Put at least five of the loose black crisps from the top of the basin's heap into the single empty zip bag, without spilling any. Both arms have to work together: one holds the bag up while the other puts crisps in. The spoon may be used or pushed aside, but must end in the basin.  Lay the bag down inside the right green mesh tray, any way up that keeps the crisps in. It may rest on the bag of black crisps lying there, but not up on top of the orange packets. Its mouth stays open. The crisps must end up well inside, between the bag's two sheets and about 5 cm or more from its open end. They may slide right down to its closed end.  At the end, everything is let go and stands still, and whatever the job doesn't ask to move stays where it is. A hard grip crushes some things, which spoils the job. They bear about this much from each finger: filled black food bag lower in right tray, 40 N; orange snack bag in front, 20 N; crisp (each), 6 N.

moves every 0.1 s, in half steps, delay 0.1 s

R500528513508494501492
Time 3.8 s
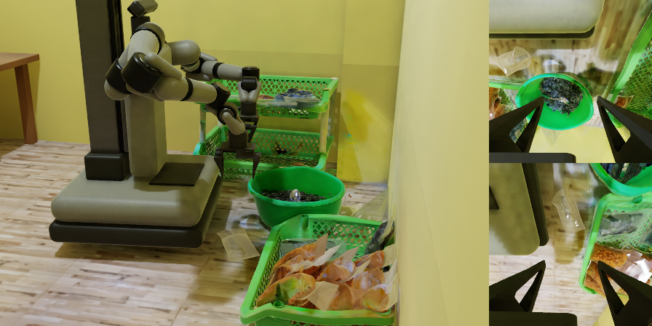C520 R495658645500600500599500489089e437570596 L503657734499600497509503600089e450600801

R502554524517488501491 L497502497
R496566527521488503495 L497502497
R499564530520486502500
R502566530521486500500e514530504
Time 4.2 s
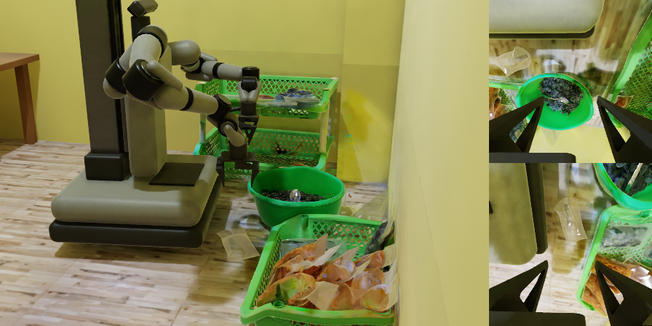C520 R495667649498599510600502497080e437575596 L503657734499600497509503600089e450600801

R500564531521488500500e515532506
R496564529521488503508
R497566534523486502508
R502564530520486502505
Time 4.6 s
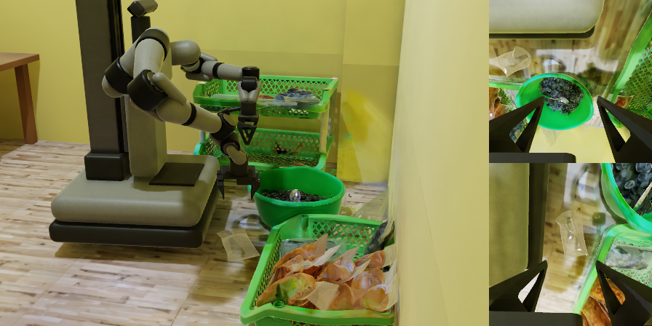C520 R495682656495596526600502510087e440583597 L503657734499600497509503600089e450600801

R500564528520486502500
R502564533521486500500
R498562528520488502500
R497562524514494501500
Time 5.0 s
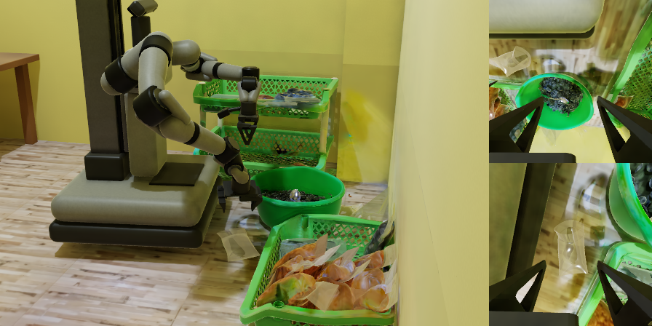C520 R494695661491592538598502520088e442593599 L503657734499600497509503600089e450600801

R500558518506498500500
R499550517
R502528514
R505522509
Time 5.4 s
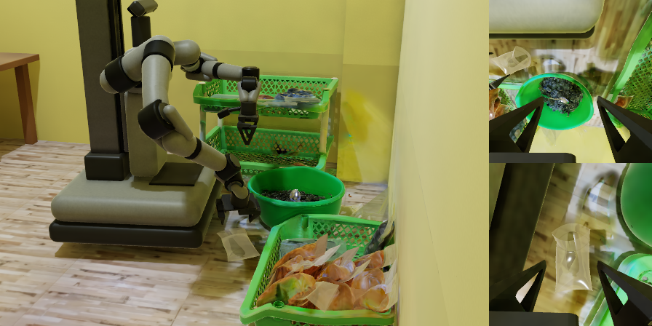C520 R493705664489591540598502522088e444601602 L503657734499600497509503600089e450600801

R507522502
R503524503
R500520506
R504516505
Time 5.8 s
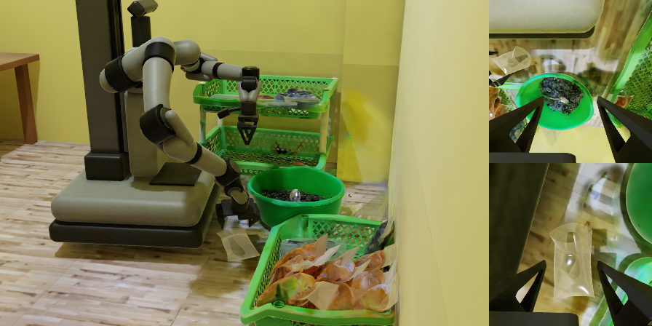C520 R493709664489591540598502522088e444604603 L503657734499600497509503600089e450600801

R505512503
R507510502
R505510503
R504510502
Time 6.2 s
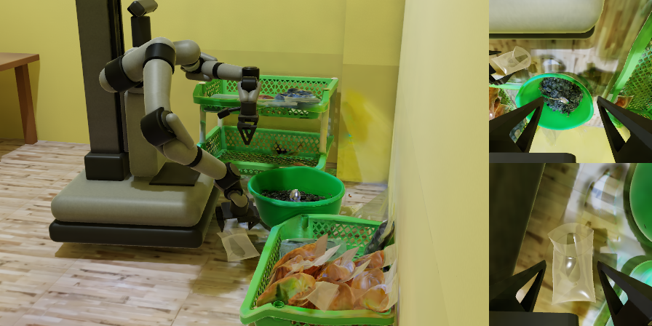C520 R493712665489591540598502522088e445606604 L503657734499600497509503600089e450600801

R504510502
R506506500
R506502500
R506500500
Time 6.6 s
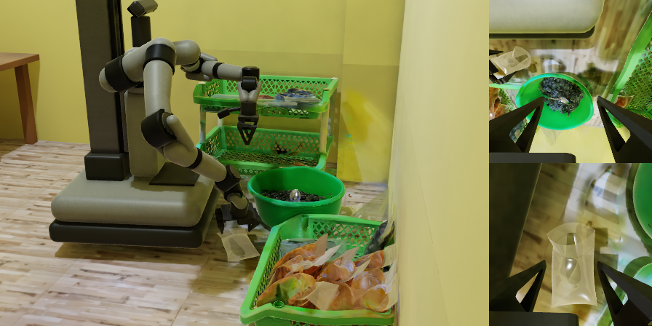C520 R493713665489591540598502522088e445607604 L503657734499600497509503600089e450600801

R506500500
hold
hold
hold
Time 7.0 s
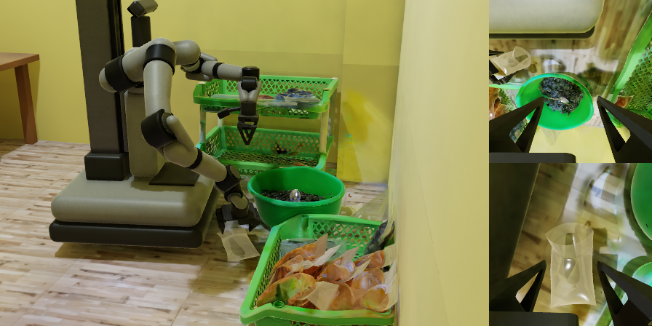C520 R493713665490591540598501521088e445608605 L503657734499600497509503600089e450600801

hold
R502514509
R507530518
R501534523
R495528522
R493522514
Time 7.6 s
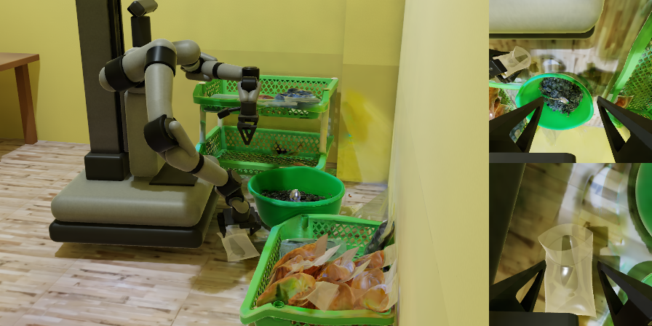C520 R494718668490591540598501521088e446612607 L503657734499600497509503600089e450600801

R494518508
R494516508
R495514507
R495510504
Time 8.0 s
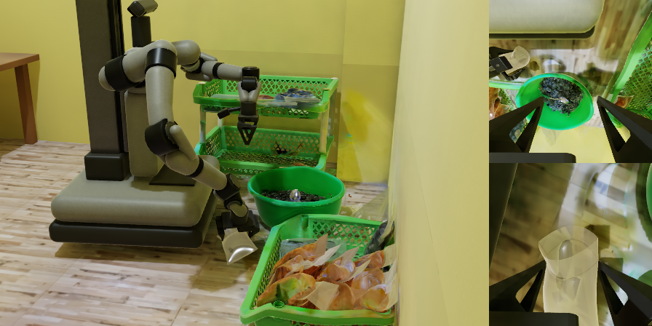C520 R492722670490591540598501521088e446615609 L503657734499600497509503600089e450600801

R497508503
R498510504
R498512504
R498510507
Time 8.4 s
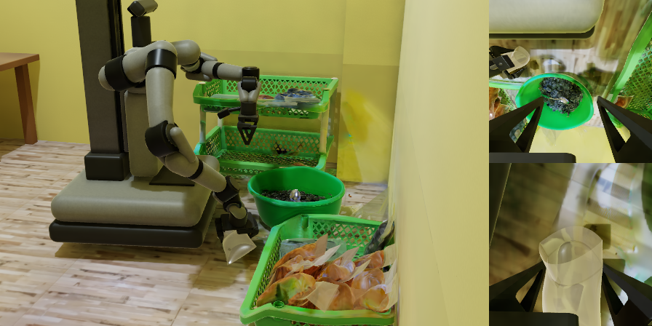C520 R492724670490591540598501521088e446616610 L503657734499600497509503600089e450600801

R498506504
hold
hold
hold
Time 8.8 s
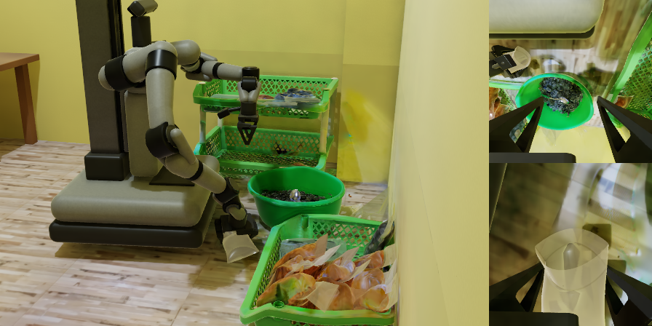C520 R492725671490591541598501521088e446617611 L503657734499600497509503600089e450600801

hold
R500500500500500500495
R500500500500500500495
R500500500500500500495
R500500500500500500495
R500500500500500500495
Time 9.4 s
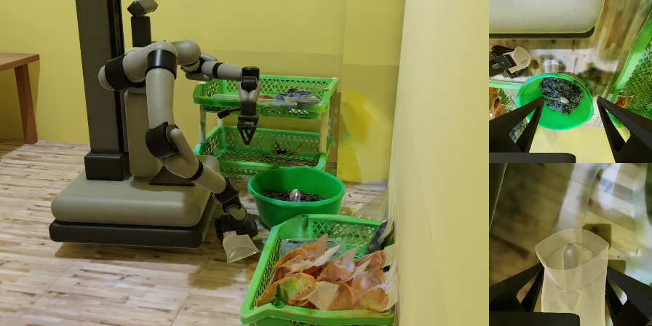C520 R492725671490591540598501521086e446617611 L503657734499600497509503600089e450600801

R500494500500500500508
R500490500
R505466490503502500500
R509444482507502499500
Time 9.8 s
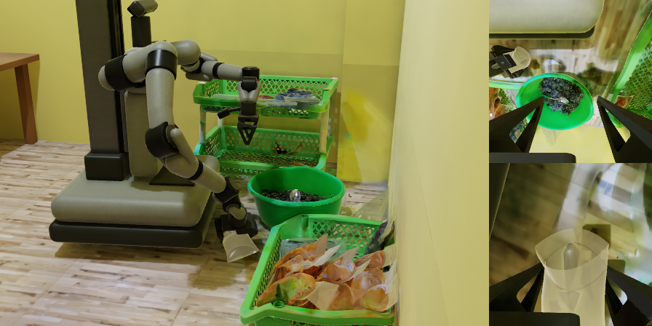C520 R492724672490590542598501521086e446616610 L503657734499600497509503600089e450600801

R514438473511506501500
R511442475515508503500
R506450485524512503500
R505456488531514503500
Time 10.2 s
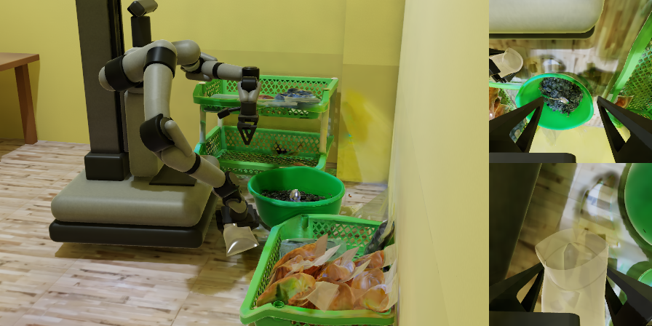C520 R493713668492586551599500517086e443610605 L503657734499600497509503600089e450600801

R502460487532516504500
R491468492535516507500
R491472492535516507500
R495472491532518507500
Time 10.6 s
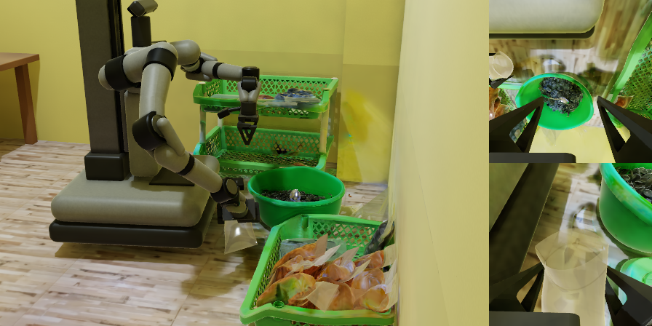C520 R495704668497570571600498506086e439608602 L503657734499600497509503600089e450600801

R496470498532516507500
R496472501535516507500
R498474504535516507500
R497476505535514507500
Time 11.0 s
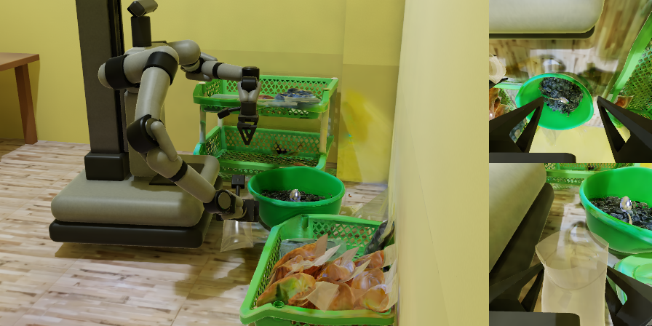C520 R495698668505551586600502494086e436611601 L503657734499600497509503600089e450600801

R498476513535514507500
R504476517535516504500
R504476526535516504500
R504480526536514506500
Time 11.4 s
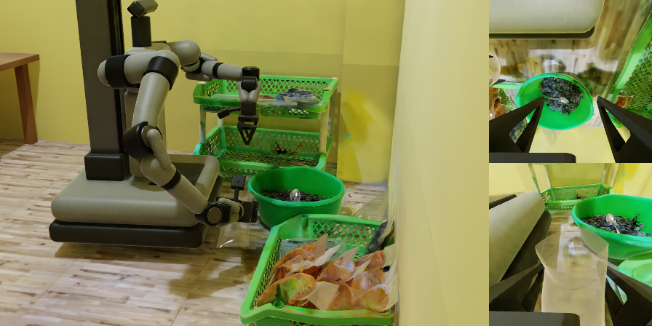C520 R496692671515526595598509482086e433617603 L503657734499600497509503600089e450600801

R504480526536514506500
R505480525536516506500
R501488517523508502500
R498496507508502501500
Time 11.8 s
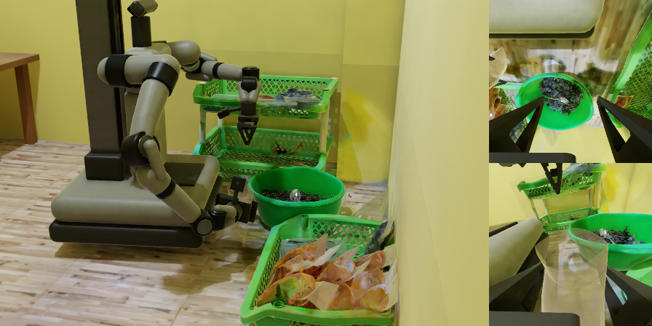C520 R497689675523507597596516476086e430622606 L503657734499600497509503600089e450600801

R503496500
R503494497
R504494499
R503496500
R503496500
hold
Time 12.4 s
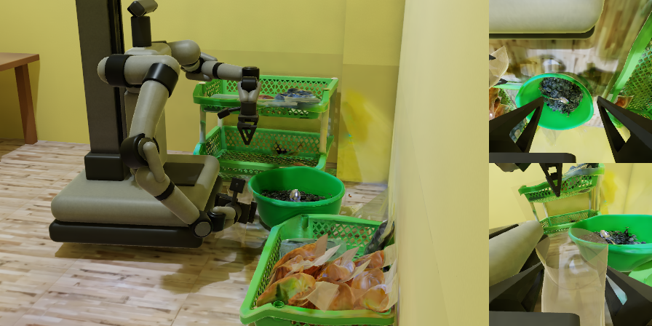C520 R497689675523505597596517476086e430624607 L503657734499600497509503600089e450601801

L506504498498496501500e502504499
L522518492495484504500e508514491
L543538482491470508500e517528480
L559558468488460510500e528540468
L565572453486456512500e538546458
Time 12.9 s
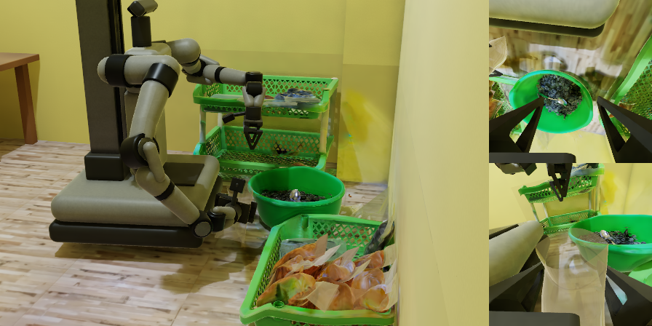C520 R497689675523505597596517476086e430624607 L508663732494600493494506600089e453604798

L559584440489458512500e547544447
L551592433496464511500e553538439
L541594428504472507500e555532432
L534586432508480504500e555522432
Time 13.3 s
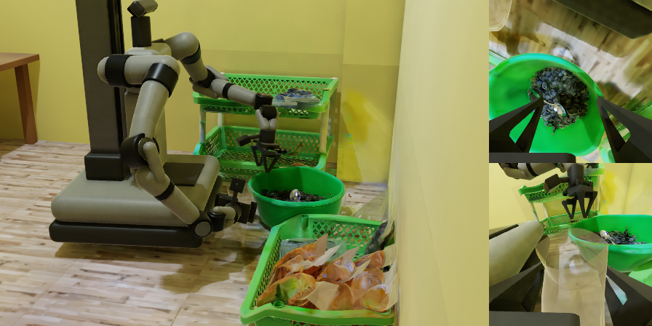C520 R497689675523505597596517476086e430624607 L517683722487598487466507594089e461612788

L526570441510486499500e548514439
L522550458510492497500e537506451
L518526475506496495500e524502469
L514508488e511500485
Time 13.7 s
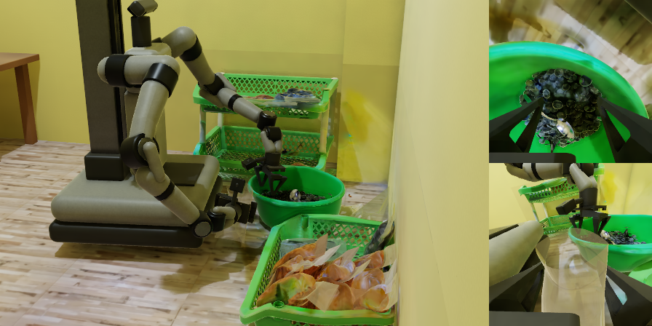C520 R497689675523505597596517476086e430624607 L520697712486599493458500591089e469615778

L510500497
L505502503
L504502502
L504502502
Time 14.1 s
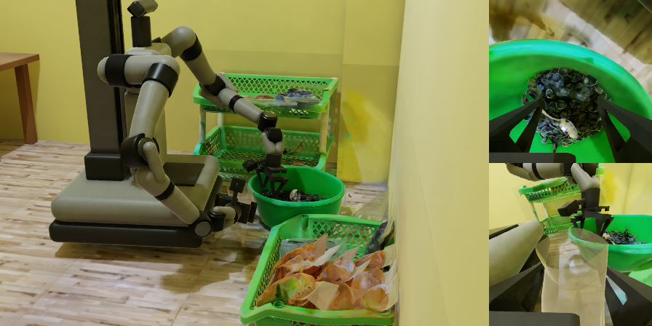C520 R497689675523505597596517476086e430624607 L521697711487599493458501591089e470615776

hold
hold
L500506500500500500460
L499512498500500500460
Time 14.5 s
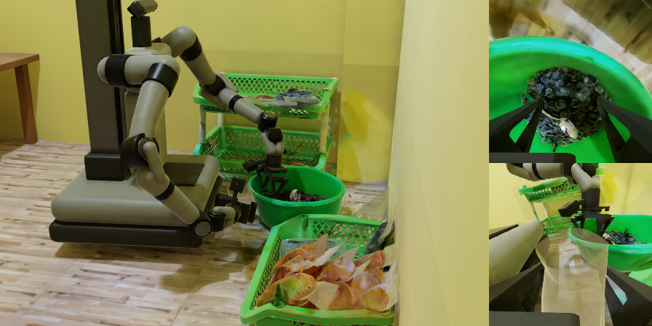C520 R497689675523505597596517476086e430624607 L522698711488599493457501590082e470615776

L496516498501500502460
L495514494500500500472
L493514495500500500488
L495514497
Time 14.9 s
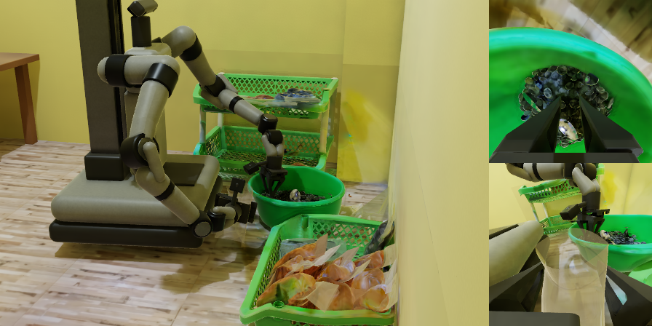C520 R497689675523505597596517476086e430624607 L522700712489599494457500590027e470616775

L495512497
L496512495
L496512495
L495510497
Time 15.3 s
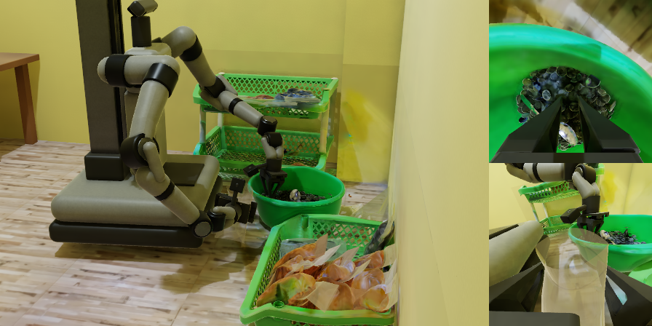C520 R497689675523505597596517476086e430624607 L522702712489599495456500590027e470617775

L493510495
L493510495
L493512495
L493512495
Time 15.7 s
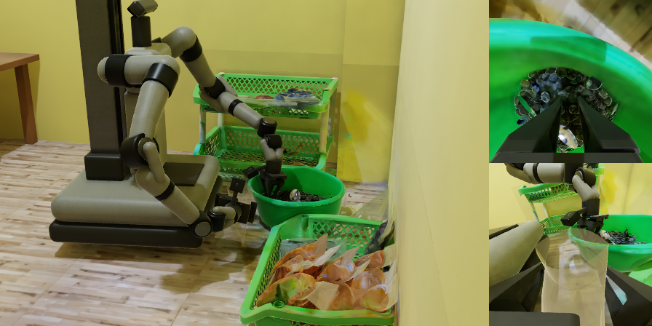C520 R497689675523505597596517476086e430624607 L522704712489599495456500590027e470618774

L495512497
L495512497
L493508495
L495504494
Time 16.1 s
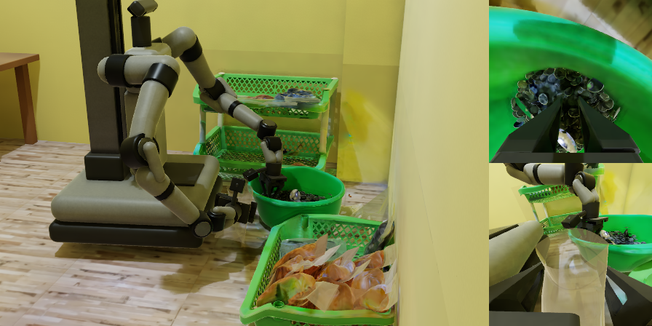C520 R497689675523505597596517476086e430624607 L522706712489599495456500590027e470618773

L496500495
L496500495
L496500495
L495500497
L497500497
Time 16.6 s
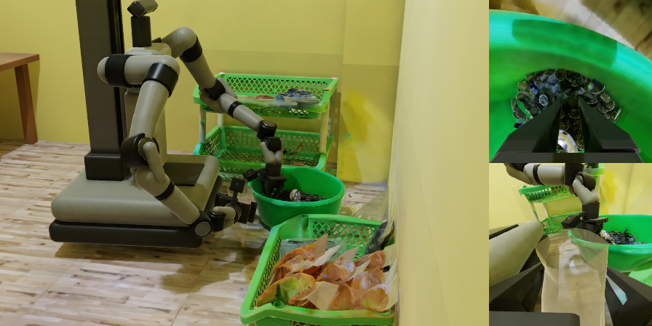C520 R497689675523505597596517476086e430624607 L522706711489599495456500590027e470619773

hold
hold
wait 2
L499510498498502501500
L499518496
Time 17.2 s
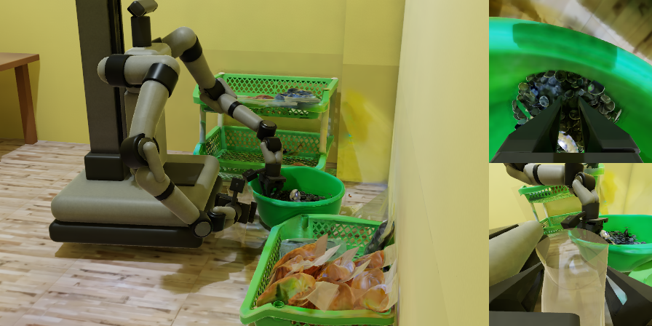C520 R497689675523505597596517476086e430624607 L521706711488599494457500590027e470619773

L499520496
L500516497
L502514499
L501514502
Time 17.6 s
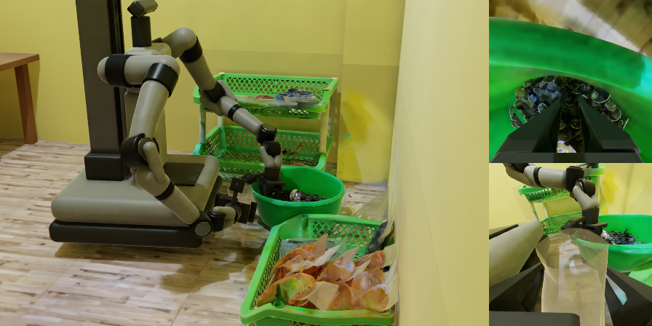C520 R497689675523505597596517476086e430624607 L520710710487599494458500591027e470621771

L501512502
L503506500
hold
L503500500502500499488
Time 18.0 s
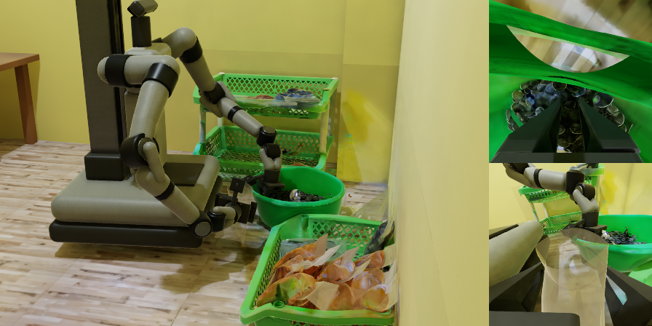C520 R497689675523505597596517476086e430624607 L520711710487599494458500591027e470621770

L504502502502500499488
L501502502500500500493
hold
hold
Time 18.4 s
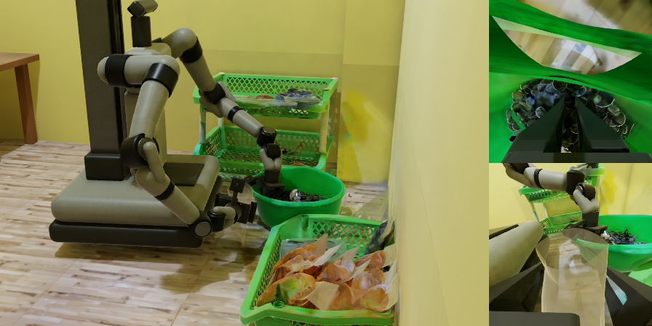C520 R497689675523505597596517476086e430624607 L520712710488599494458500591016e470621770

hold
L501490502
L503480503
L504470502
L506464500
L504476502
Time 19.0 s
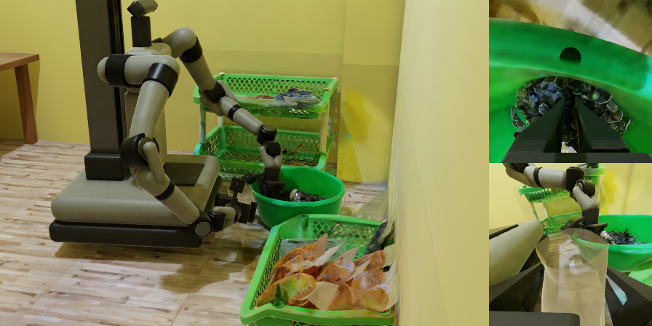C520 R497689675523505597596517476086e430624607 L520709709488599493458501591016e470620771

L501490502
L498498501
hold
L497498503
L497498503
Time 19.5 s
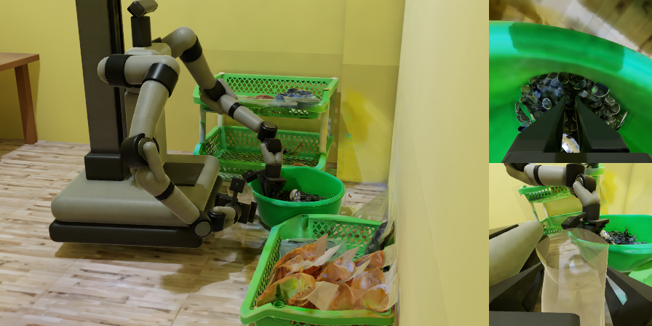C520 R497689675523505597596517476086e430624607 L521707710488599493458501591016e470619772

L498498501
hold
hold
L500496494e500500500
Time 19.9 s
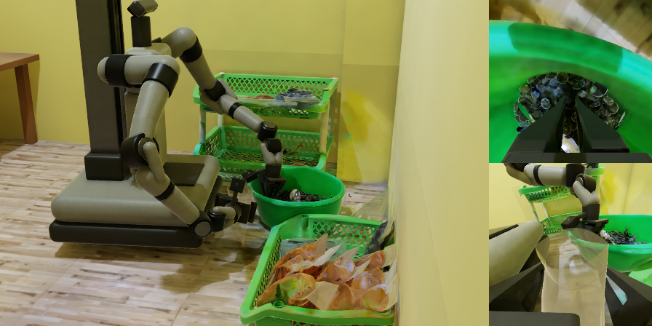C520 R497689675523505597596517476086e430624607 L521706710488599493458501591016e470619772

L502490487500496497500e502498499
L508480475500492494500e503496500
L509468464499490493500e506494498
L508460457499486493500e507492496
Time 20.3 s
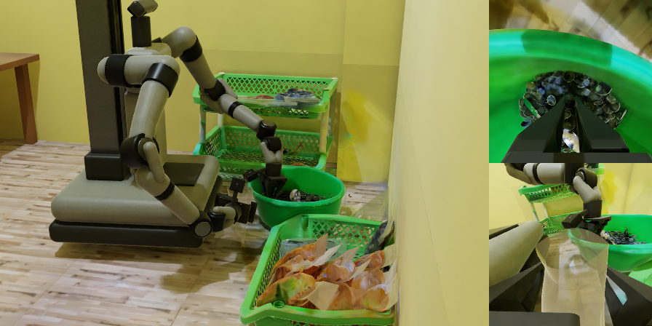C520 R497689675523505597596517476086e430624607 L522703706491599493453502588016e471619772

L506450448499484493500e507492496
L500444445498480494500e509490495
L491440442496478495500e509490495
L482436442496478498500e509490495
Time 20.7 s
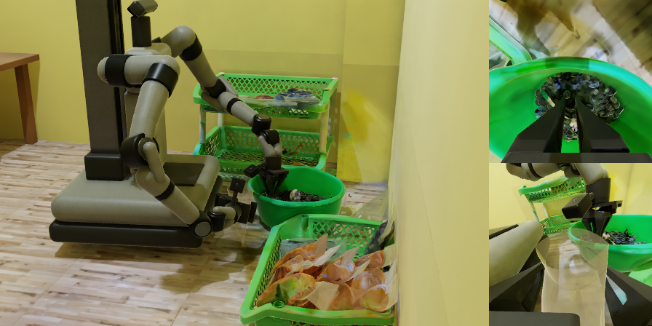C520 R497689675523505597596517476086e430624607 L522693696496600491440505580016e472617772

L475434445496478501500e509488495
L466434447494478502500e509488495
L458436454494478502500e509488495
L452440459495478507500e507490496
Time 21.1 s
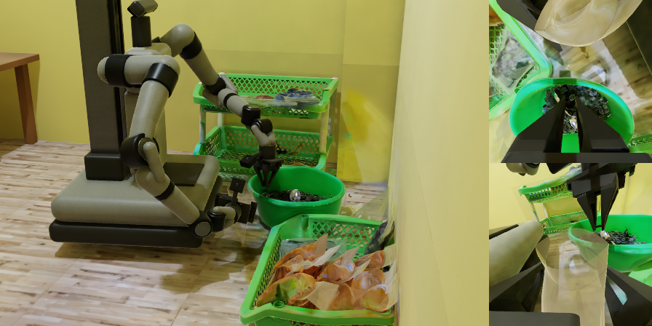C520 R497689675523505597596517476086e430624607 L517681688497599488428506569016e473615771

L450444466495480510500e507490496
L453450472495484510500e507490496
L453458479496486508500e506490498
L461466485498488507500e505492496
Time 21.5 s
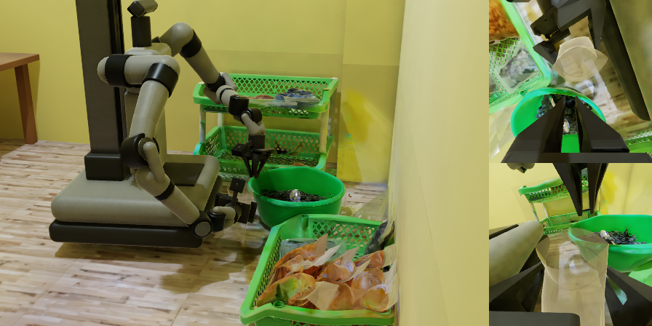C520 R497689675523505597596517476086e430624607 L506670681492598484418502557016e474613771

L470474489497492505500e503496497
L482484491e502498499
L492494496e502498499
hold
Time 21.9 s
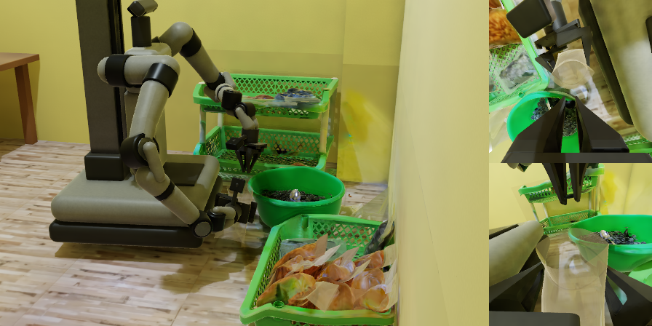C520 R497689675523505597596517476086e430624607 L501667680490598482416501554016e475612770

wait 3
L494508490
L492516481
L492518475
L500520479e516492479
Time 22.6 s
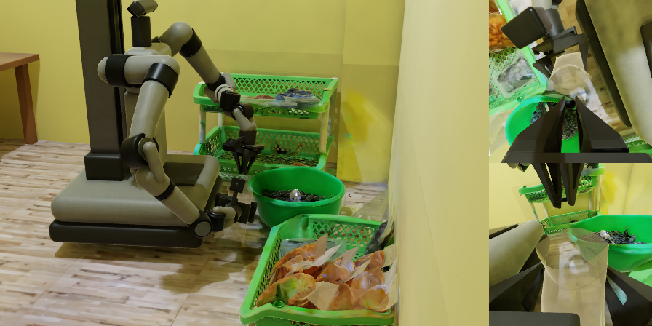C520 R497689675523505597596517476086e430624607 L499668677488598482416500555016e476612768

L501516486e514486486
L505514488
L507518484
L503526482
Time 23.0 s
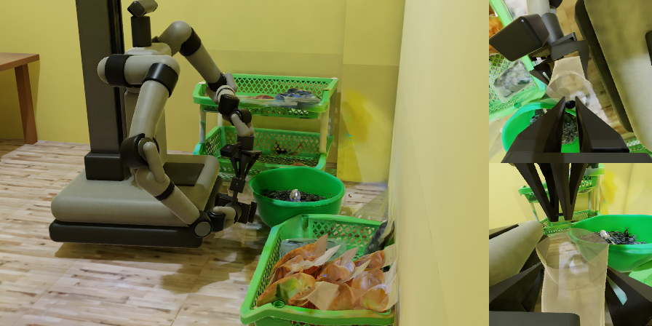C520 R497689675523505597596517476086e430624607 L497671675488598483416499555016e477612766

L497526481
L504520489500498497516
L509510495500498497516e505496493
L514496504499498496510e507484505
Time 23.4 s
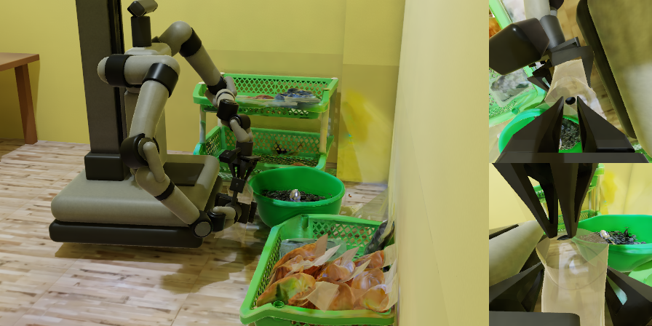C520 R497689675523505597596517476086e430624607 L496675672488598483416499555026e477614763

L513484512
L517476517
L513476518
L513484512
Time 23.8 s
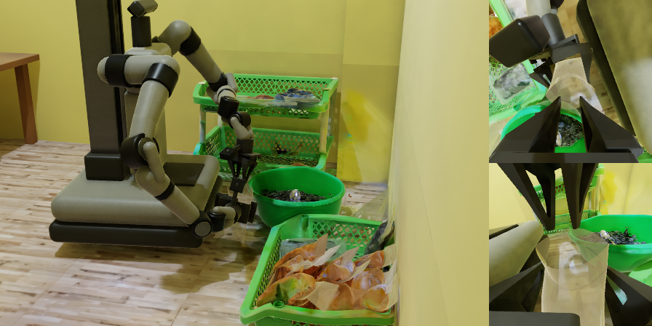C520 R497689675523505597596517476086e430624607 L497672674488598482416500555031e478611765

L513486515
L511484519
L515480524
L515482524e503472519
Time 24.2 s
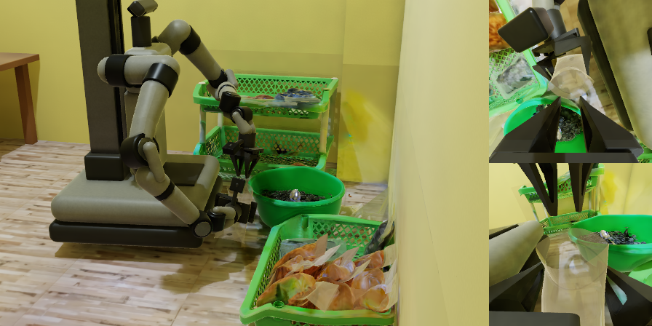C520 R497689675523505597596517476086e430624607 L499669677489598482416501554031e478609768

L507488515e505476512
L510492505
L507496496
L505500496
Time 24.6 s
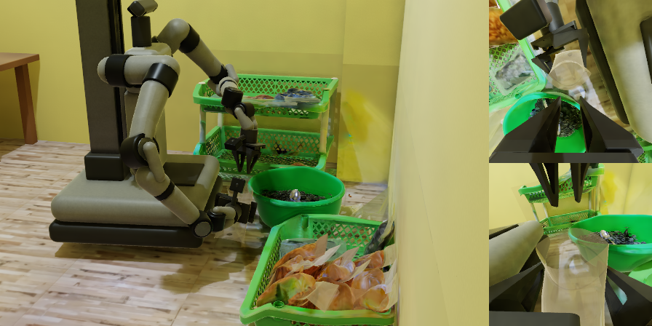C520 R497689675523505597596517476086e430624607 L500667680488598483415499553031e478605770

L505500496
L503500497
hold
hold
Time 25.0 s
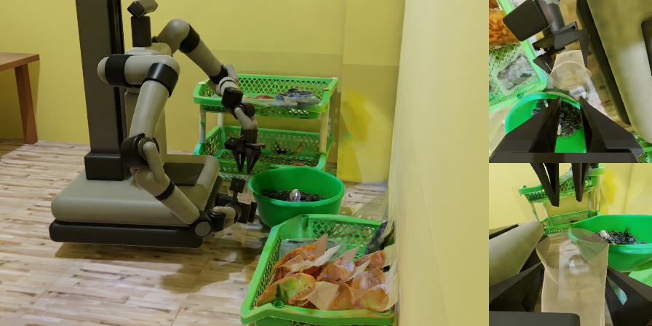C520 R497689675523505597596517476086e430624607 L500667679489598482416500554031e478606770

L526516512502488499500e499508498
L583556548509454498500e492530496
L637608609520414496500e481556493
L640652675531390497500e469572492
L587666712538388502500e463574490
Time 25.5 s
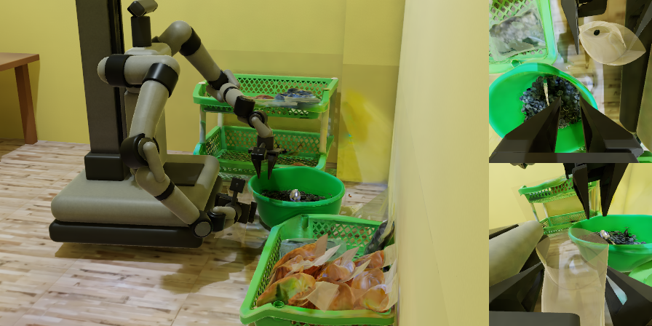C520 R497689675523505597596517476086e430624607 L520679694498599488401500516031e476612769

L526648704538406507500e463566490
L487598637528440508500e472544492
L487540550511476504500e489520493
hold
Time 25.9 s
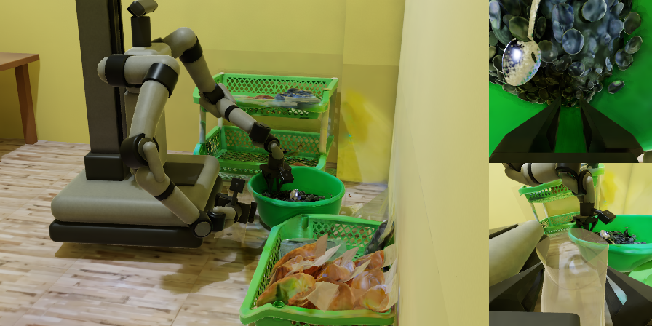C520 R497689675523505597596517476086e430624607 L526705730495599510408499460031e470622768

L508494494
L504496502
L504496502
L503496500
L503498500
hold
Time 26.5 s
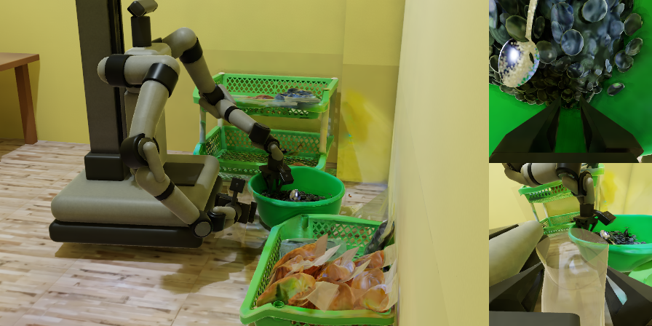C520 R497689675523505597596517476086e430624607 L526705729495599510408500460031e470623768

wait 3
L503508503
L504516505
L505518503
L495524504
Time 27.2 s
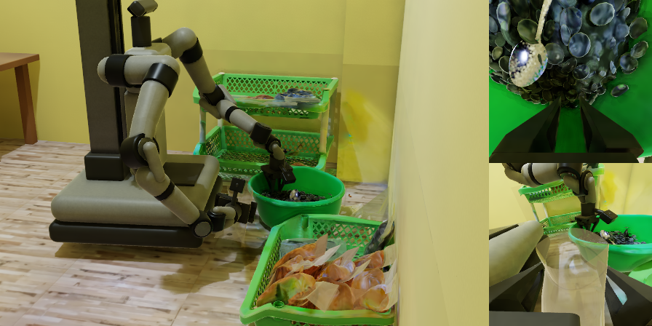C520 R497689675523505597596517476086e430624607 L528705729497599510409501459031e470623767

L496522501
L496520501
L496518501
L496512501
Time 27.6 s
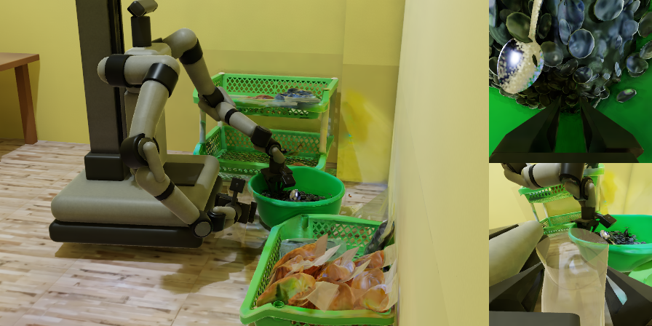C520 R497689675523505597596517476086e430624607 L528708729497599510409501459031e469625766

L497508503
L498506501501502502488
L498506501501502502488
L497504500498502501493
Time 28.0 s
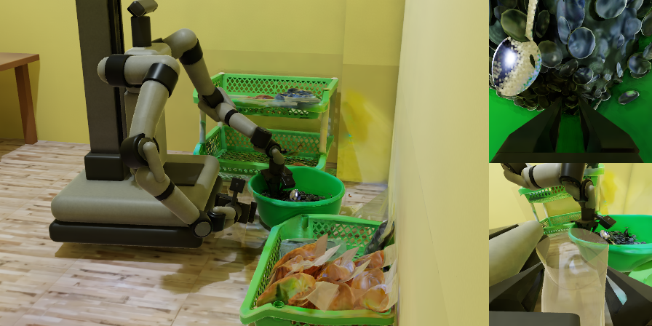C520 R497689675523505597596517476086e430624607 L528709730497599510409501459023e469625766

L497504500
L497504500
L496504501
L497492497
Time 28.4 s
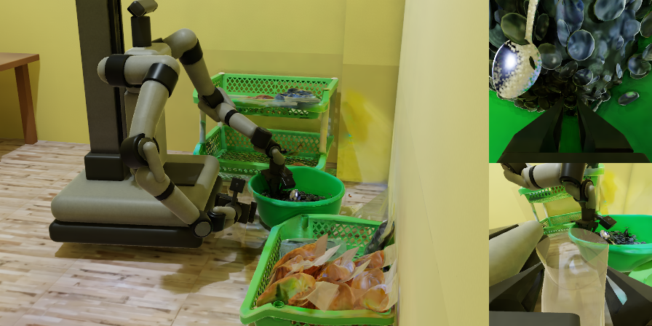C520 R497689675523505597596517476086e430624607 L528709729497599510408501460020e469625766

L497482497
L499472498
L500466497
L499478498
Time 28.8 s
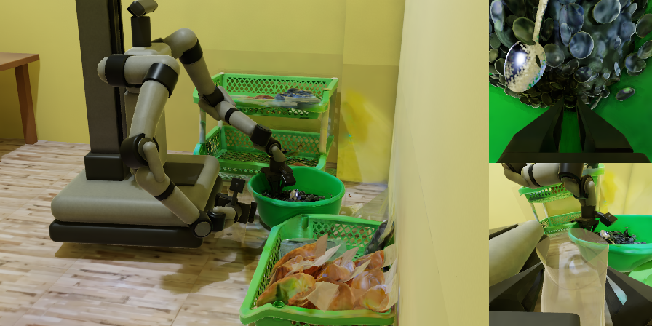C520 R497689675523505597596517476086e430624607 L529705729498600510408502460020e470624767

L497492500
L492500499
L492500499
L492500499
L492500499
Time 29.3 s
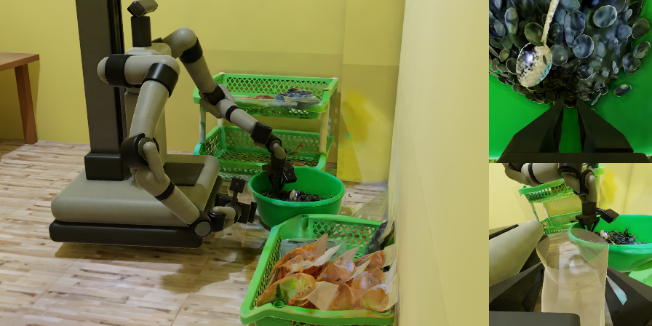C520 R497689675523505597596517476086e430624607 L529704729498600510408502460020e470623768

L494500500
hold
hold
hold
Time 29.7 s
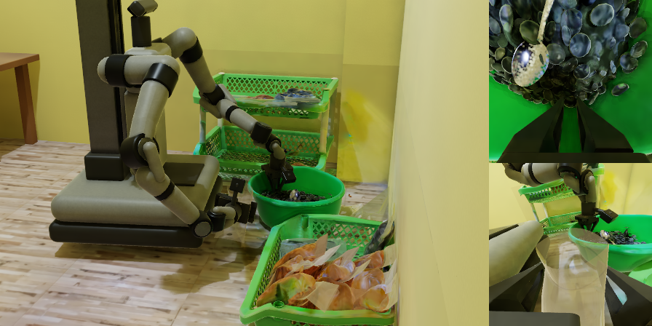C520 R497689675523505597596517476086e430624607 L529704729497600509408501460020e471622768

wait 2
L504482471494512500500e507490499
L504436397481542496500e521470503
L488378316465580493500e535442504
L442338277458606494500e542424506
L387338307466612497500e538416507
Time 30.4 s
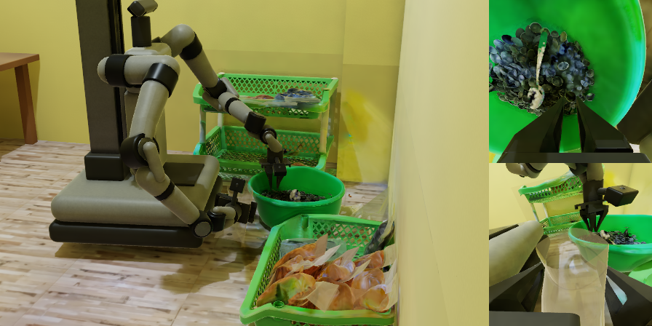C520 R497689675523505597596517476086e430624607 L522684697498599490400499508020e475614769

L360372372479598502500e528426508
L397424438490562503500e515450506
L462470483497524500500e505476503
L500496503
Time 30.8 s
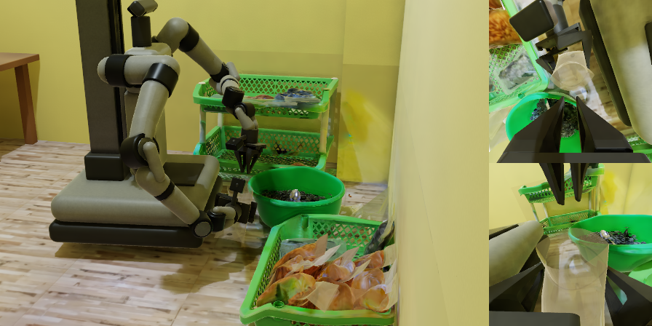C520 R497689675523505597596517476086e430624607 L501666679489598482415501553020e479603769

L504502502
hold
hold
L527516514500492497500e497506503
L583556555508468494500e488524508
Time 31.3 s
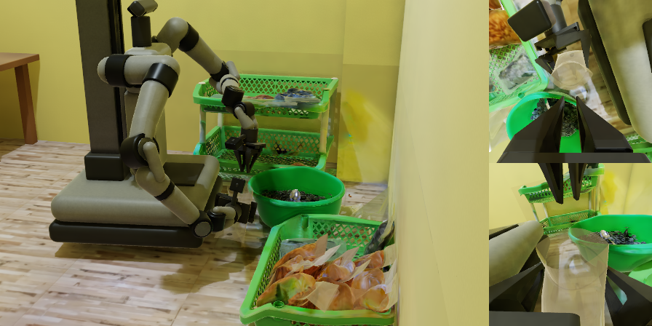C520 R497689675523505597596517476086e430624607 L501667680489598483415500553020e479604770

L639608618519440492500e478542514
L651640676528424490500e469552516
L608636689529432494500e467548517
L552596639521456498500e476534512
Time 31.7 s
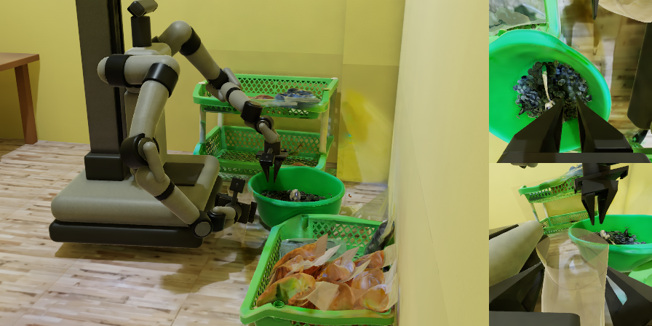C520 R497689675523505597596517476086e430624607 L528689709499600496401500511020e475610772

L518542561509482498500e488516505
L506506508
L510494494
L510496497
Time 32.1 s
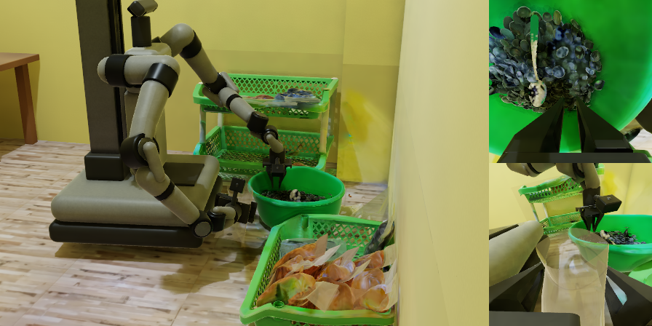C520 R497689675523505597596517476086e430624607 L528696718498600500400498503020e473613773

L510498499
L510498499
L507498499
L503498497
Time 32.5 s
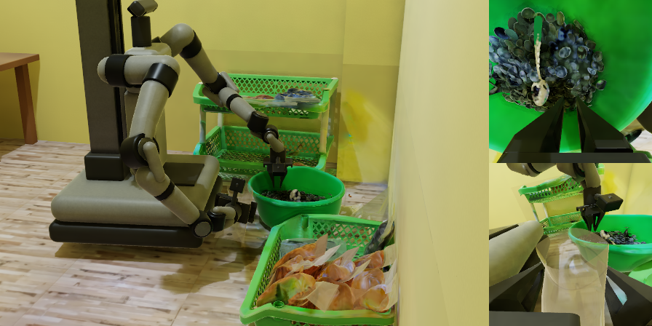C520 R497689675523505597596517476086e430624607 L529695718499600500400499503020e473613773

hold
hold
L503506500502500499513
L502512499500500500513
L499516498500500500508
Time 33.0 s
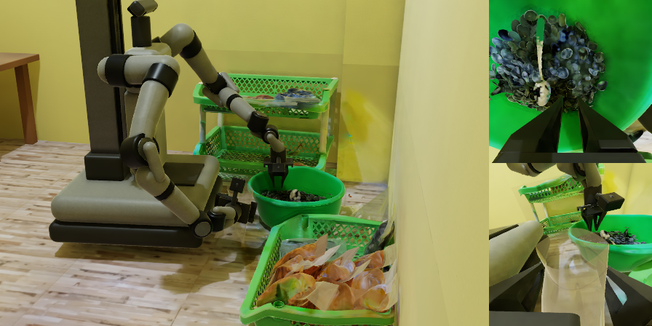C520 R497689675523505597596517476086e430624607 L530695717500600500400500503027e473613773

L497520505
L497518503
L498514501
L498512501
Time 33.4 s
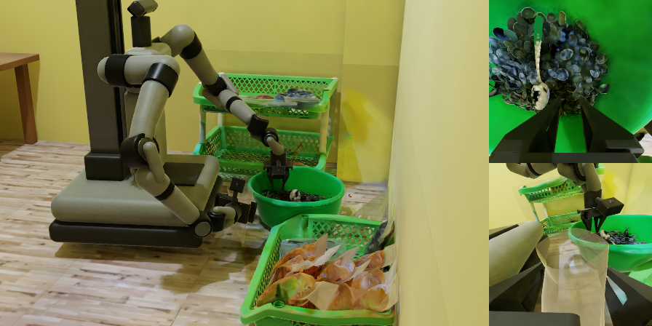C520 R497689675523505597596517476086e430624607 L530698717500600500400500503031e473615772

L500514503
L498514501
L498512501
L498512501
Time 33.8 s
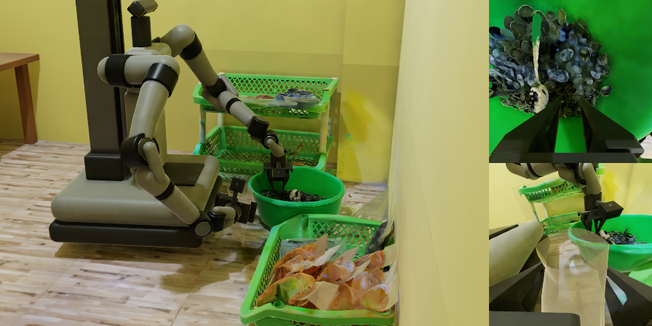C520 R497689675523505597596517476086e430624607 L530700717501600500400501503031e472616772

L500512503
L498514504
L498514501
L498514501
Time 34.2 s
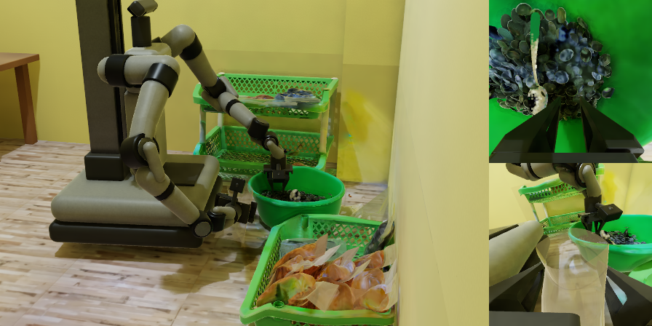C520 R497689675523505597596517476086e430624607 L530702717501600500400501503031e472617771

L498512501
L498508501
L500506503
L498504501
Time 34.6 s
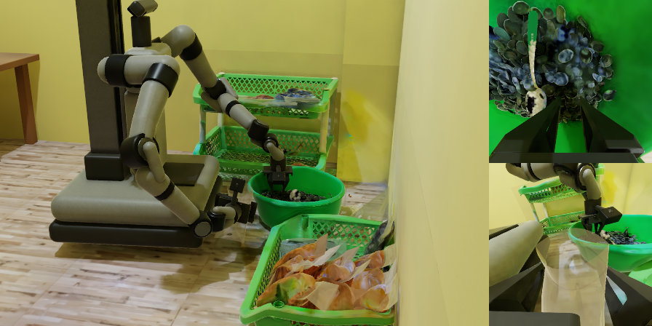C520 R497689675523505597596517476086e430624607 L530703717501600500400501503031e472617771

L498504501
L498504501
L498504501
L498502501
L498502501
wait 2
L498510501
L497518500
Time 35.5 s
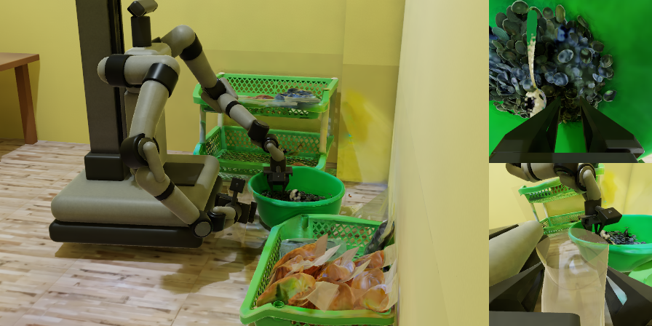C520 R497689675523505597596517476086e430624607 L530704717500600500400500503031e472618770

L495520497
L497516497
L502512496
L502512499
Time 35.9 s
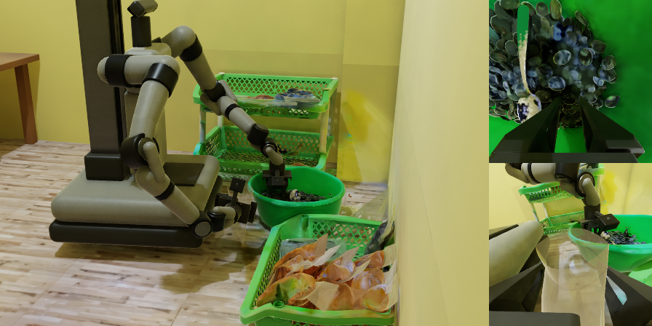C520 R497689675523505597596517476086e430624607 L529707717500600501400500503031e471620769

L500510497
L500506497
hold
L500500500500500500488
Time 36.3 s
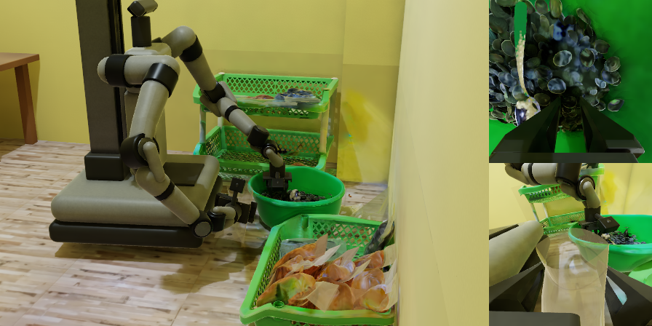C520 R497689675523505597596517476086e430624607 L529709717500600500400500503031e471620768

L500500500500500500488
L499502498498500501493
hold
hold
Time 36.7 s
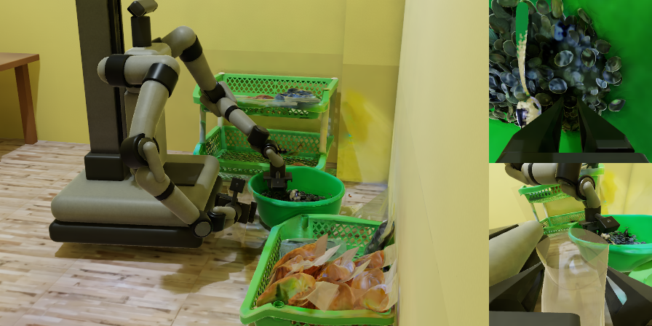C520 R497689675523505597596517476086e430624607 L530709717501600500400501503021e471620769

hold
L498490501
L498480501
L499470498
L503464500
L500476500
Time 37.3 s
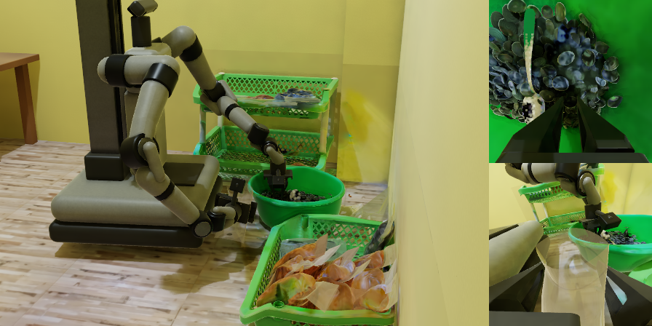C520 R497689675523505597596517476086e430624607 L530706717502600499400502503021e471619770

L497490500
L494496502
L494496502
L498496501
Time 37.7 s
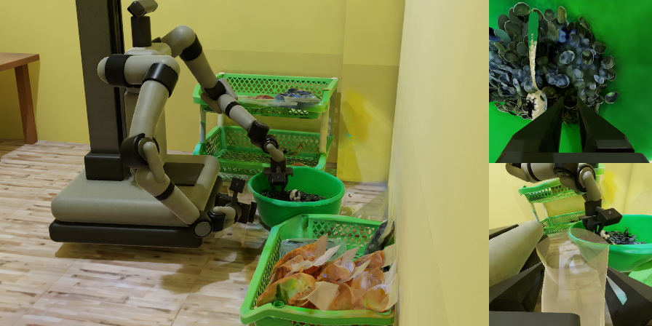C520 R497689675523505597596517476086e430624607 L530704717501600500400501503021e472618770

hold
hold
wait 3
L496482477497506500500e506494498
L481436419487522500500e516476497
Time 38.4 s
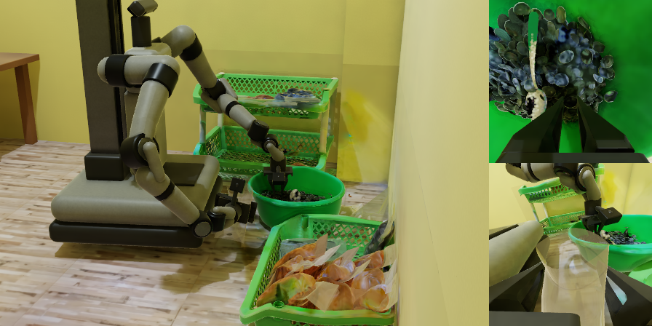C520 R497689675523505597596517476086e430624607 L529703716501600499400501504021e473616771

L454380358477544501500e529454497
L420344332474558501500e535438494
L388344352477562504500e535432494
L378372393484556506500e526440496
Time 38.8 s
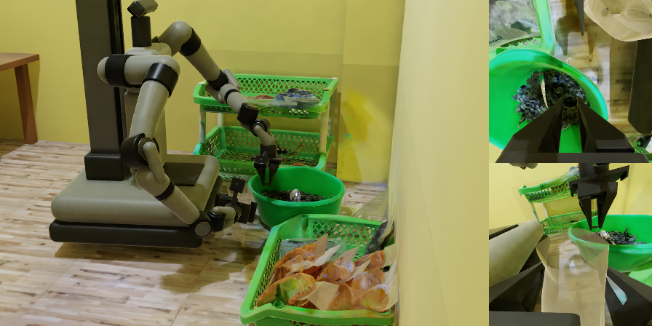C520 R497689675523505597596517476086e430624607 L516680691496599486406500533021e477609770

L415420443491538502500e514460498
L468468480497516500500e506482500
L499496498
L501504502
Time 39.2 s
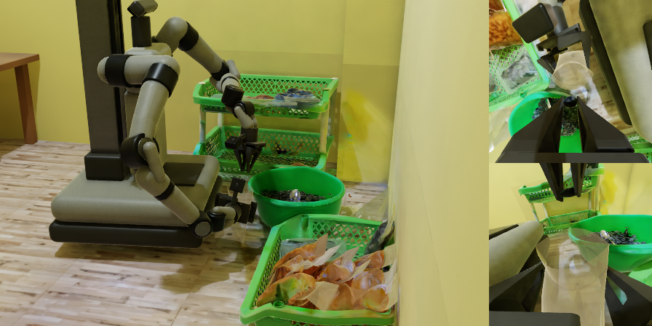C520 R497689675523505597596517476086e430624607 L501665679490598482415502553021e480602770

L501504502
L501504502
hold
hold
hold
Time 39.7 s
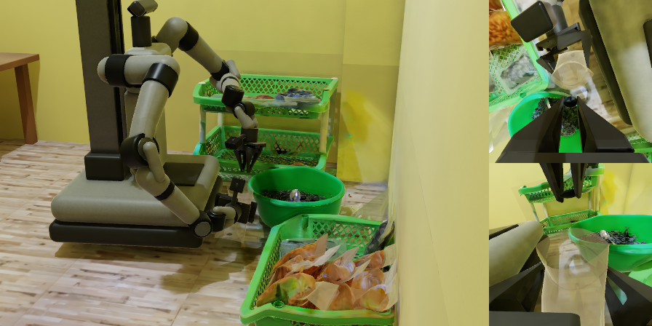C520 R497689675523505597596517476086e430624607 L501666679490598482416501554021e480602769

hold
L498508491
L493516482
L489520475
L491516471
L500508482
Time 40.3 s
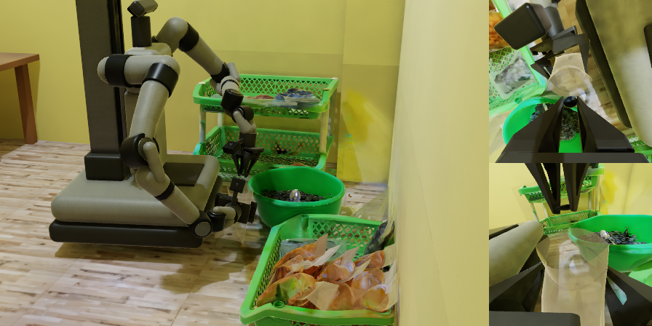C520 R497689675523505597596517476086e430624607 L499669677488598483416499555021e480604767

L501512483
L502516480
L498522479
L498520479
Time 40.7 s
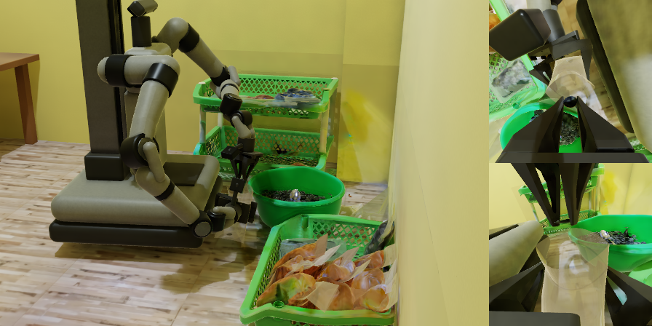C520 R497689675523505597596517476086e430624607 L497673674487598483416498555021e481606764

L503512485497498497514
L505506490497498497514
L511490501498498494509
L514478507
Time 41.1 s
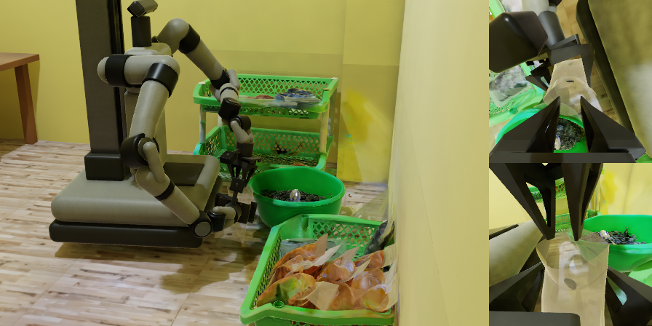C520 R497689675523505597596517476086e430624607 L496675673487598483416498554033e480608763

L516470510
L514470514
L512478508
L509480511
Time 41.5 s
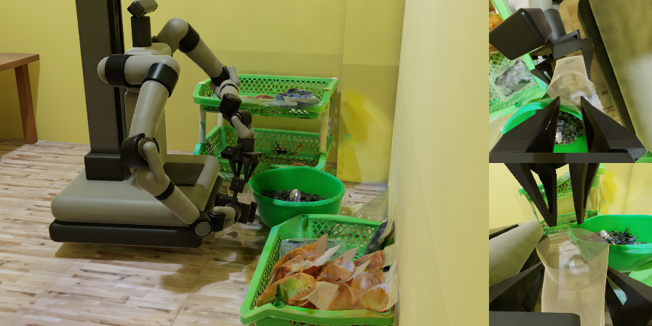C520 R497689675523505597596517476086e430624607 L498671675490598483416501554034e480605766

L510478515
L514472520
L513474518
L506482510
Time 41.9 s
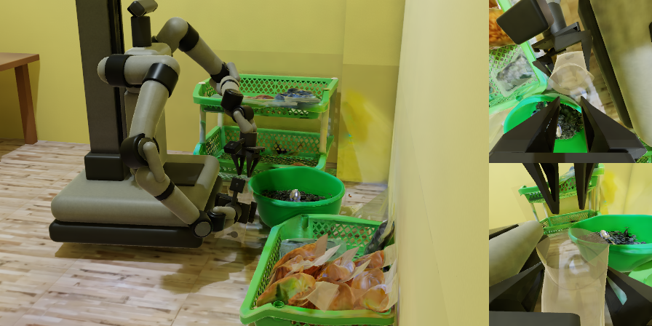C520 R497689675523505597596517476086e430624607 L500668678490598483415500553034e480603768

L504490502
L499494496
L499492496
L499492496
L499494496
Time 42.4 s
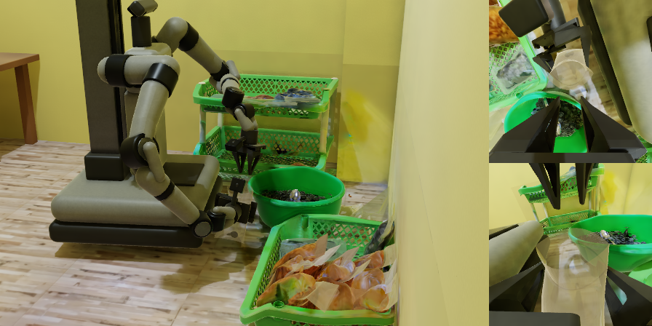C520 R497689675523505597596517476086e430624607 L501667680490598483415500553034e480602770

L500496497
L500496497
hold
hold
hold
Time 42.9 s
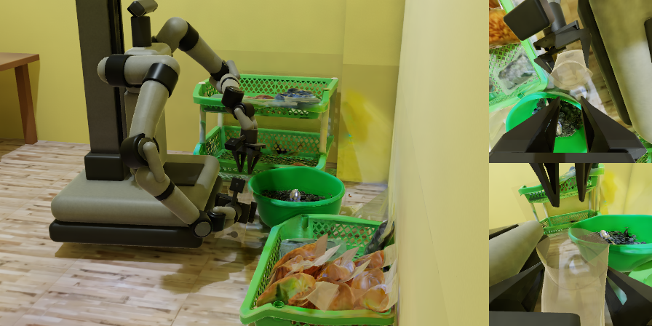C520 R497689675523505597596517476086e430624607 L501667679490598482416501554034e480602770

hold
L513508502500496500500e500504497
L544528512503486497500e499516493
L586556527506470495500e497532487
L609586549509456492500e493546482
L616604566514448491500e489554478
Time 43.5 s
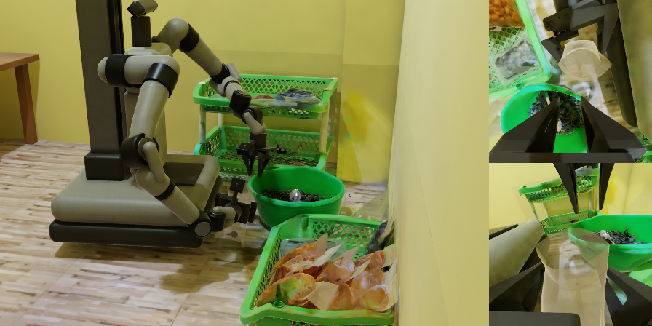C520 R497689675523505597596517476086e430624607 L515675684495599484408501538034e479607768

L605616587516446494500e486558475
L581618596519450497500e484556475
L553610597518456500500e483550477
L526590580516464500500e486540480
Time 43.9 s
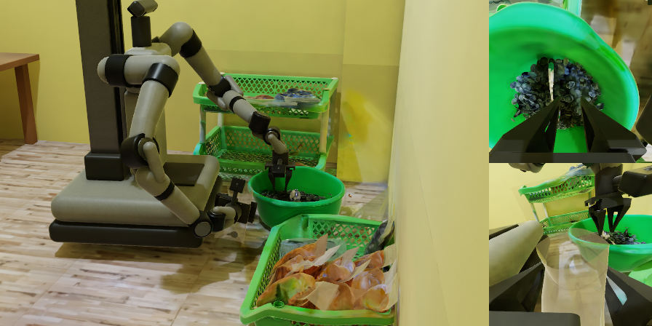C520 R497689675523505597596517476086e430624607 L533697703500600495400500504034e477616764

L511558551510478499500e490524488
L505526522504492499500e495512494
L507506505
L508500504
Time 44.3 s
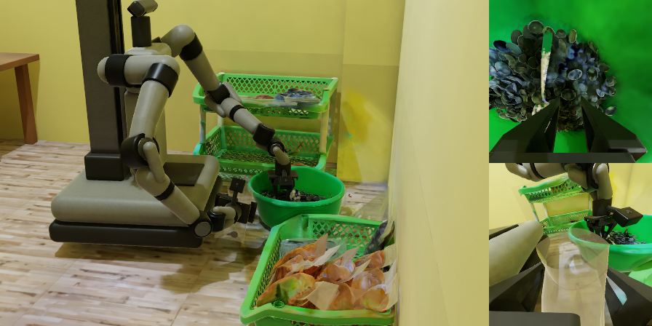C520 R497689675523505597596517476086e430624607 L533704710498600499400498494034e475620762

L505502503
L505502503
L504502502
hold
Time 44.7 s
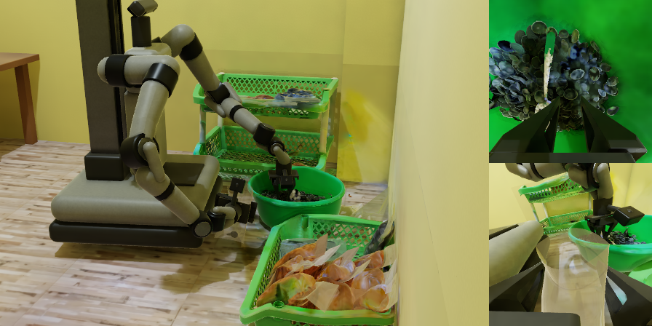C520 R497689675523505597596517476086e430624607 L534704709500600499400499495034e475620762

hold
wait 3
L498508501
L497516500
L496520498
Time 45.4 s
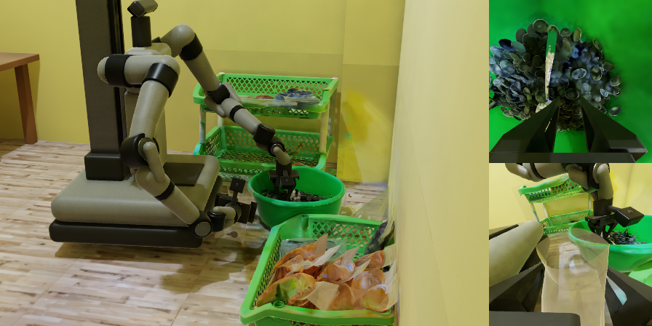C520 R497689675523505597596517476086e430624607 L534705710500600500400500494034e475621761

L496518495
L499514496
L500514497
L500512497
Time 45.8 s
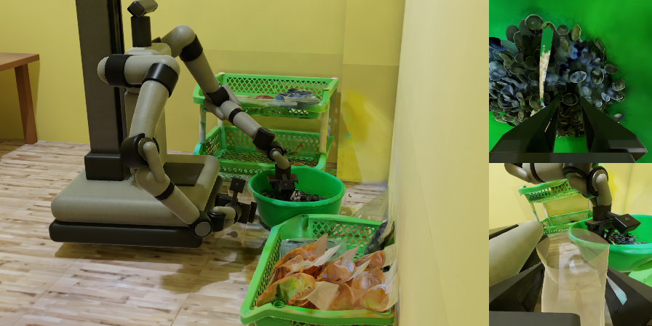C520 R497689675523505597596517476086e430624607 L534708710500600500400500494034e475622760

L500506497
L500500497
L500500497500500500489
L500500497500500500489
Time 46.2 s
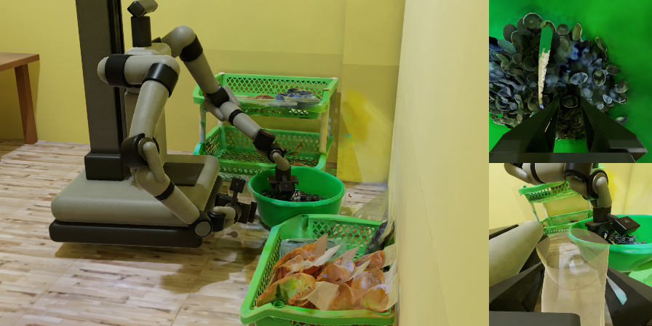C520 R497689675523505597596517476086e430624607 L534709710500600500400500494030e474622760

L500500497500500500494
hold
hold
hold
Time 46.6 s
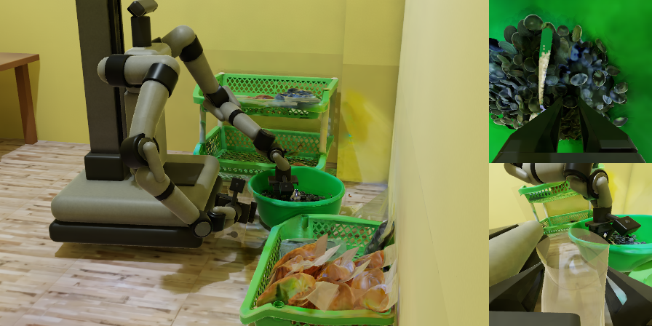C520 R497689675523505597596517476086e430624607 L534709710500600500400500494025e475622760

L500490500
L498480501
L497472500
L501466502
L496480501
L493492501
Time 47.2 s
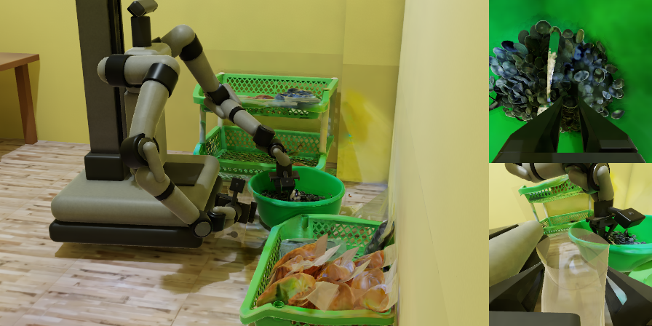C520 R497689675523505597596517476086e430624607 L535705709503600500400503494025e475621761

L492498499
L492500499
L490498498
L492498499
L494498500
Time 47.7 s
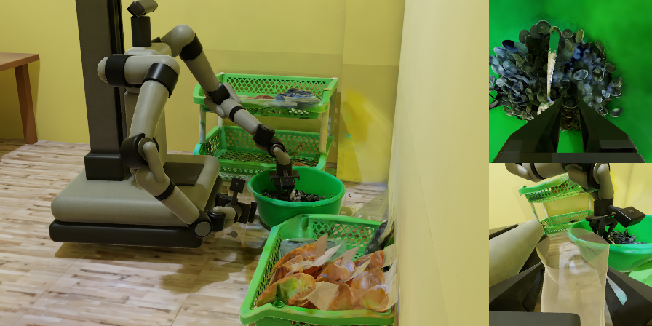C520 R497689675523505597596517476086e430624607 L535704710502600500400502494025e475620761

hold
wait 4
L499490490497504500500e501496502
L493464464493514498500e506486508
L482430429487528498500e513470512
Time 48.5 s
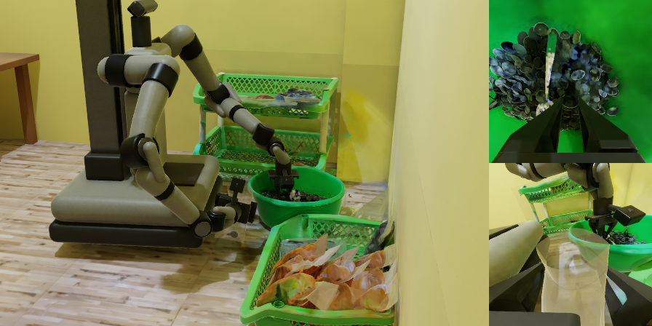C520 R497689675523505597596517476086e430624607 L533702707501600498400501497025e476618763

L462404406483540499500e517458517
L439388400480550498500e518448521
L413386406482554500500e515444524
L397398430487552503500e512444524
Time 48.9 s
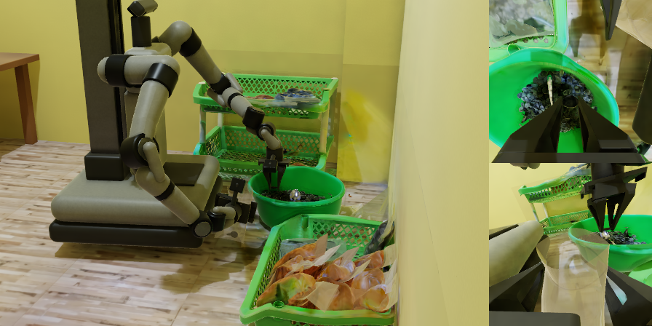C520 R497689675523505597596517476086e430624607 L522683689499599487403502525025e478611765

L396414452491546505500e508450519
L412434470494536505500e506460516
L446460488497522503500e502474512
L480484498498510501500e500488506
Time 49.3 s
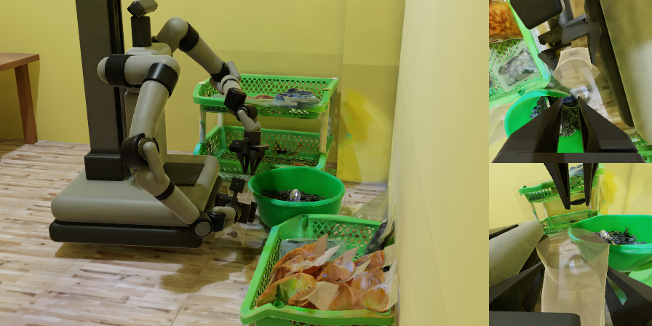C520 R497689675523505597596517476086e430624607 L503667679491598482414501551025e480603769

hold
hold
hold
hold
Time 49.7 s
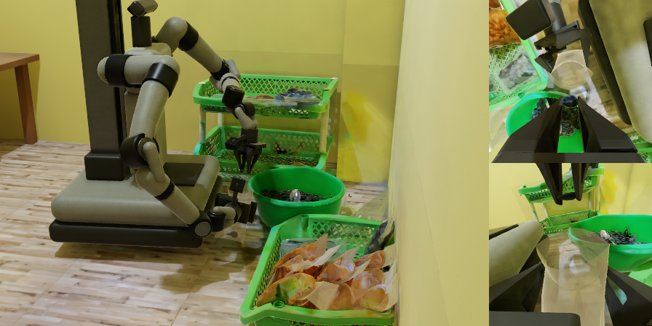C520 R497689675523505597596517476086e430624607 L501666679490598482416501554025e480601770

hold
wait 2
L497508490
L493516482
L493520477
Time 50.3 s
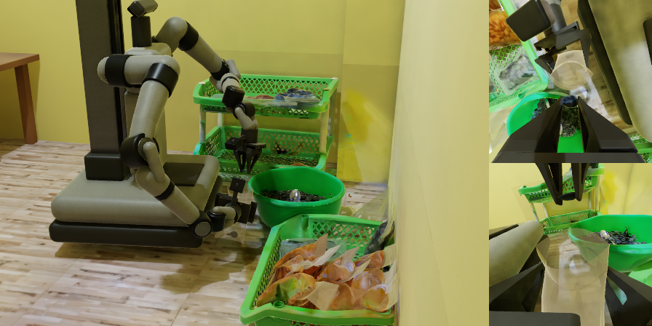C520 R497689675523505597596517476086e430624607 L500667678489598482416500554025e480602769

L489520475
L499514483
L501516486
L503522485
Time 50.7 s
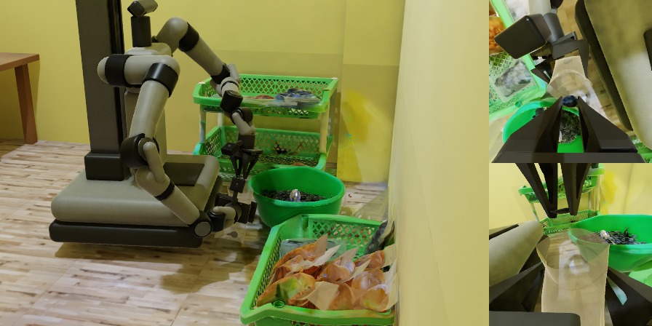C520 R497689675523505597596517476086e430624607 L498670675487598483417499555025e481605765

L497526481
L496524480
L504516486499496496511
L508510494499496496511
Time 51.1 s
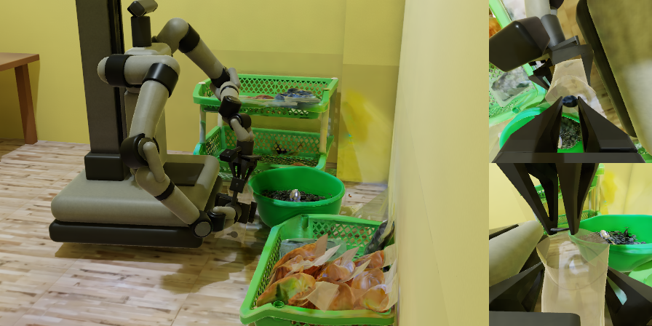C520 R497689675523505597596517476086e430624607 L496675672487598483416499555028e481607763

L511494504499498496507
L515482511
L513476515
L516472516
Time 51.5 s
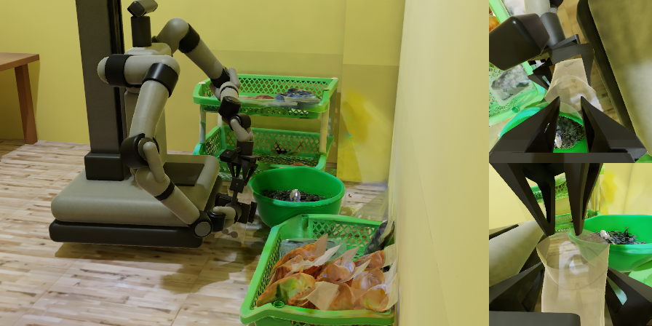C520 R497689675523505597596517476086e430624607 L497673674489598482416500555034e480606764

L509482511
L509484514
L507482518
L512478521
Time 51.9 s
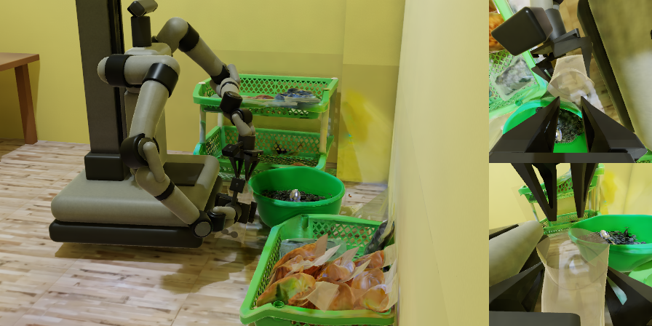C520 R497689675523505597596517476086e430624607 L499670676489598482416500554034e480604767

L512478521
L509486514
L504492505
hold
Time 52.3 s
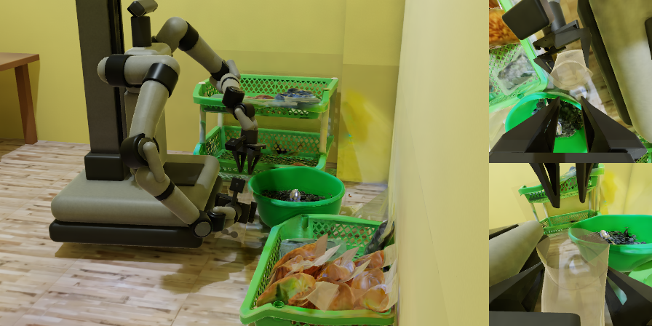C520 R497689675523505597596517476086e430624607 L501667679489598482416501554034e480602770

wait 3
L517504496499492498500e500510494
L563522488495470494500e497536481
L619552491491438489500e490572467
L647588512492414491500e478600453
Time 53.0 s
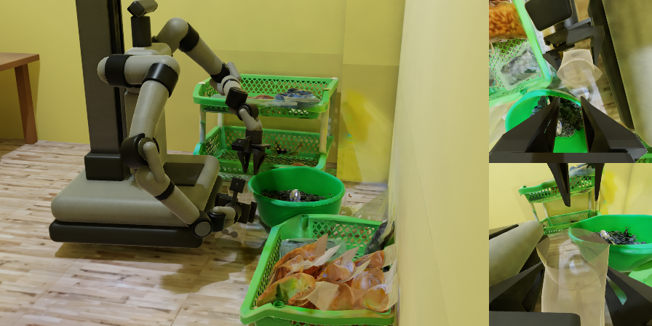C520 R497689675523505597596517476086e430624607 L513670678497597477407505535034e478609766

L632618545497402497500e465612443
L591644580507400505500e455610438
L530656598516408516500e448596439
L485640591518428519500e452576449
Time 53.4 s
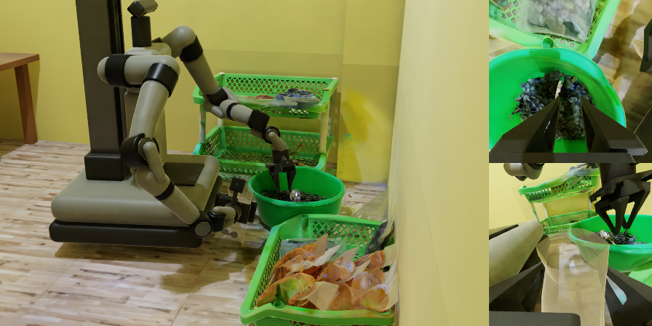C520 R497689675523505597596517476086e430624607 L534691691510598481403505475034e473625758

L473592554513456512500e466546466
L484538519507482505500e484520482
L501504502
L507496502
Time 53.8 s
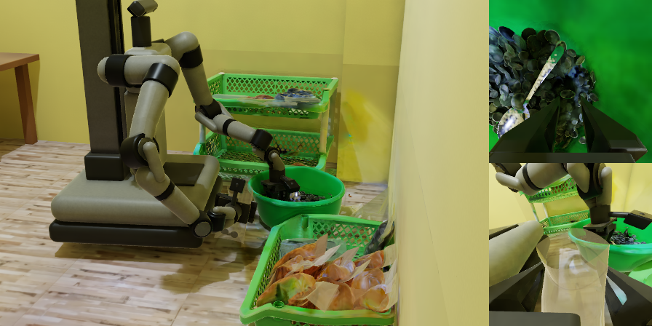C520 R497689675523505597596517476086e430624607 L530708701505599491413500451034e467634752

L505500506
L505500506
L504500505
hold
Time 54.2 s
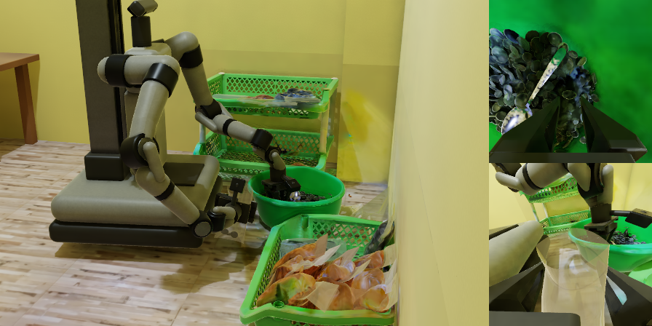C520 R497689675523505597596517476086e430624607 L531707701506599491413500450034e467634751

hold
L501508502
L501516502
L501520502
L499522498
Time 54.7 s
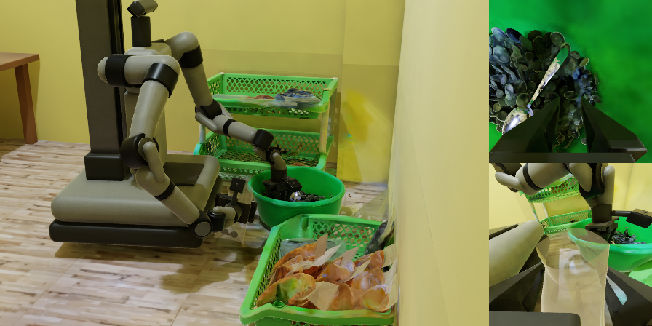C520 R497689675523505597596517476086e430624607 L531708701505599491414500449034e467634751

L500520497
L503518497
L502514499
L502508499
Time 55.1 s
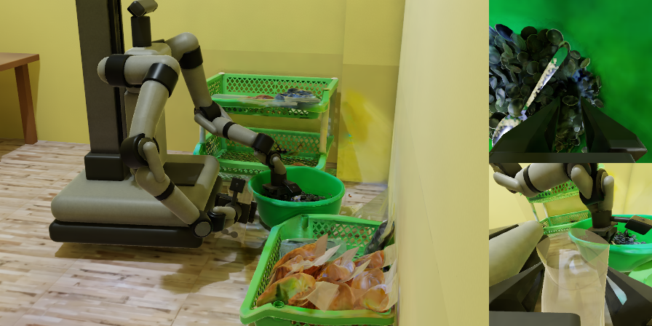C520 R497689675523505597596517476086e430624607 L531712701505599491414500449034e467635749

L500506500
L501506502500500500490
L501506502500502500490
L498504501500502500493
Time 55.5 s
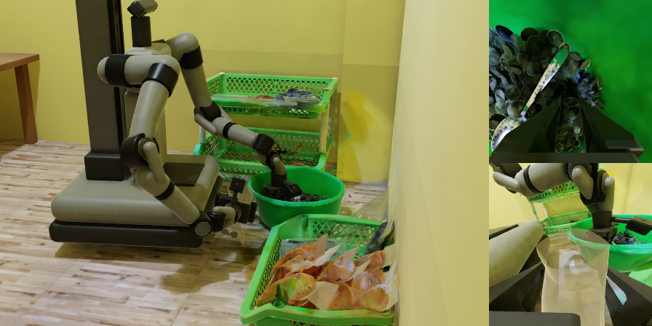C520 R497689675523505597596517476086e430624607 L532712701505599491414500449025e467635749

L498504501
hold
hold
L497492503
L497482503
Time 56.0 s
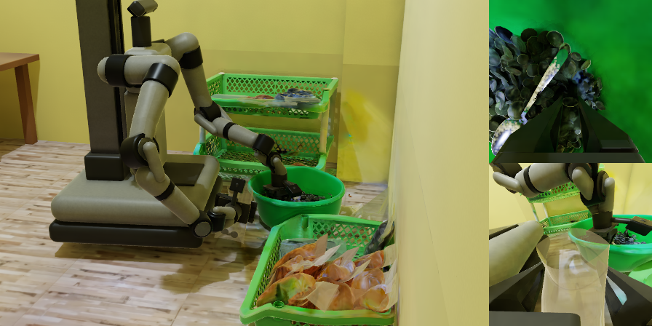C520 R497689675523505597596517476086e430624607 L532712701506599491414500450025e467635749

L500470503
L498466501
L500474497
L497490497
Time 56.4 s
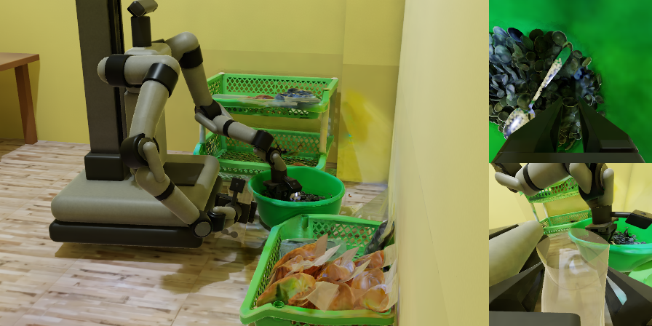C520 R497689675523505597596517476086e430624607 L532708702507599492414502450025e467634751

L493496498
L493498498
L493498495
L495496494
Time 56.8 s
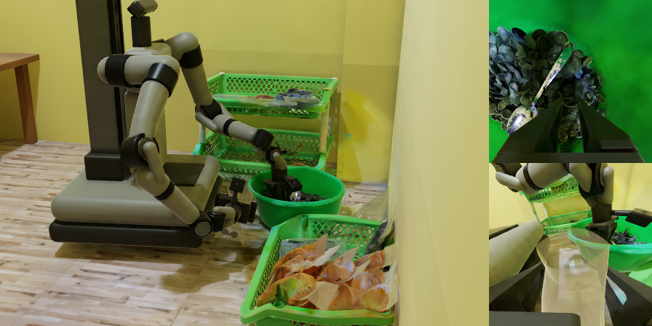C520 R497689675523505597596517476086e430624607 L532708702507599492414502450025e468634751

L496496495
L499496496
hold
hold
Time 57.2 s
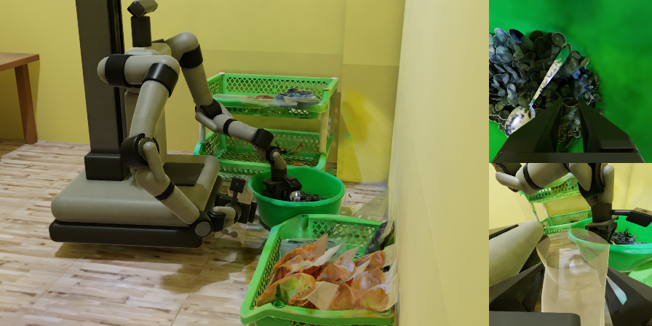C520 R497689675523505597596517476086e430624607 L532707702506599491414501450025e468633752

hold
L507482486497508497500e507492505
L517438452491532489500e522470520
L519384411483562480500e542440538
L492350391482586479500e554412551
L441350409488598486500e553390557
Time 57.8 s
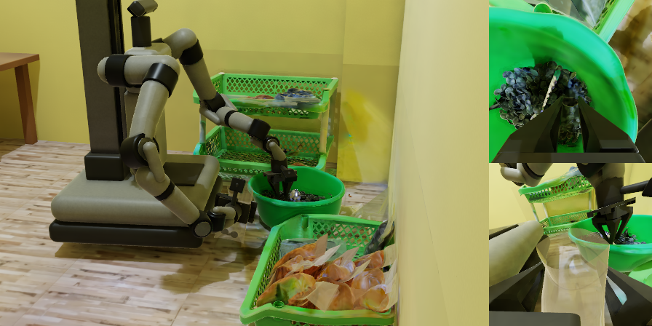C520 R497689675523505597596517476086e430624607 L531692688509598481403504478025e473626757

L391376445500598497500e543382558
L370408489508588504500e528386552
L381436514511568507500e515404542
L424464522510540505500e506436526
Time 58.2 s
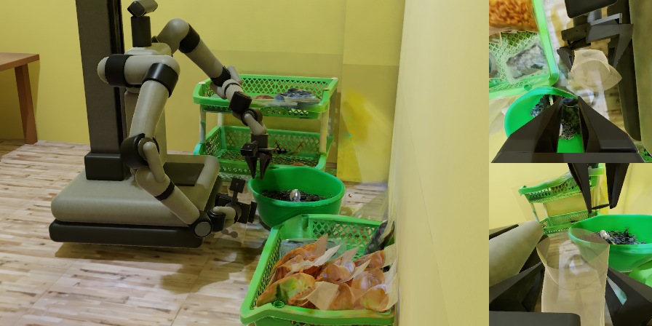C520 R497689675523505597596517476086e430624607 L508669677494597478410504543025e480605766

L476484512503516500500e502472512
L500496503
hold
L502498496
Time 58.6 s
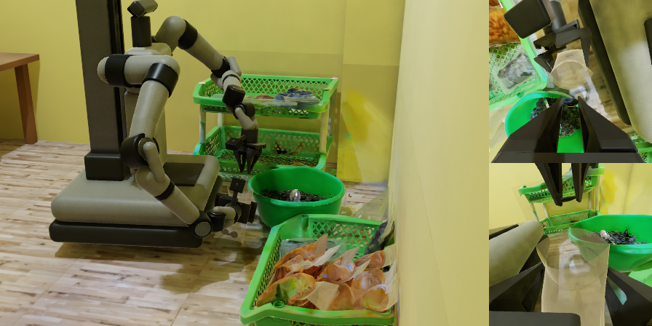C520 R497689675523505597596517476086e430624607 L501667680490598483415500553025e481598769

L502498496
L502498496
hold
hold
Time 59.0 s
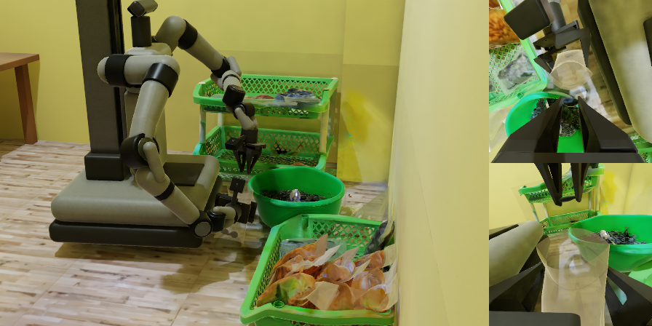C520 R497689675523505597596517476086e430624607 L501667679489598482416500554025e481599769

L495508491
L491514484
L492520478
L493524477
L504516486
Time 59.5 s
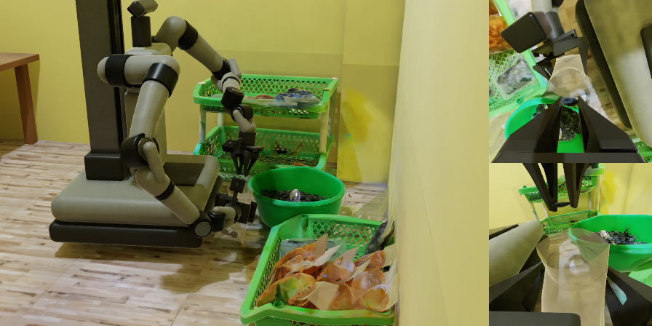C520 R497689675523505597596517476086e430624607 L498669676488598482416500555025e481601767

L504516486
L504522486
L497530484
L499528483
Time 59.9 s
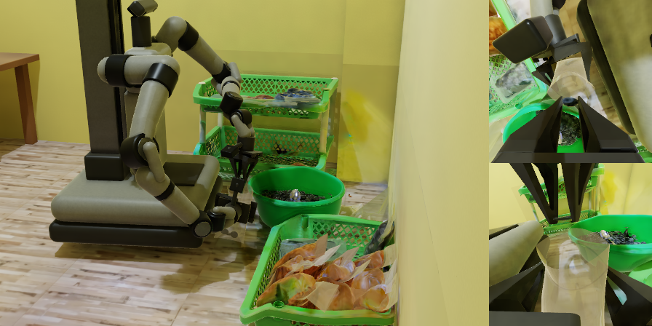C520 R497689675523505597596517476086e430624607 L497673673488598482416500555025e482603764

L504518489500498497511
L507510496500498497511
L512496508502498496507
L514486514
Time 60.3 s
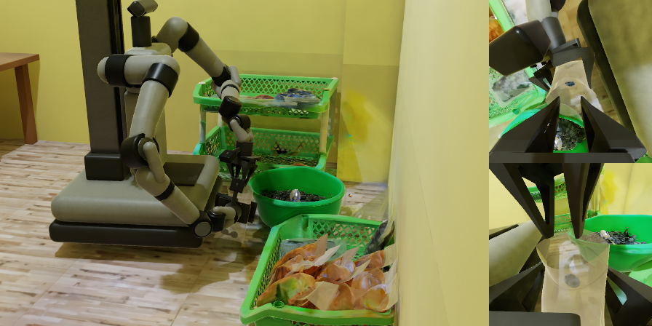C520 R497689675523505597596517476086e430624607 L496674672487598482416499555034e482605763

L517478517
L516474518
L512484514
L510486518
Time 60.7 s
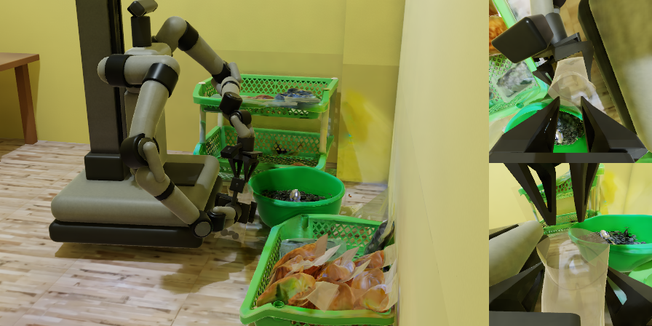C520 R497689675523505597596517476086e430624607 L499671674490598482416502555034e482602765

L510484521
L514480525
L514478522
L506488516
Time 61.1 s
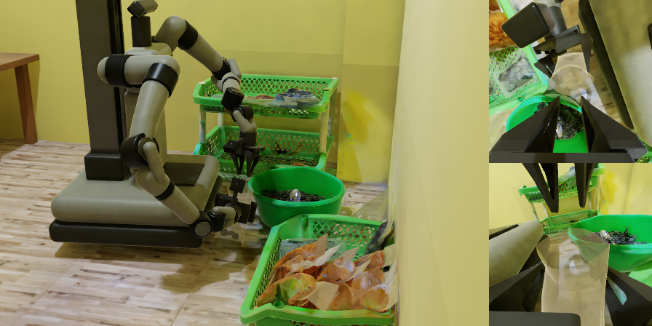C520 R497689675523505597596517476086e430624607 L500667678490598482416501554034e481600768

L505494509
hold
hold
hold
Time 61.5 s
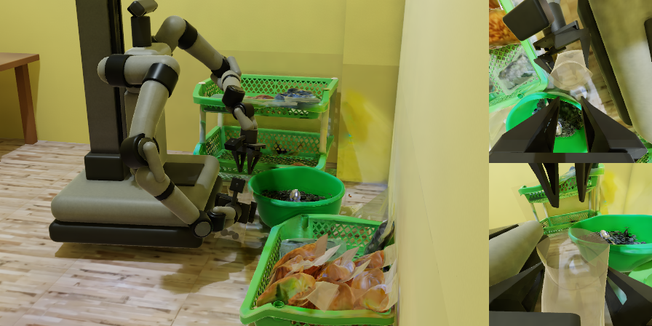C520 R497689675523505597596517476086e430624607 L500667679490598482416501554034e481598769

hold
L510500499e502502499
L534506497499498493500e503504495
L571514497500498484500e504510489
L608524503501496476500e506514485
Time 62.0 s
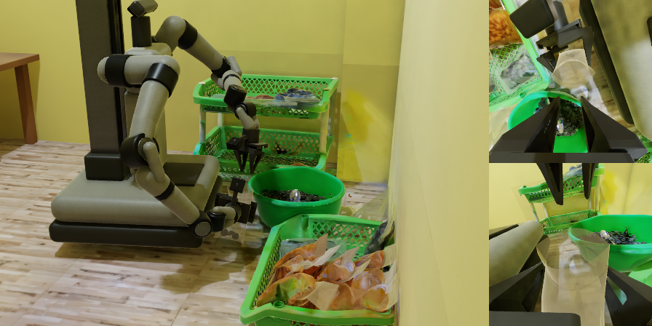C520 R497689675523505597596517476086e430624607 L506667680493598483416504554034e481599768

L633524505501496473500e507518481
L645530516502496472500e508522478
L655534529505496469500e508524475
L652538544508498469500e508524472
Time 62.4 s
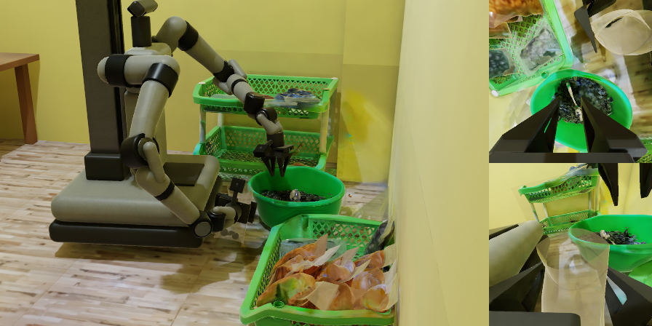C520 R497689675523505597596517476086e430624607 L536672684512598485417519552034e483602765

L641544559512498474500e507526471
L627552573516498479500e505526469
L605562584518500484500e504526468
L578572589520500493500e504526468
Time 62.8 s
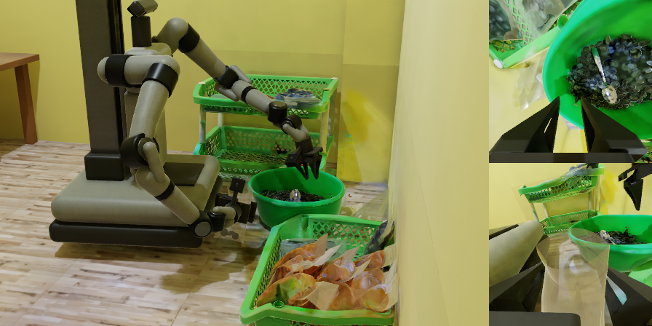C520 R497689675523505597596517476086e430624607 L562681699527596496420525555034e484606759

L552578592520500499500e503524469
L528582586517502504500e501522470
L506582579515504508500e501522473
L490576569515504511500e499518477
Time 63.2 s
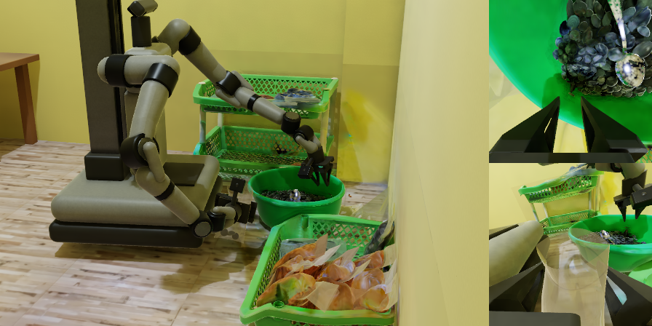C520 R497689675523505597596517476086e430624607 L570694716525596507420517557034e485610755

L480566551512504511500e499516480
L482550534506504508500e500510484
L487532516504504505500e499506490
L495514507e500504494
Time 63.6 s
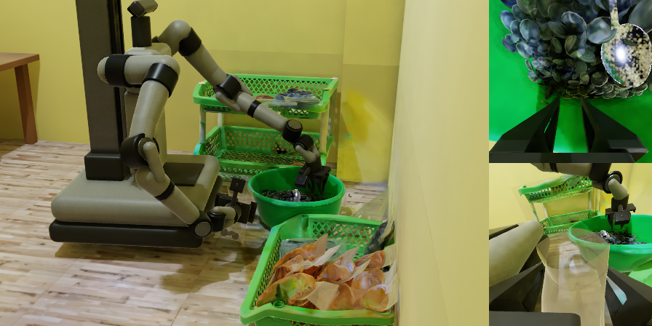C520 R497689675523505597596517476086e430624607 L567706727518597514420506560034e485612752

L500504497
L500504497
L500504497
L499504498
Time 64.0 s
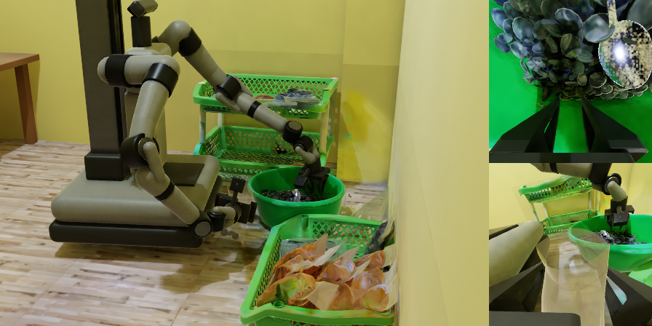C520 R497689675523505597596517476086e430624607 L567706727518597514420506560034e485613751

L500504500
hold
hold
hold
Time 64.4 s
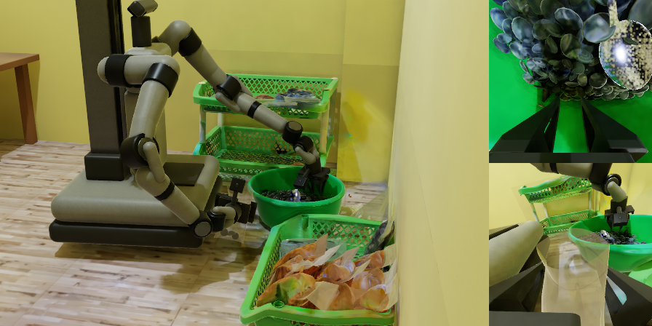C520 R497689675523505597596517476086e430624607 L567706727518597514421506560034e485613750

hold
L499510498
L499518498
L496520498
L497516497
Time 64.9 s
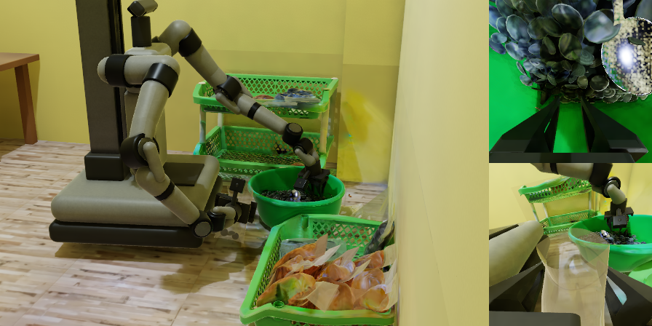C520 R497689675523505597596517476086e430624607 L567709727518597515421506561034e485613748

L500514497
L502514499
L500512497
L499506496
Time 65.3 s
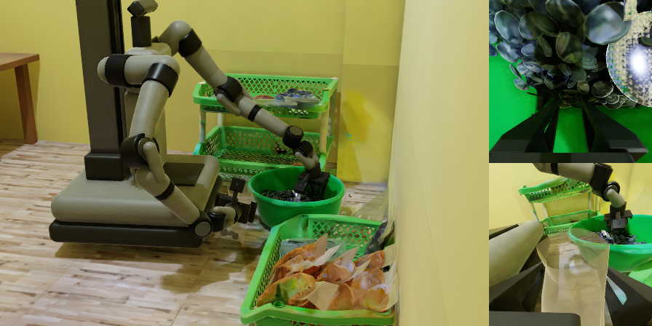C520 R497689675523505597596517476086e430624607 L567711728519597515421506561034e486613746

L497504497
L497504500498500501489
L497504500498500501489
L499502498500498500493
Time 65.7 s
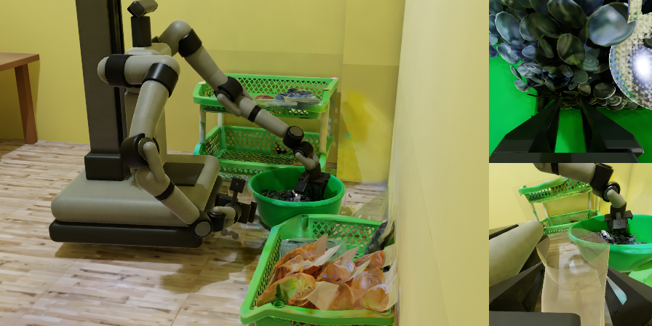C520 R497689675523505597596517476086e430624607 L567711727518597514421506561028e486613744

hold
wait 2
L497490497
L495482497
L496472495
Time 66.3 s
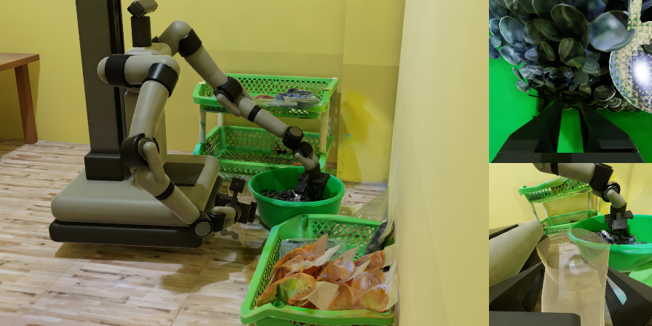C520 R497689675523505597596517476086e430624607 L566711725519597513421507561025e486613746

L499468508
L503476516
L503488513
L501496507
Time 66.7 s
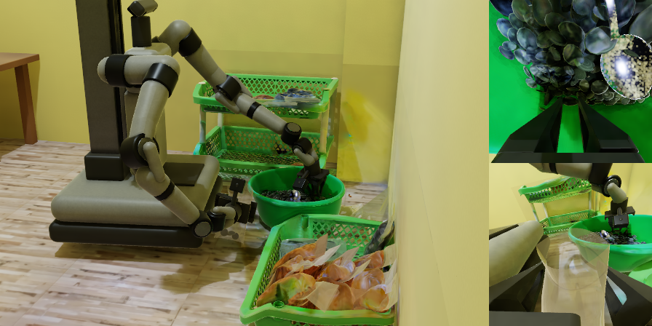C520 R497689675523505597596517476086e430624607 L566707725519597513421507560025e485613751

L500496503
L500496503
L500496503
L501496504
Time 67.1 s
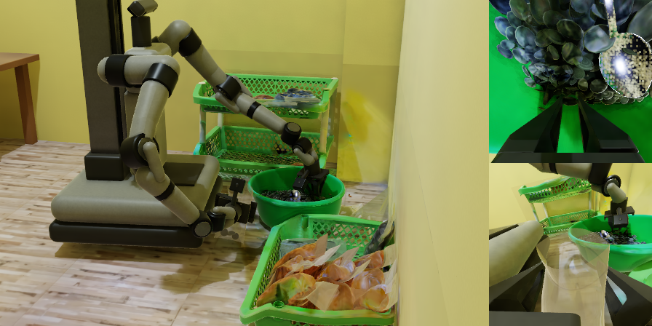C520 R497689675523505597596517476086e430624607 L566707725519597513421507560025e485613751

L503496503
hold
hold
hold
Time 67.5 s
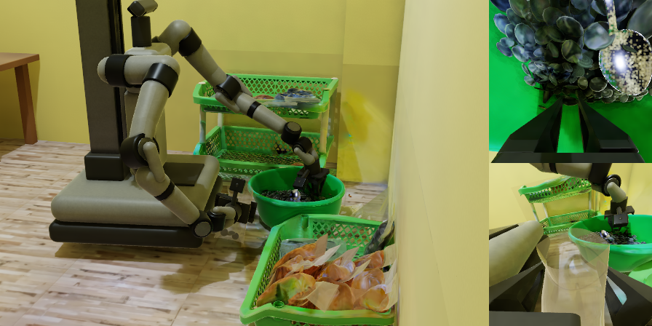C520 R497689675523505597596517476086e430624607 L566707726519597513420507560025e485612751

hold
L502498496e500500500
L504490486497500497500e498500504
L505478475496500495500e498500510
L506466461495500494500e496498514
L504458455494498492500e496498517
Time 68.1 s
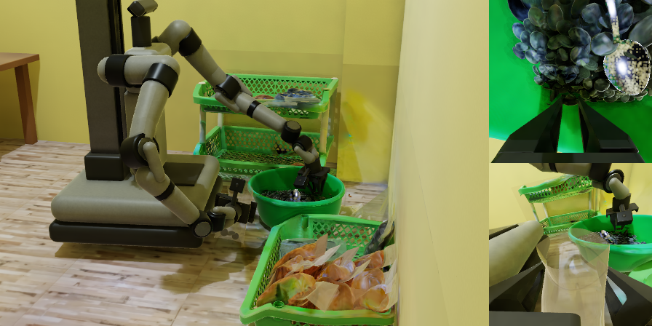C520 R497689675523505597596517476086e430624607 L567703722521597512420510560025e484612752

L495452444492496491500e494496521
L481448435490496495500e492496522
L468446428487498498500e492496522
L452446428487498500500e491496526
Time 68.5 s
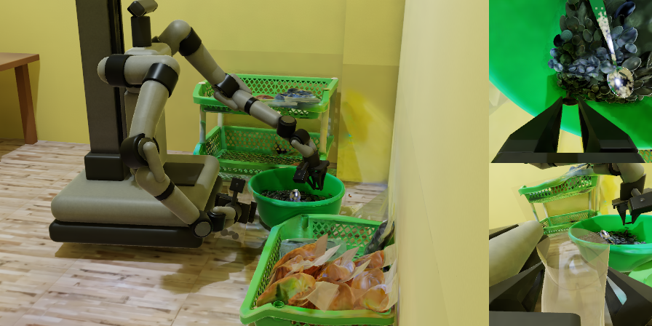C520 R497689675523505597596517476086e430624607 L564693709525597506419517557025e483612756

L431448428485498504500e489494527
L414450429485498510500e489494527
L399452436486500514500e489494527
L388454442487500516500e489492527
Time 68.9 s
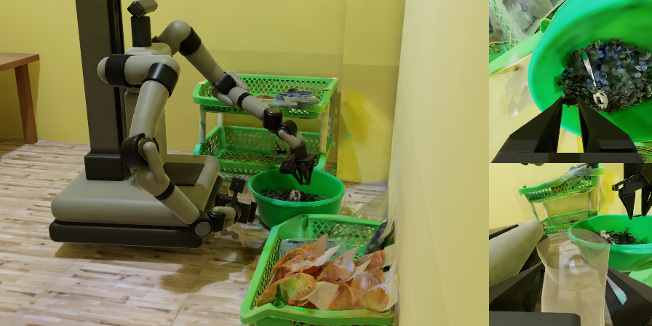C520 R497689675523505597596517476086e430624607 L549682693520598496418519554025e481611761

L381458452487500519500e489492527
L377462460488502520500e488492526
L380462470490502522500e488492523
L385464479492502522500e491494521
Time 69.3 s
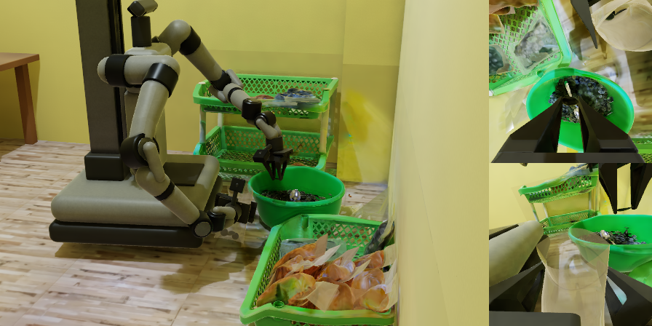C520 R497689675523505597596517476086e430624607 L524674682506599486416513553025e479609766

L400466487494502521500e491494518
L415474493497502518500e493494514
L438480498498500513500e495496510
L463488500498500507500e495498507
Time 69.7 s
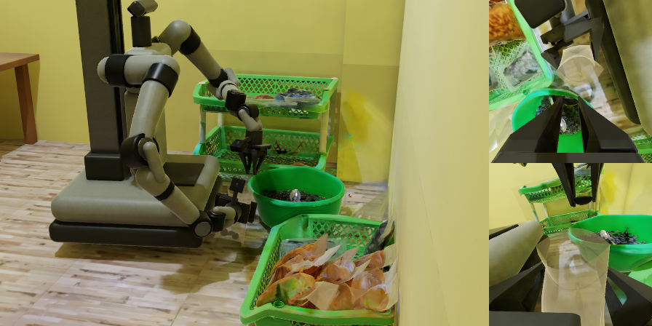C520 R497689675523505597596517476086e430624607 L504667679492598482416503554025e477608769

L488496502e498498504
L498502504
hold
hold
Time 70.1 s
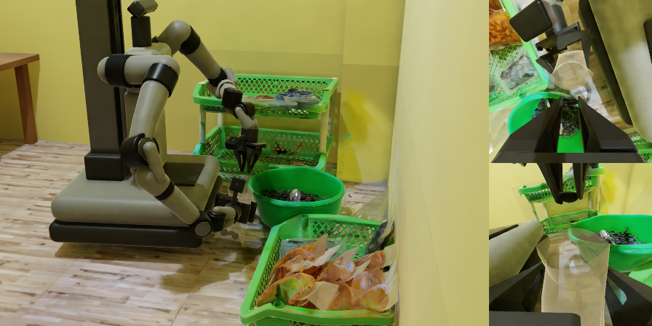C520 R497689675523505597596517476086e430624607 L501666679490598482416501554025e477608770

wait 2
L495508491
L493516482
L492520475
L498520476
L499514483e507500484
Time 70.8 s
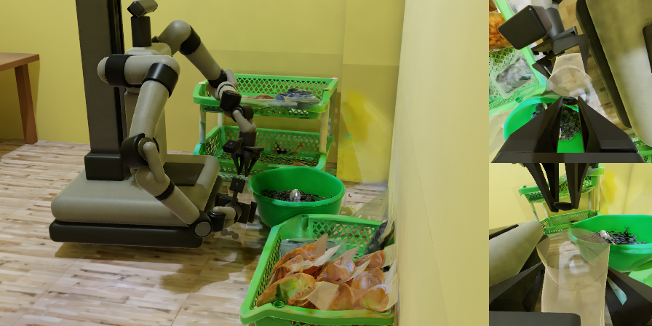C520 R497689675523505597596517476086e430624607 L498669676488598483416499554025e478609768

L501516483e508498485
L501518483
L500522479
L496524480
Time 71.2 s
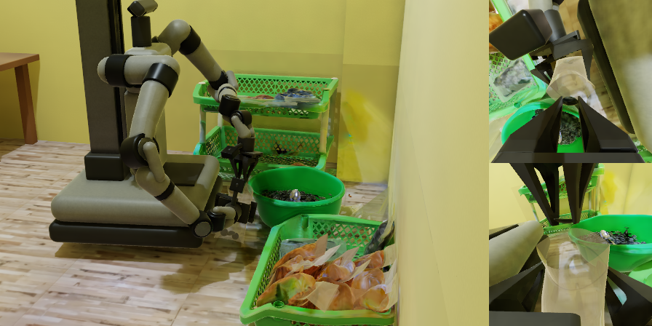C520 R497689675523505597596517476086e430624607 L498672674489598483416500554025e478610765

L500518487499500498508
L505510493500500497508
L511492501499500496505
L514480507
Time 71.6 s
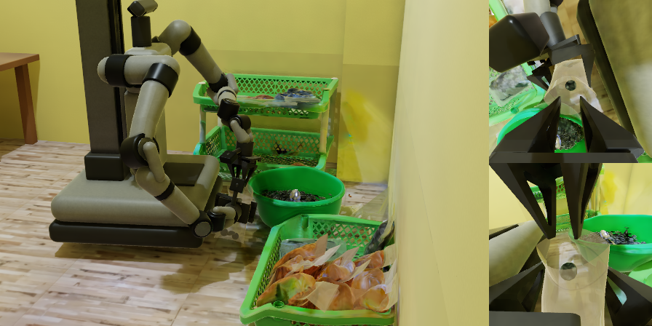C520 R497689675523505597596517476086e430624607 L496675672488598483416499554031e478611764

L515474511
L516474516
L509482511
L506484513
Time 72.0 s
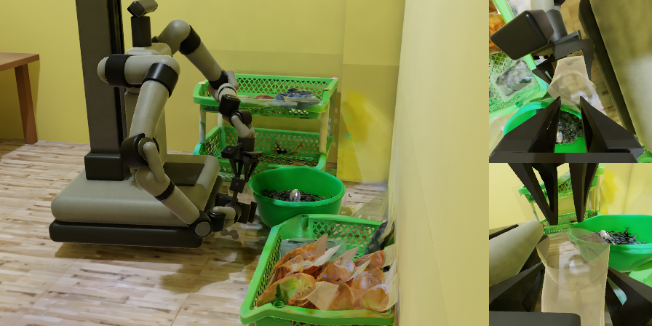C520 R497689675523505597596517476086e430624607 L498671675490598482416501554031e479609766

L509482516
L515478521
L512478521
L506486513
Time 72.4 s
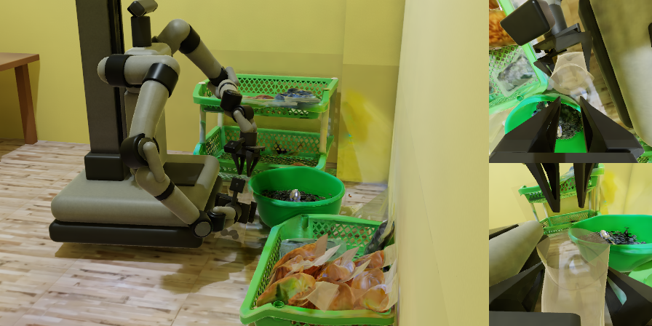C520 R497689675523505597596517476086e430624607 L500668679490598482415501553031e478607769

L504494505
Le504490499
Le504492499
L506496498
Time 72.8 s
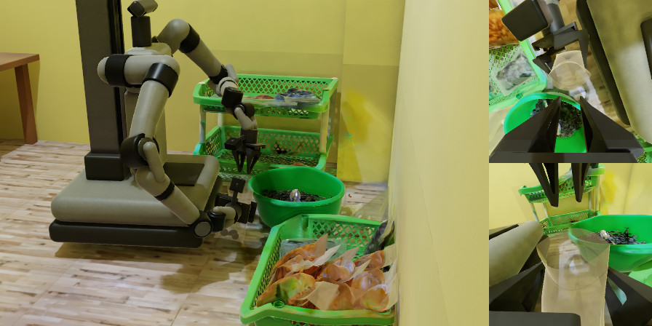C520 R497689675523505597596517476086e430624607 L500666679489598483416500554031e478605770

L503500497
hold
hold
hold
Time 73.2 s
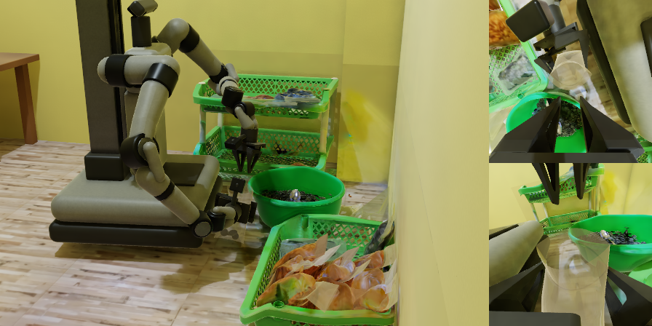C520 R497689675523505597596517476086e430623607 L501666679489598482416501554031e478605770

hold
hold
R516484481491512505500
R531470463483524511500
R543464448479530512500
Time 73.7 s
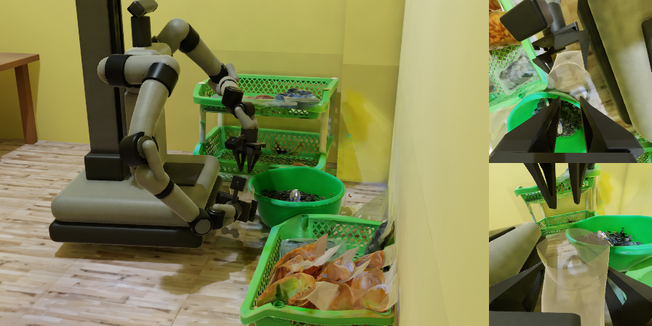C520 R500686673531510595593519468086e430619604 L501666679489598482416501554031e478605770

R549466446476530512500
R553476458480530514500
R561484461485532513500
R568496466489532515500
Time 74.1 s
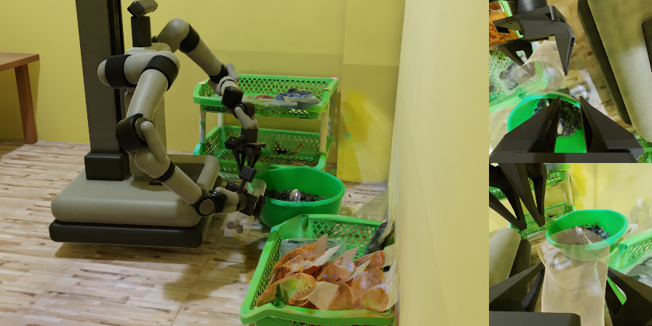C520 R511681663550526583581521445086e430608598 L501666679489598482416501554031e478605770

R567502477493528516500
R550502484496520511500
R555502490498520507500
R564510483496524511500
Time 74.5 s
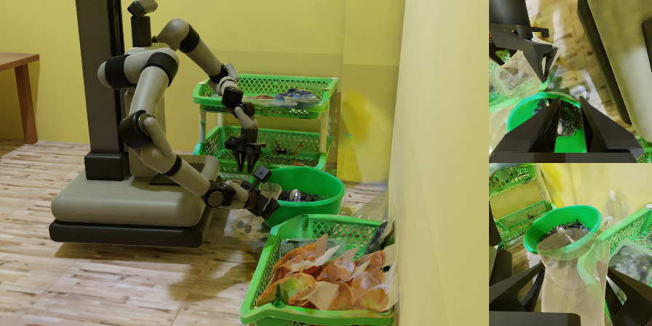C520 R521683660559535573568526432086e433607598 L501666679489598482416501554031e478605770

R564504485496522508500
R565500484495522507500
R570510480493526511500
R562506484495522510500
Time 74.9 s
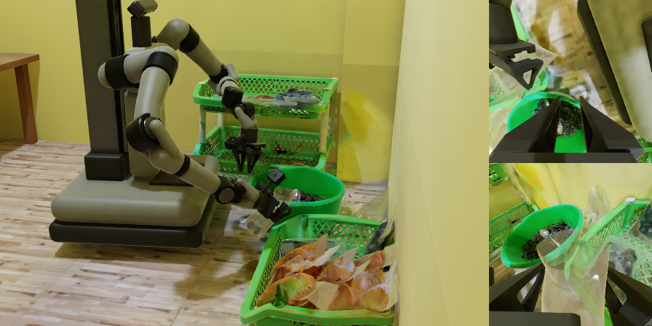C520 R533686656567543560553528420086e437610601 L501666679489598482416501554031e478605770

R564500485496522508500
R570506480496526511500
R561504485496522508500
R562502490496520508500
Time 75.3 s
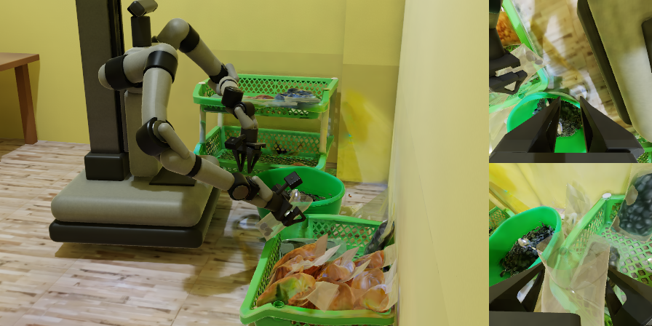C520 R545688652573549548538529412086e443614605 L501666679489598482416501554031e478605770

R567510483495526512500
R560506484495522510500
R559506492498524507500
R560520484496532511500
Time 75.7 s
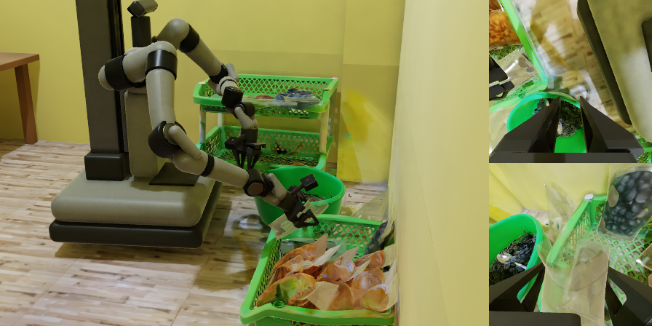C520 R556691648575557533521527406086e450617612 L501666679489598482416501554031e478605770

R558528485498536513500
R553524494499532508500
R533514498501520504500
R523516499501518504500
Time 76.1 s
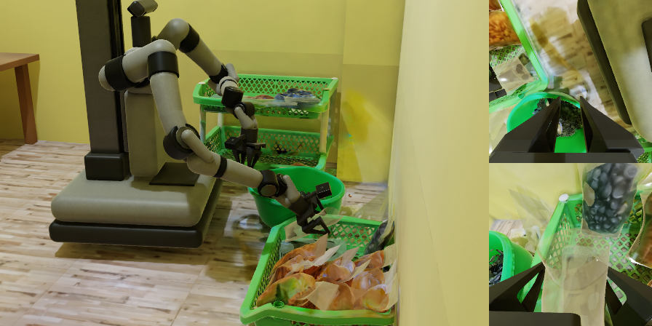C520 R565696645576562517499526404086e457622621 L501666679489598482416501554031e478605770

R522520489498520504500
R522520492497518505500
R521510503500512503500
R518504500500508500500
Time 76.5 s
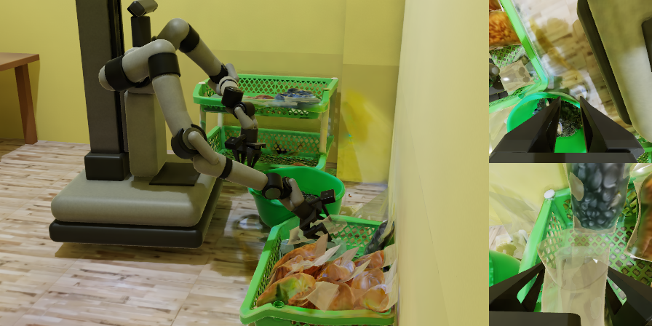C520 R567702644575566507487525404086e461624628 L501666679489598482416501554031e478605770

R512506498
R506510498
R506506498500502500500
R507504499
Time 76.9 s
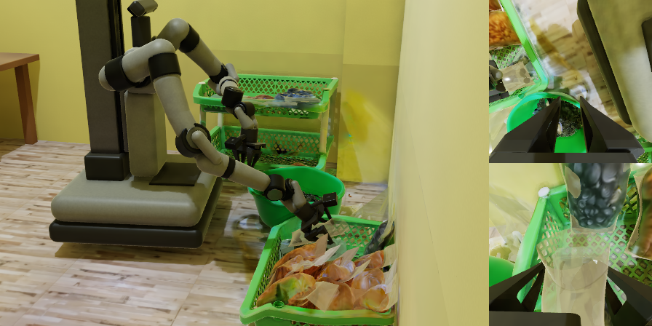C520 R568704643574567504483525405086e464624631 L501666679489598482416501554031e478605770

R510504499
R510504499500502500500
R508498501
R506496500
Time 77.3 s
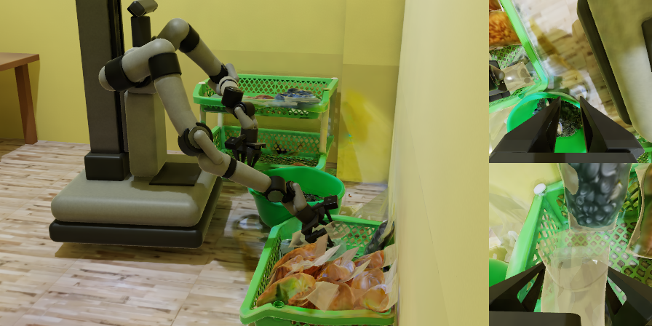C520 R569706643574567504482525405085e465624633 L501666679489598482416501554031e478605770

R504494499
R504496499
R504496499
R504496499
R503496497
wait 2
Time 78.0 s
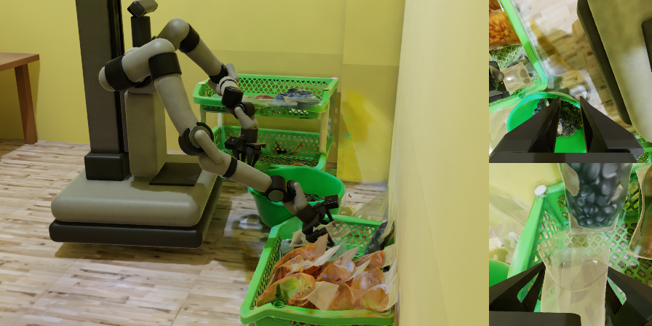C520 R570706643574567503482525405085e465624634 L501666679489598482416501554031e478605770

hold
R500498500500500500514
R500498500500500500505
hold
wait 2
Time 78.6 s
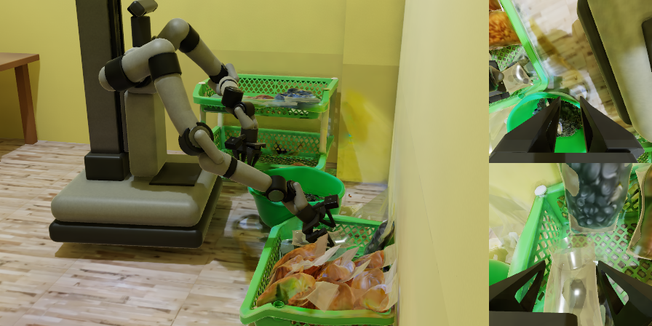C520 R570705643574567503482525405089e465624633 L501666679489598482416501554031e478605770

hold
R497498503509496498500
R494496502519492494500
R483494496520492496500
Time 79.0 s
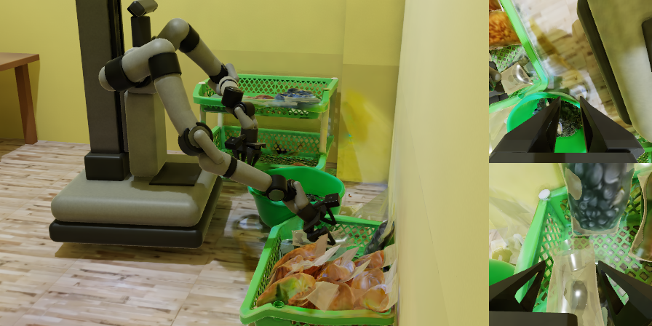C520 R571703644576565507485529405089e464624632 L501666679489598482416501554031e478605770

R471494493517494499500
R459486492507498502500
R449484493497500505500
R443470498488504508500
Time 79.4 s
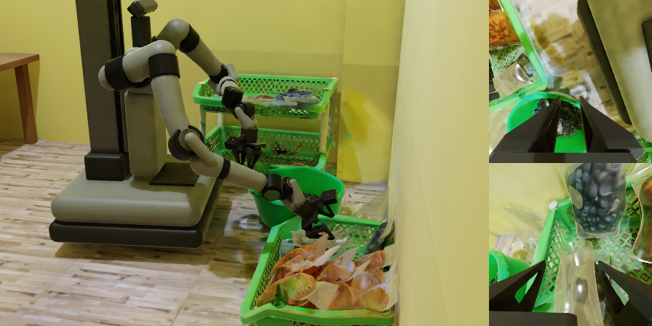C520 R567696643577561515488537408089e459621623 L501666679489598482416501554031e478605770

R439454499485506507500
R442442502484506506500
R453420479479510502500e584278500
R494410450479512494500e562330511
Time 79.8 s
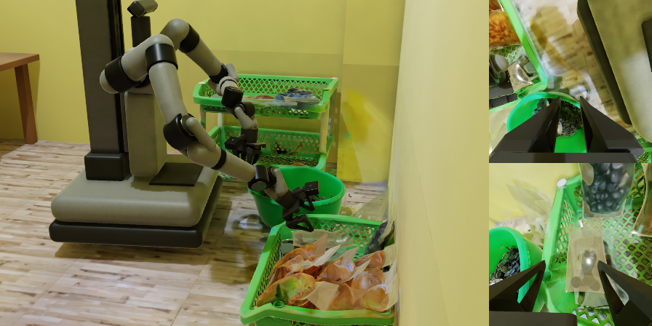C520 R553695651572568514487533406089e459610616 L501666679489598482416501554031e478605770

R509426440481512493500e533390508
R516460463489506493500
R508490491
R496510501
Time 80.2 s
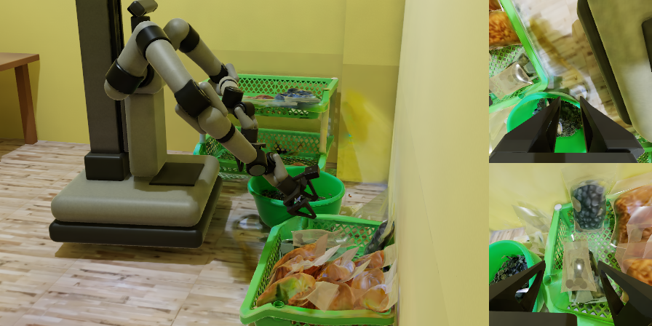C520 R555682644576565504484525405089e466591617 L501666679489598482416501554031e478605770

R493510501
R493510501
R493510501
R496508501
R497506500
hold
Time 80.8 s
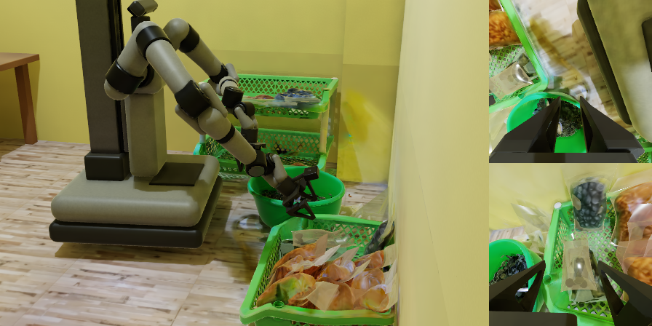C520 R554683644575566504483525405089e466591617 L501666679489598482416501554031e478605770

hold
hold
hold
hold
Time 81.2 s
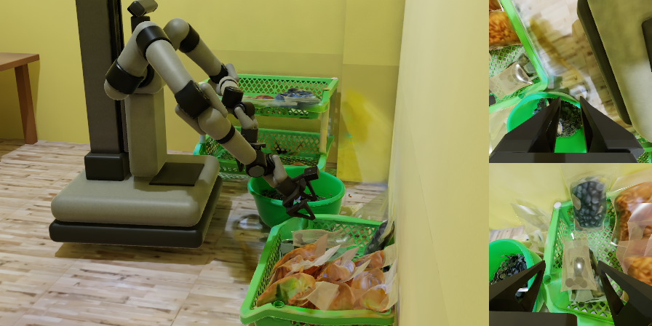C520 R554683644575566504483525405089e466591617 L501666679489598482416501554031e478605770

hold
hold
hold
hold
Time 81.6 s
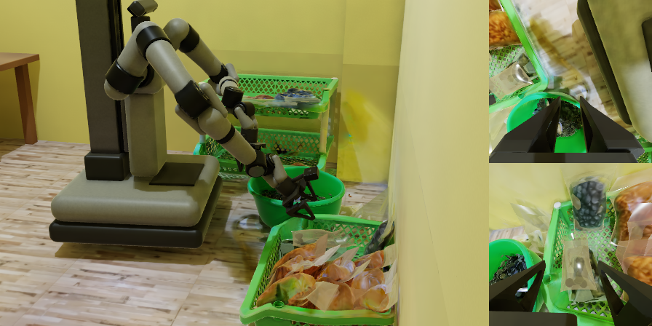C520 R554683644575566504483525405089e466591617 L501666679489598482416501554031e478605770

hold
hold
hold
hold
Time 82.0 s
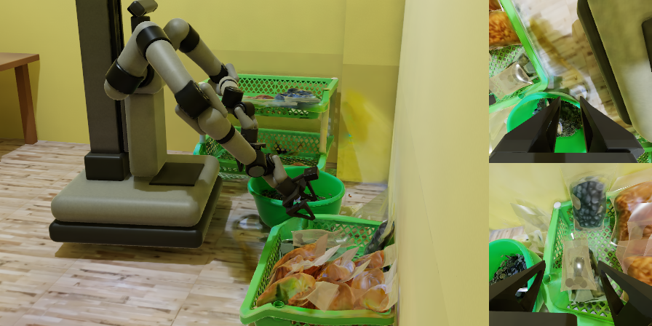C520 R554683644575566504483525405089e466591617 L501666679489598482416501554031e478605770

done
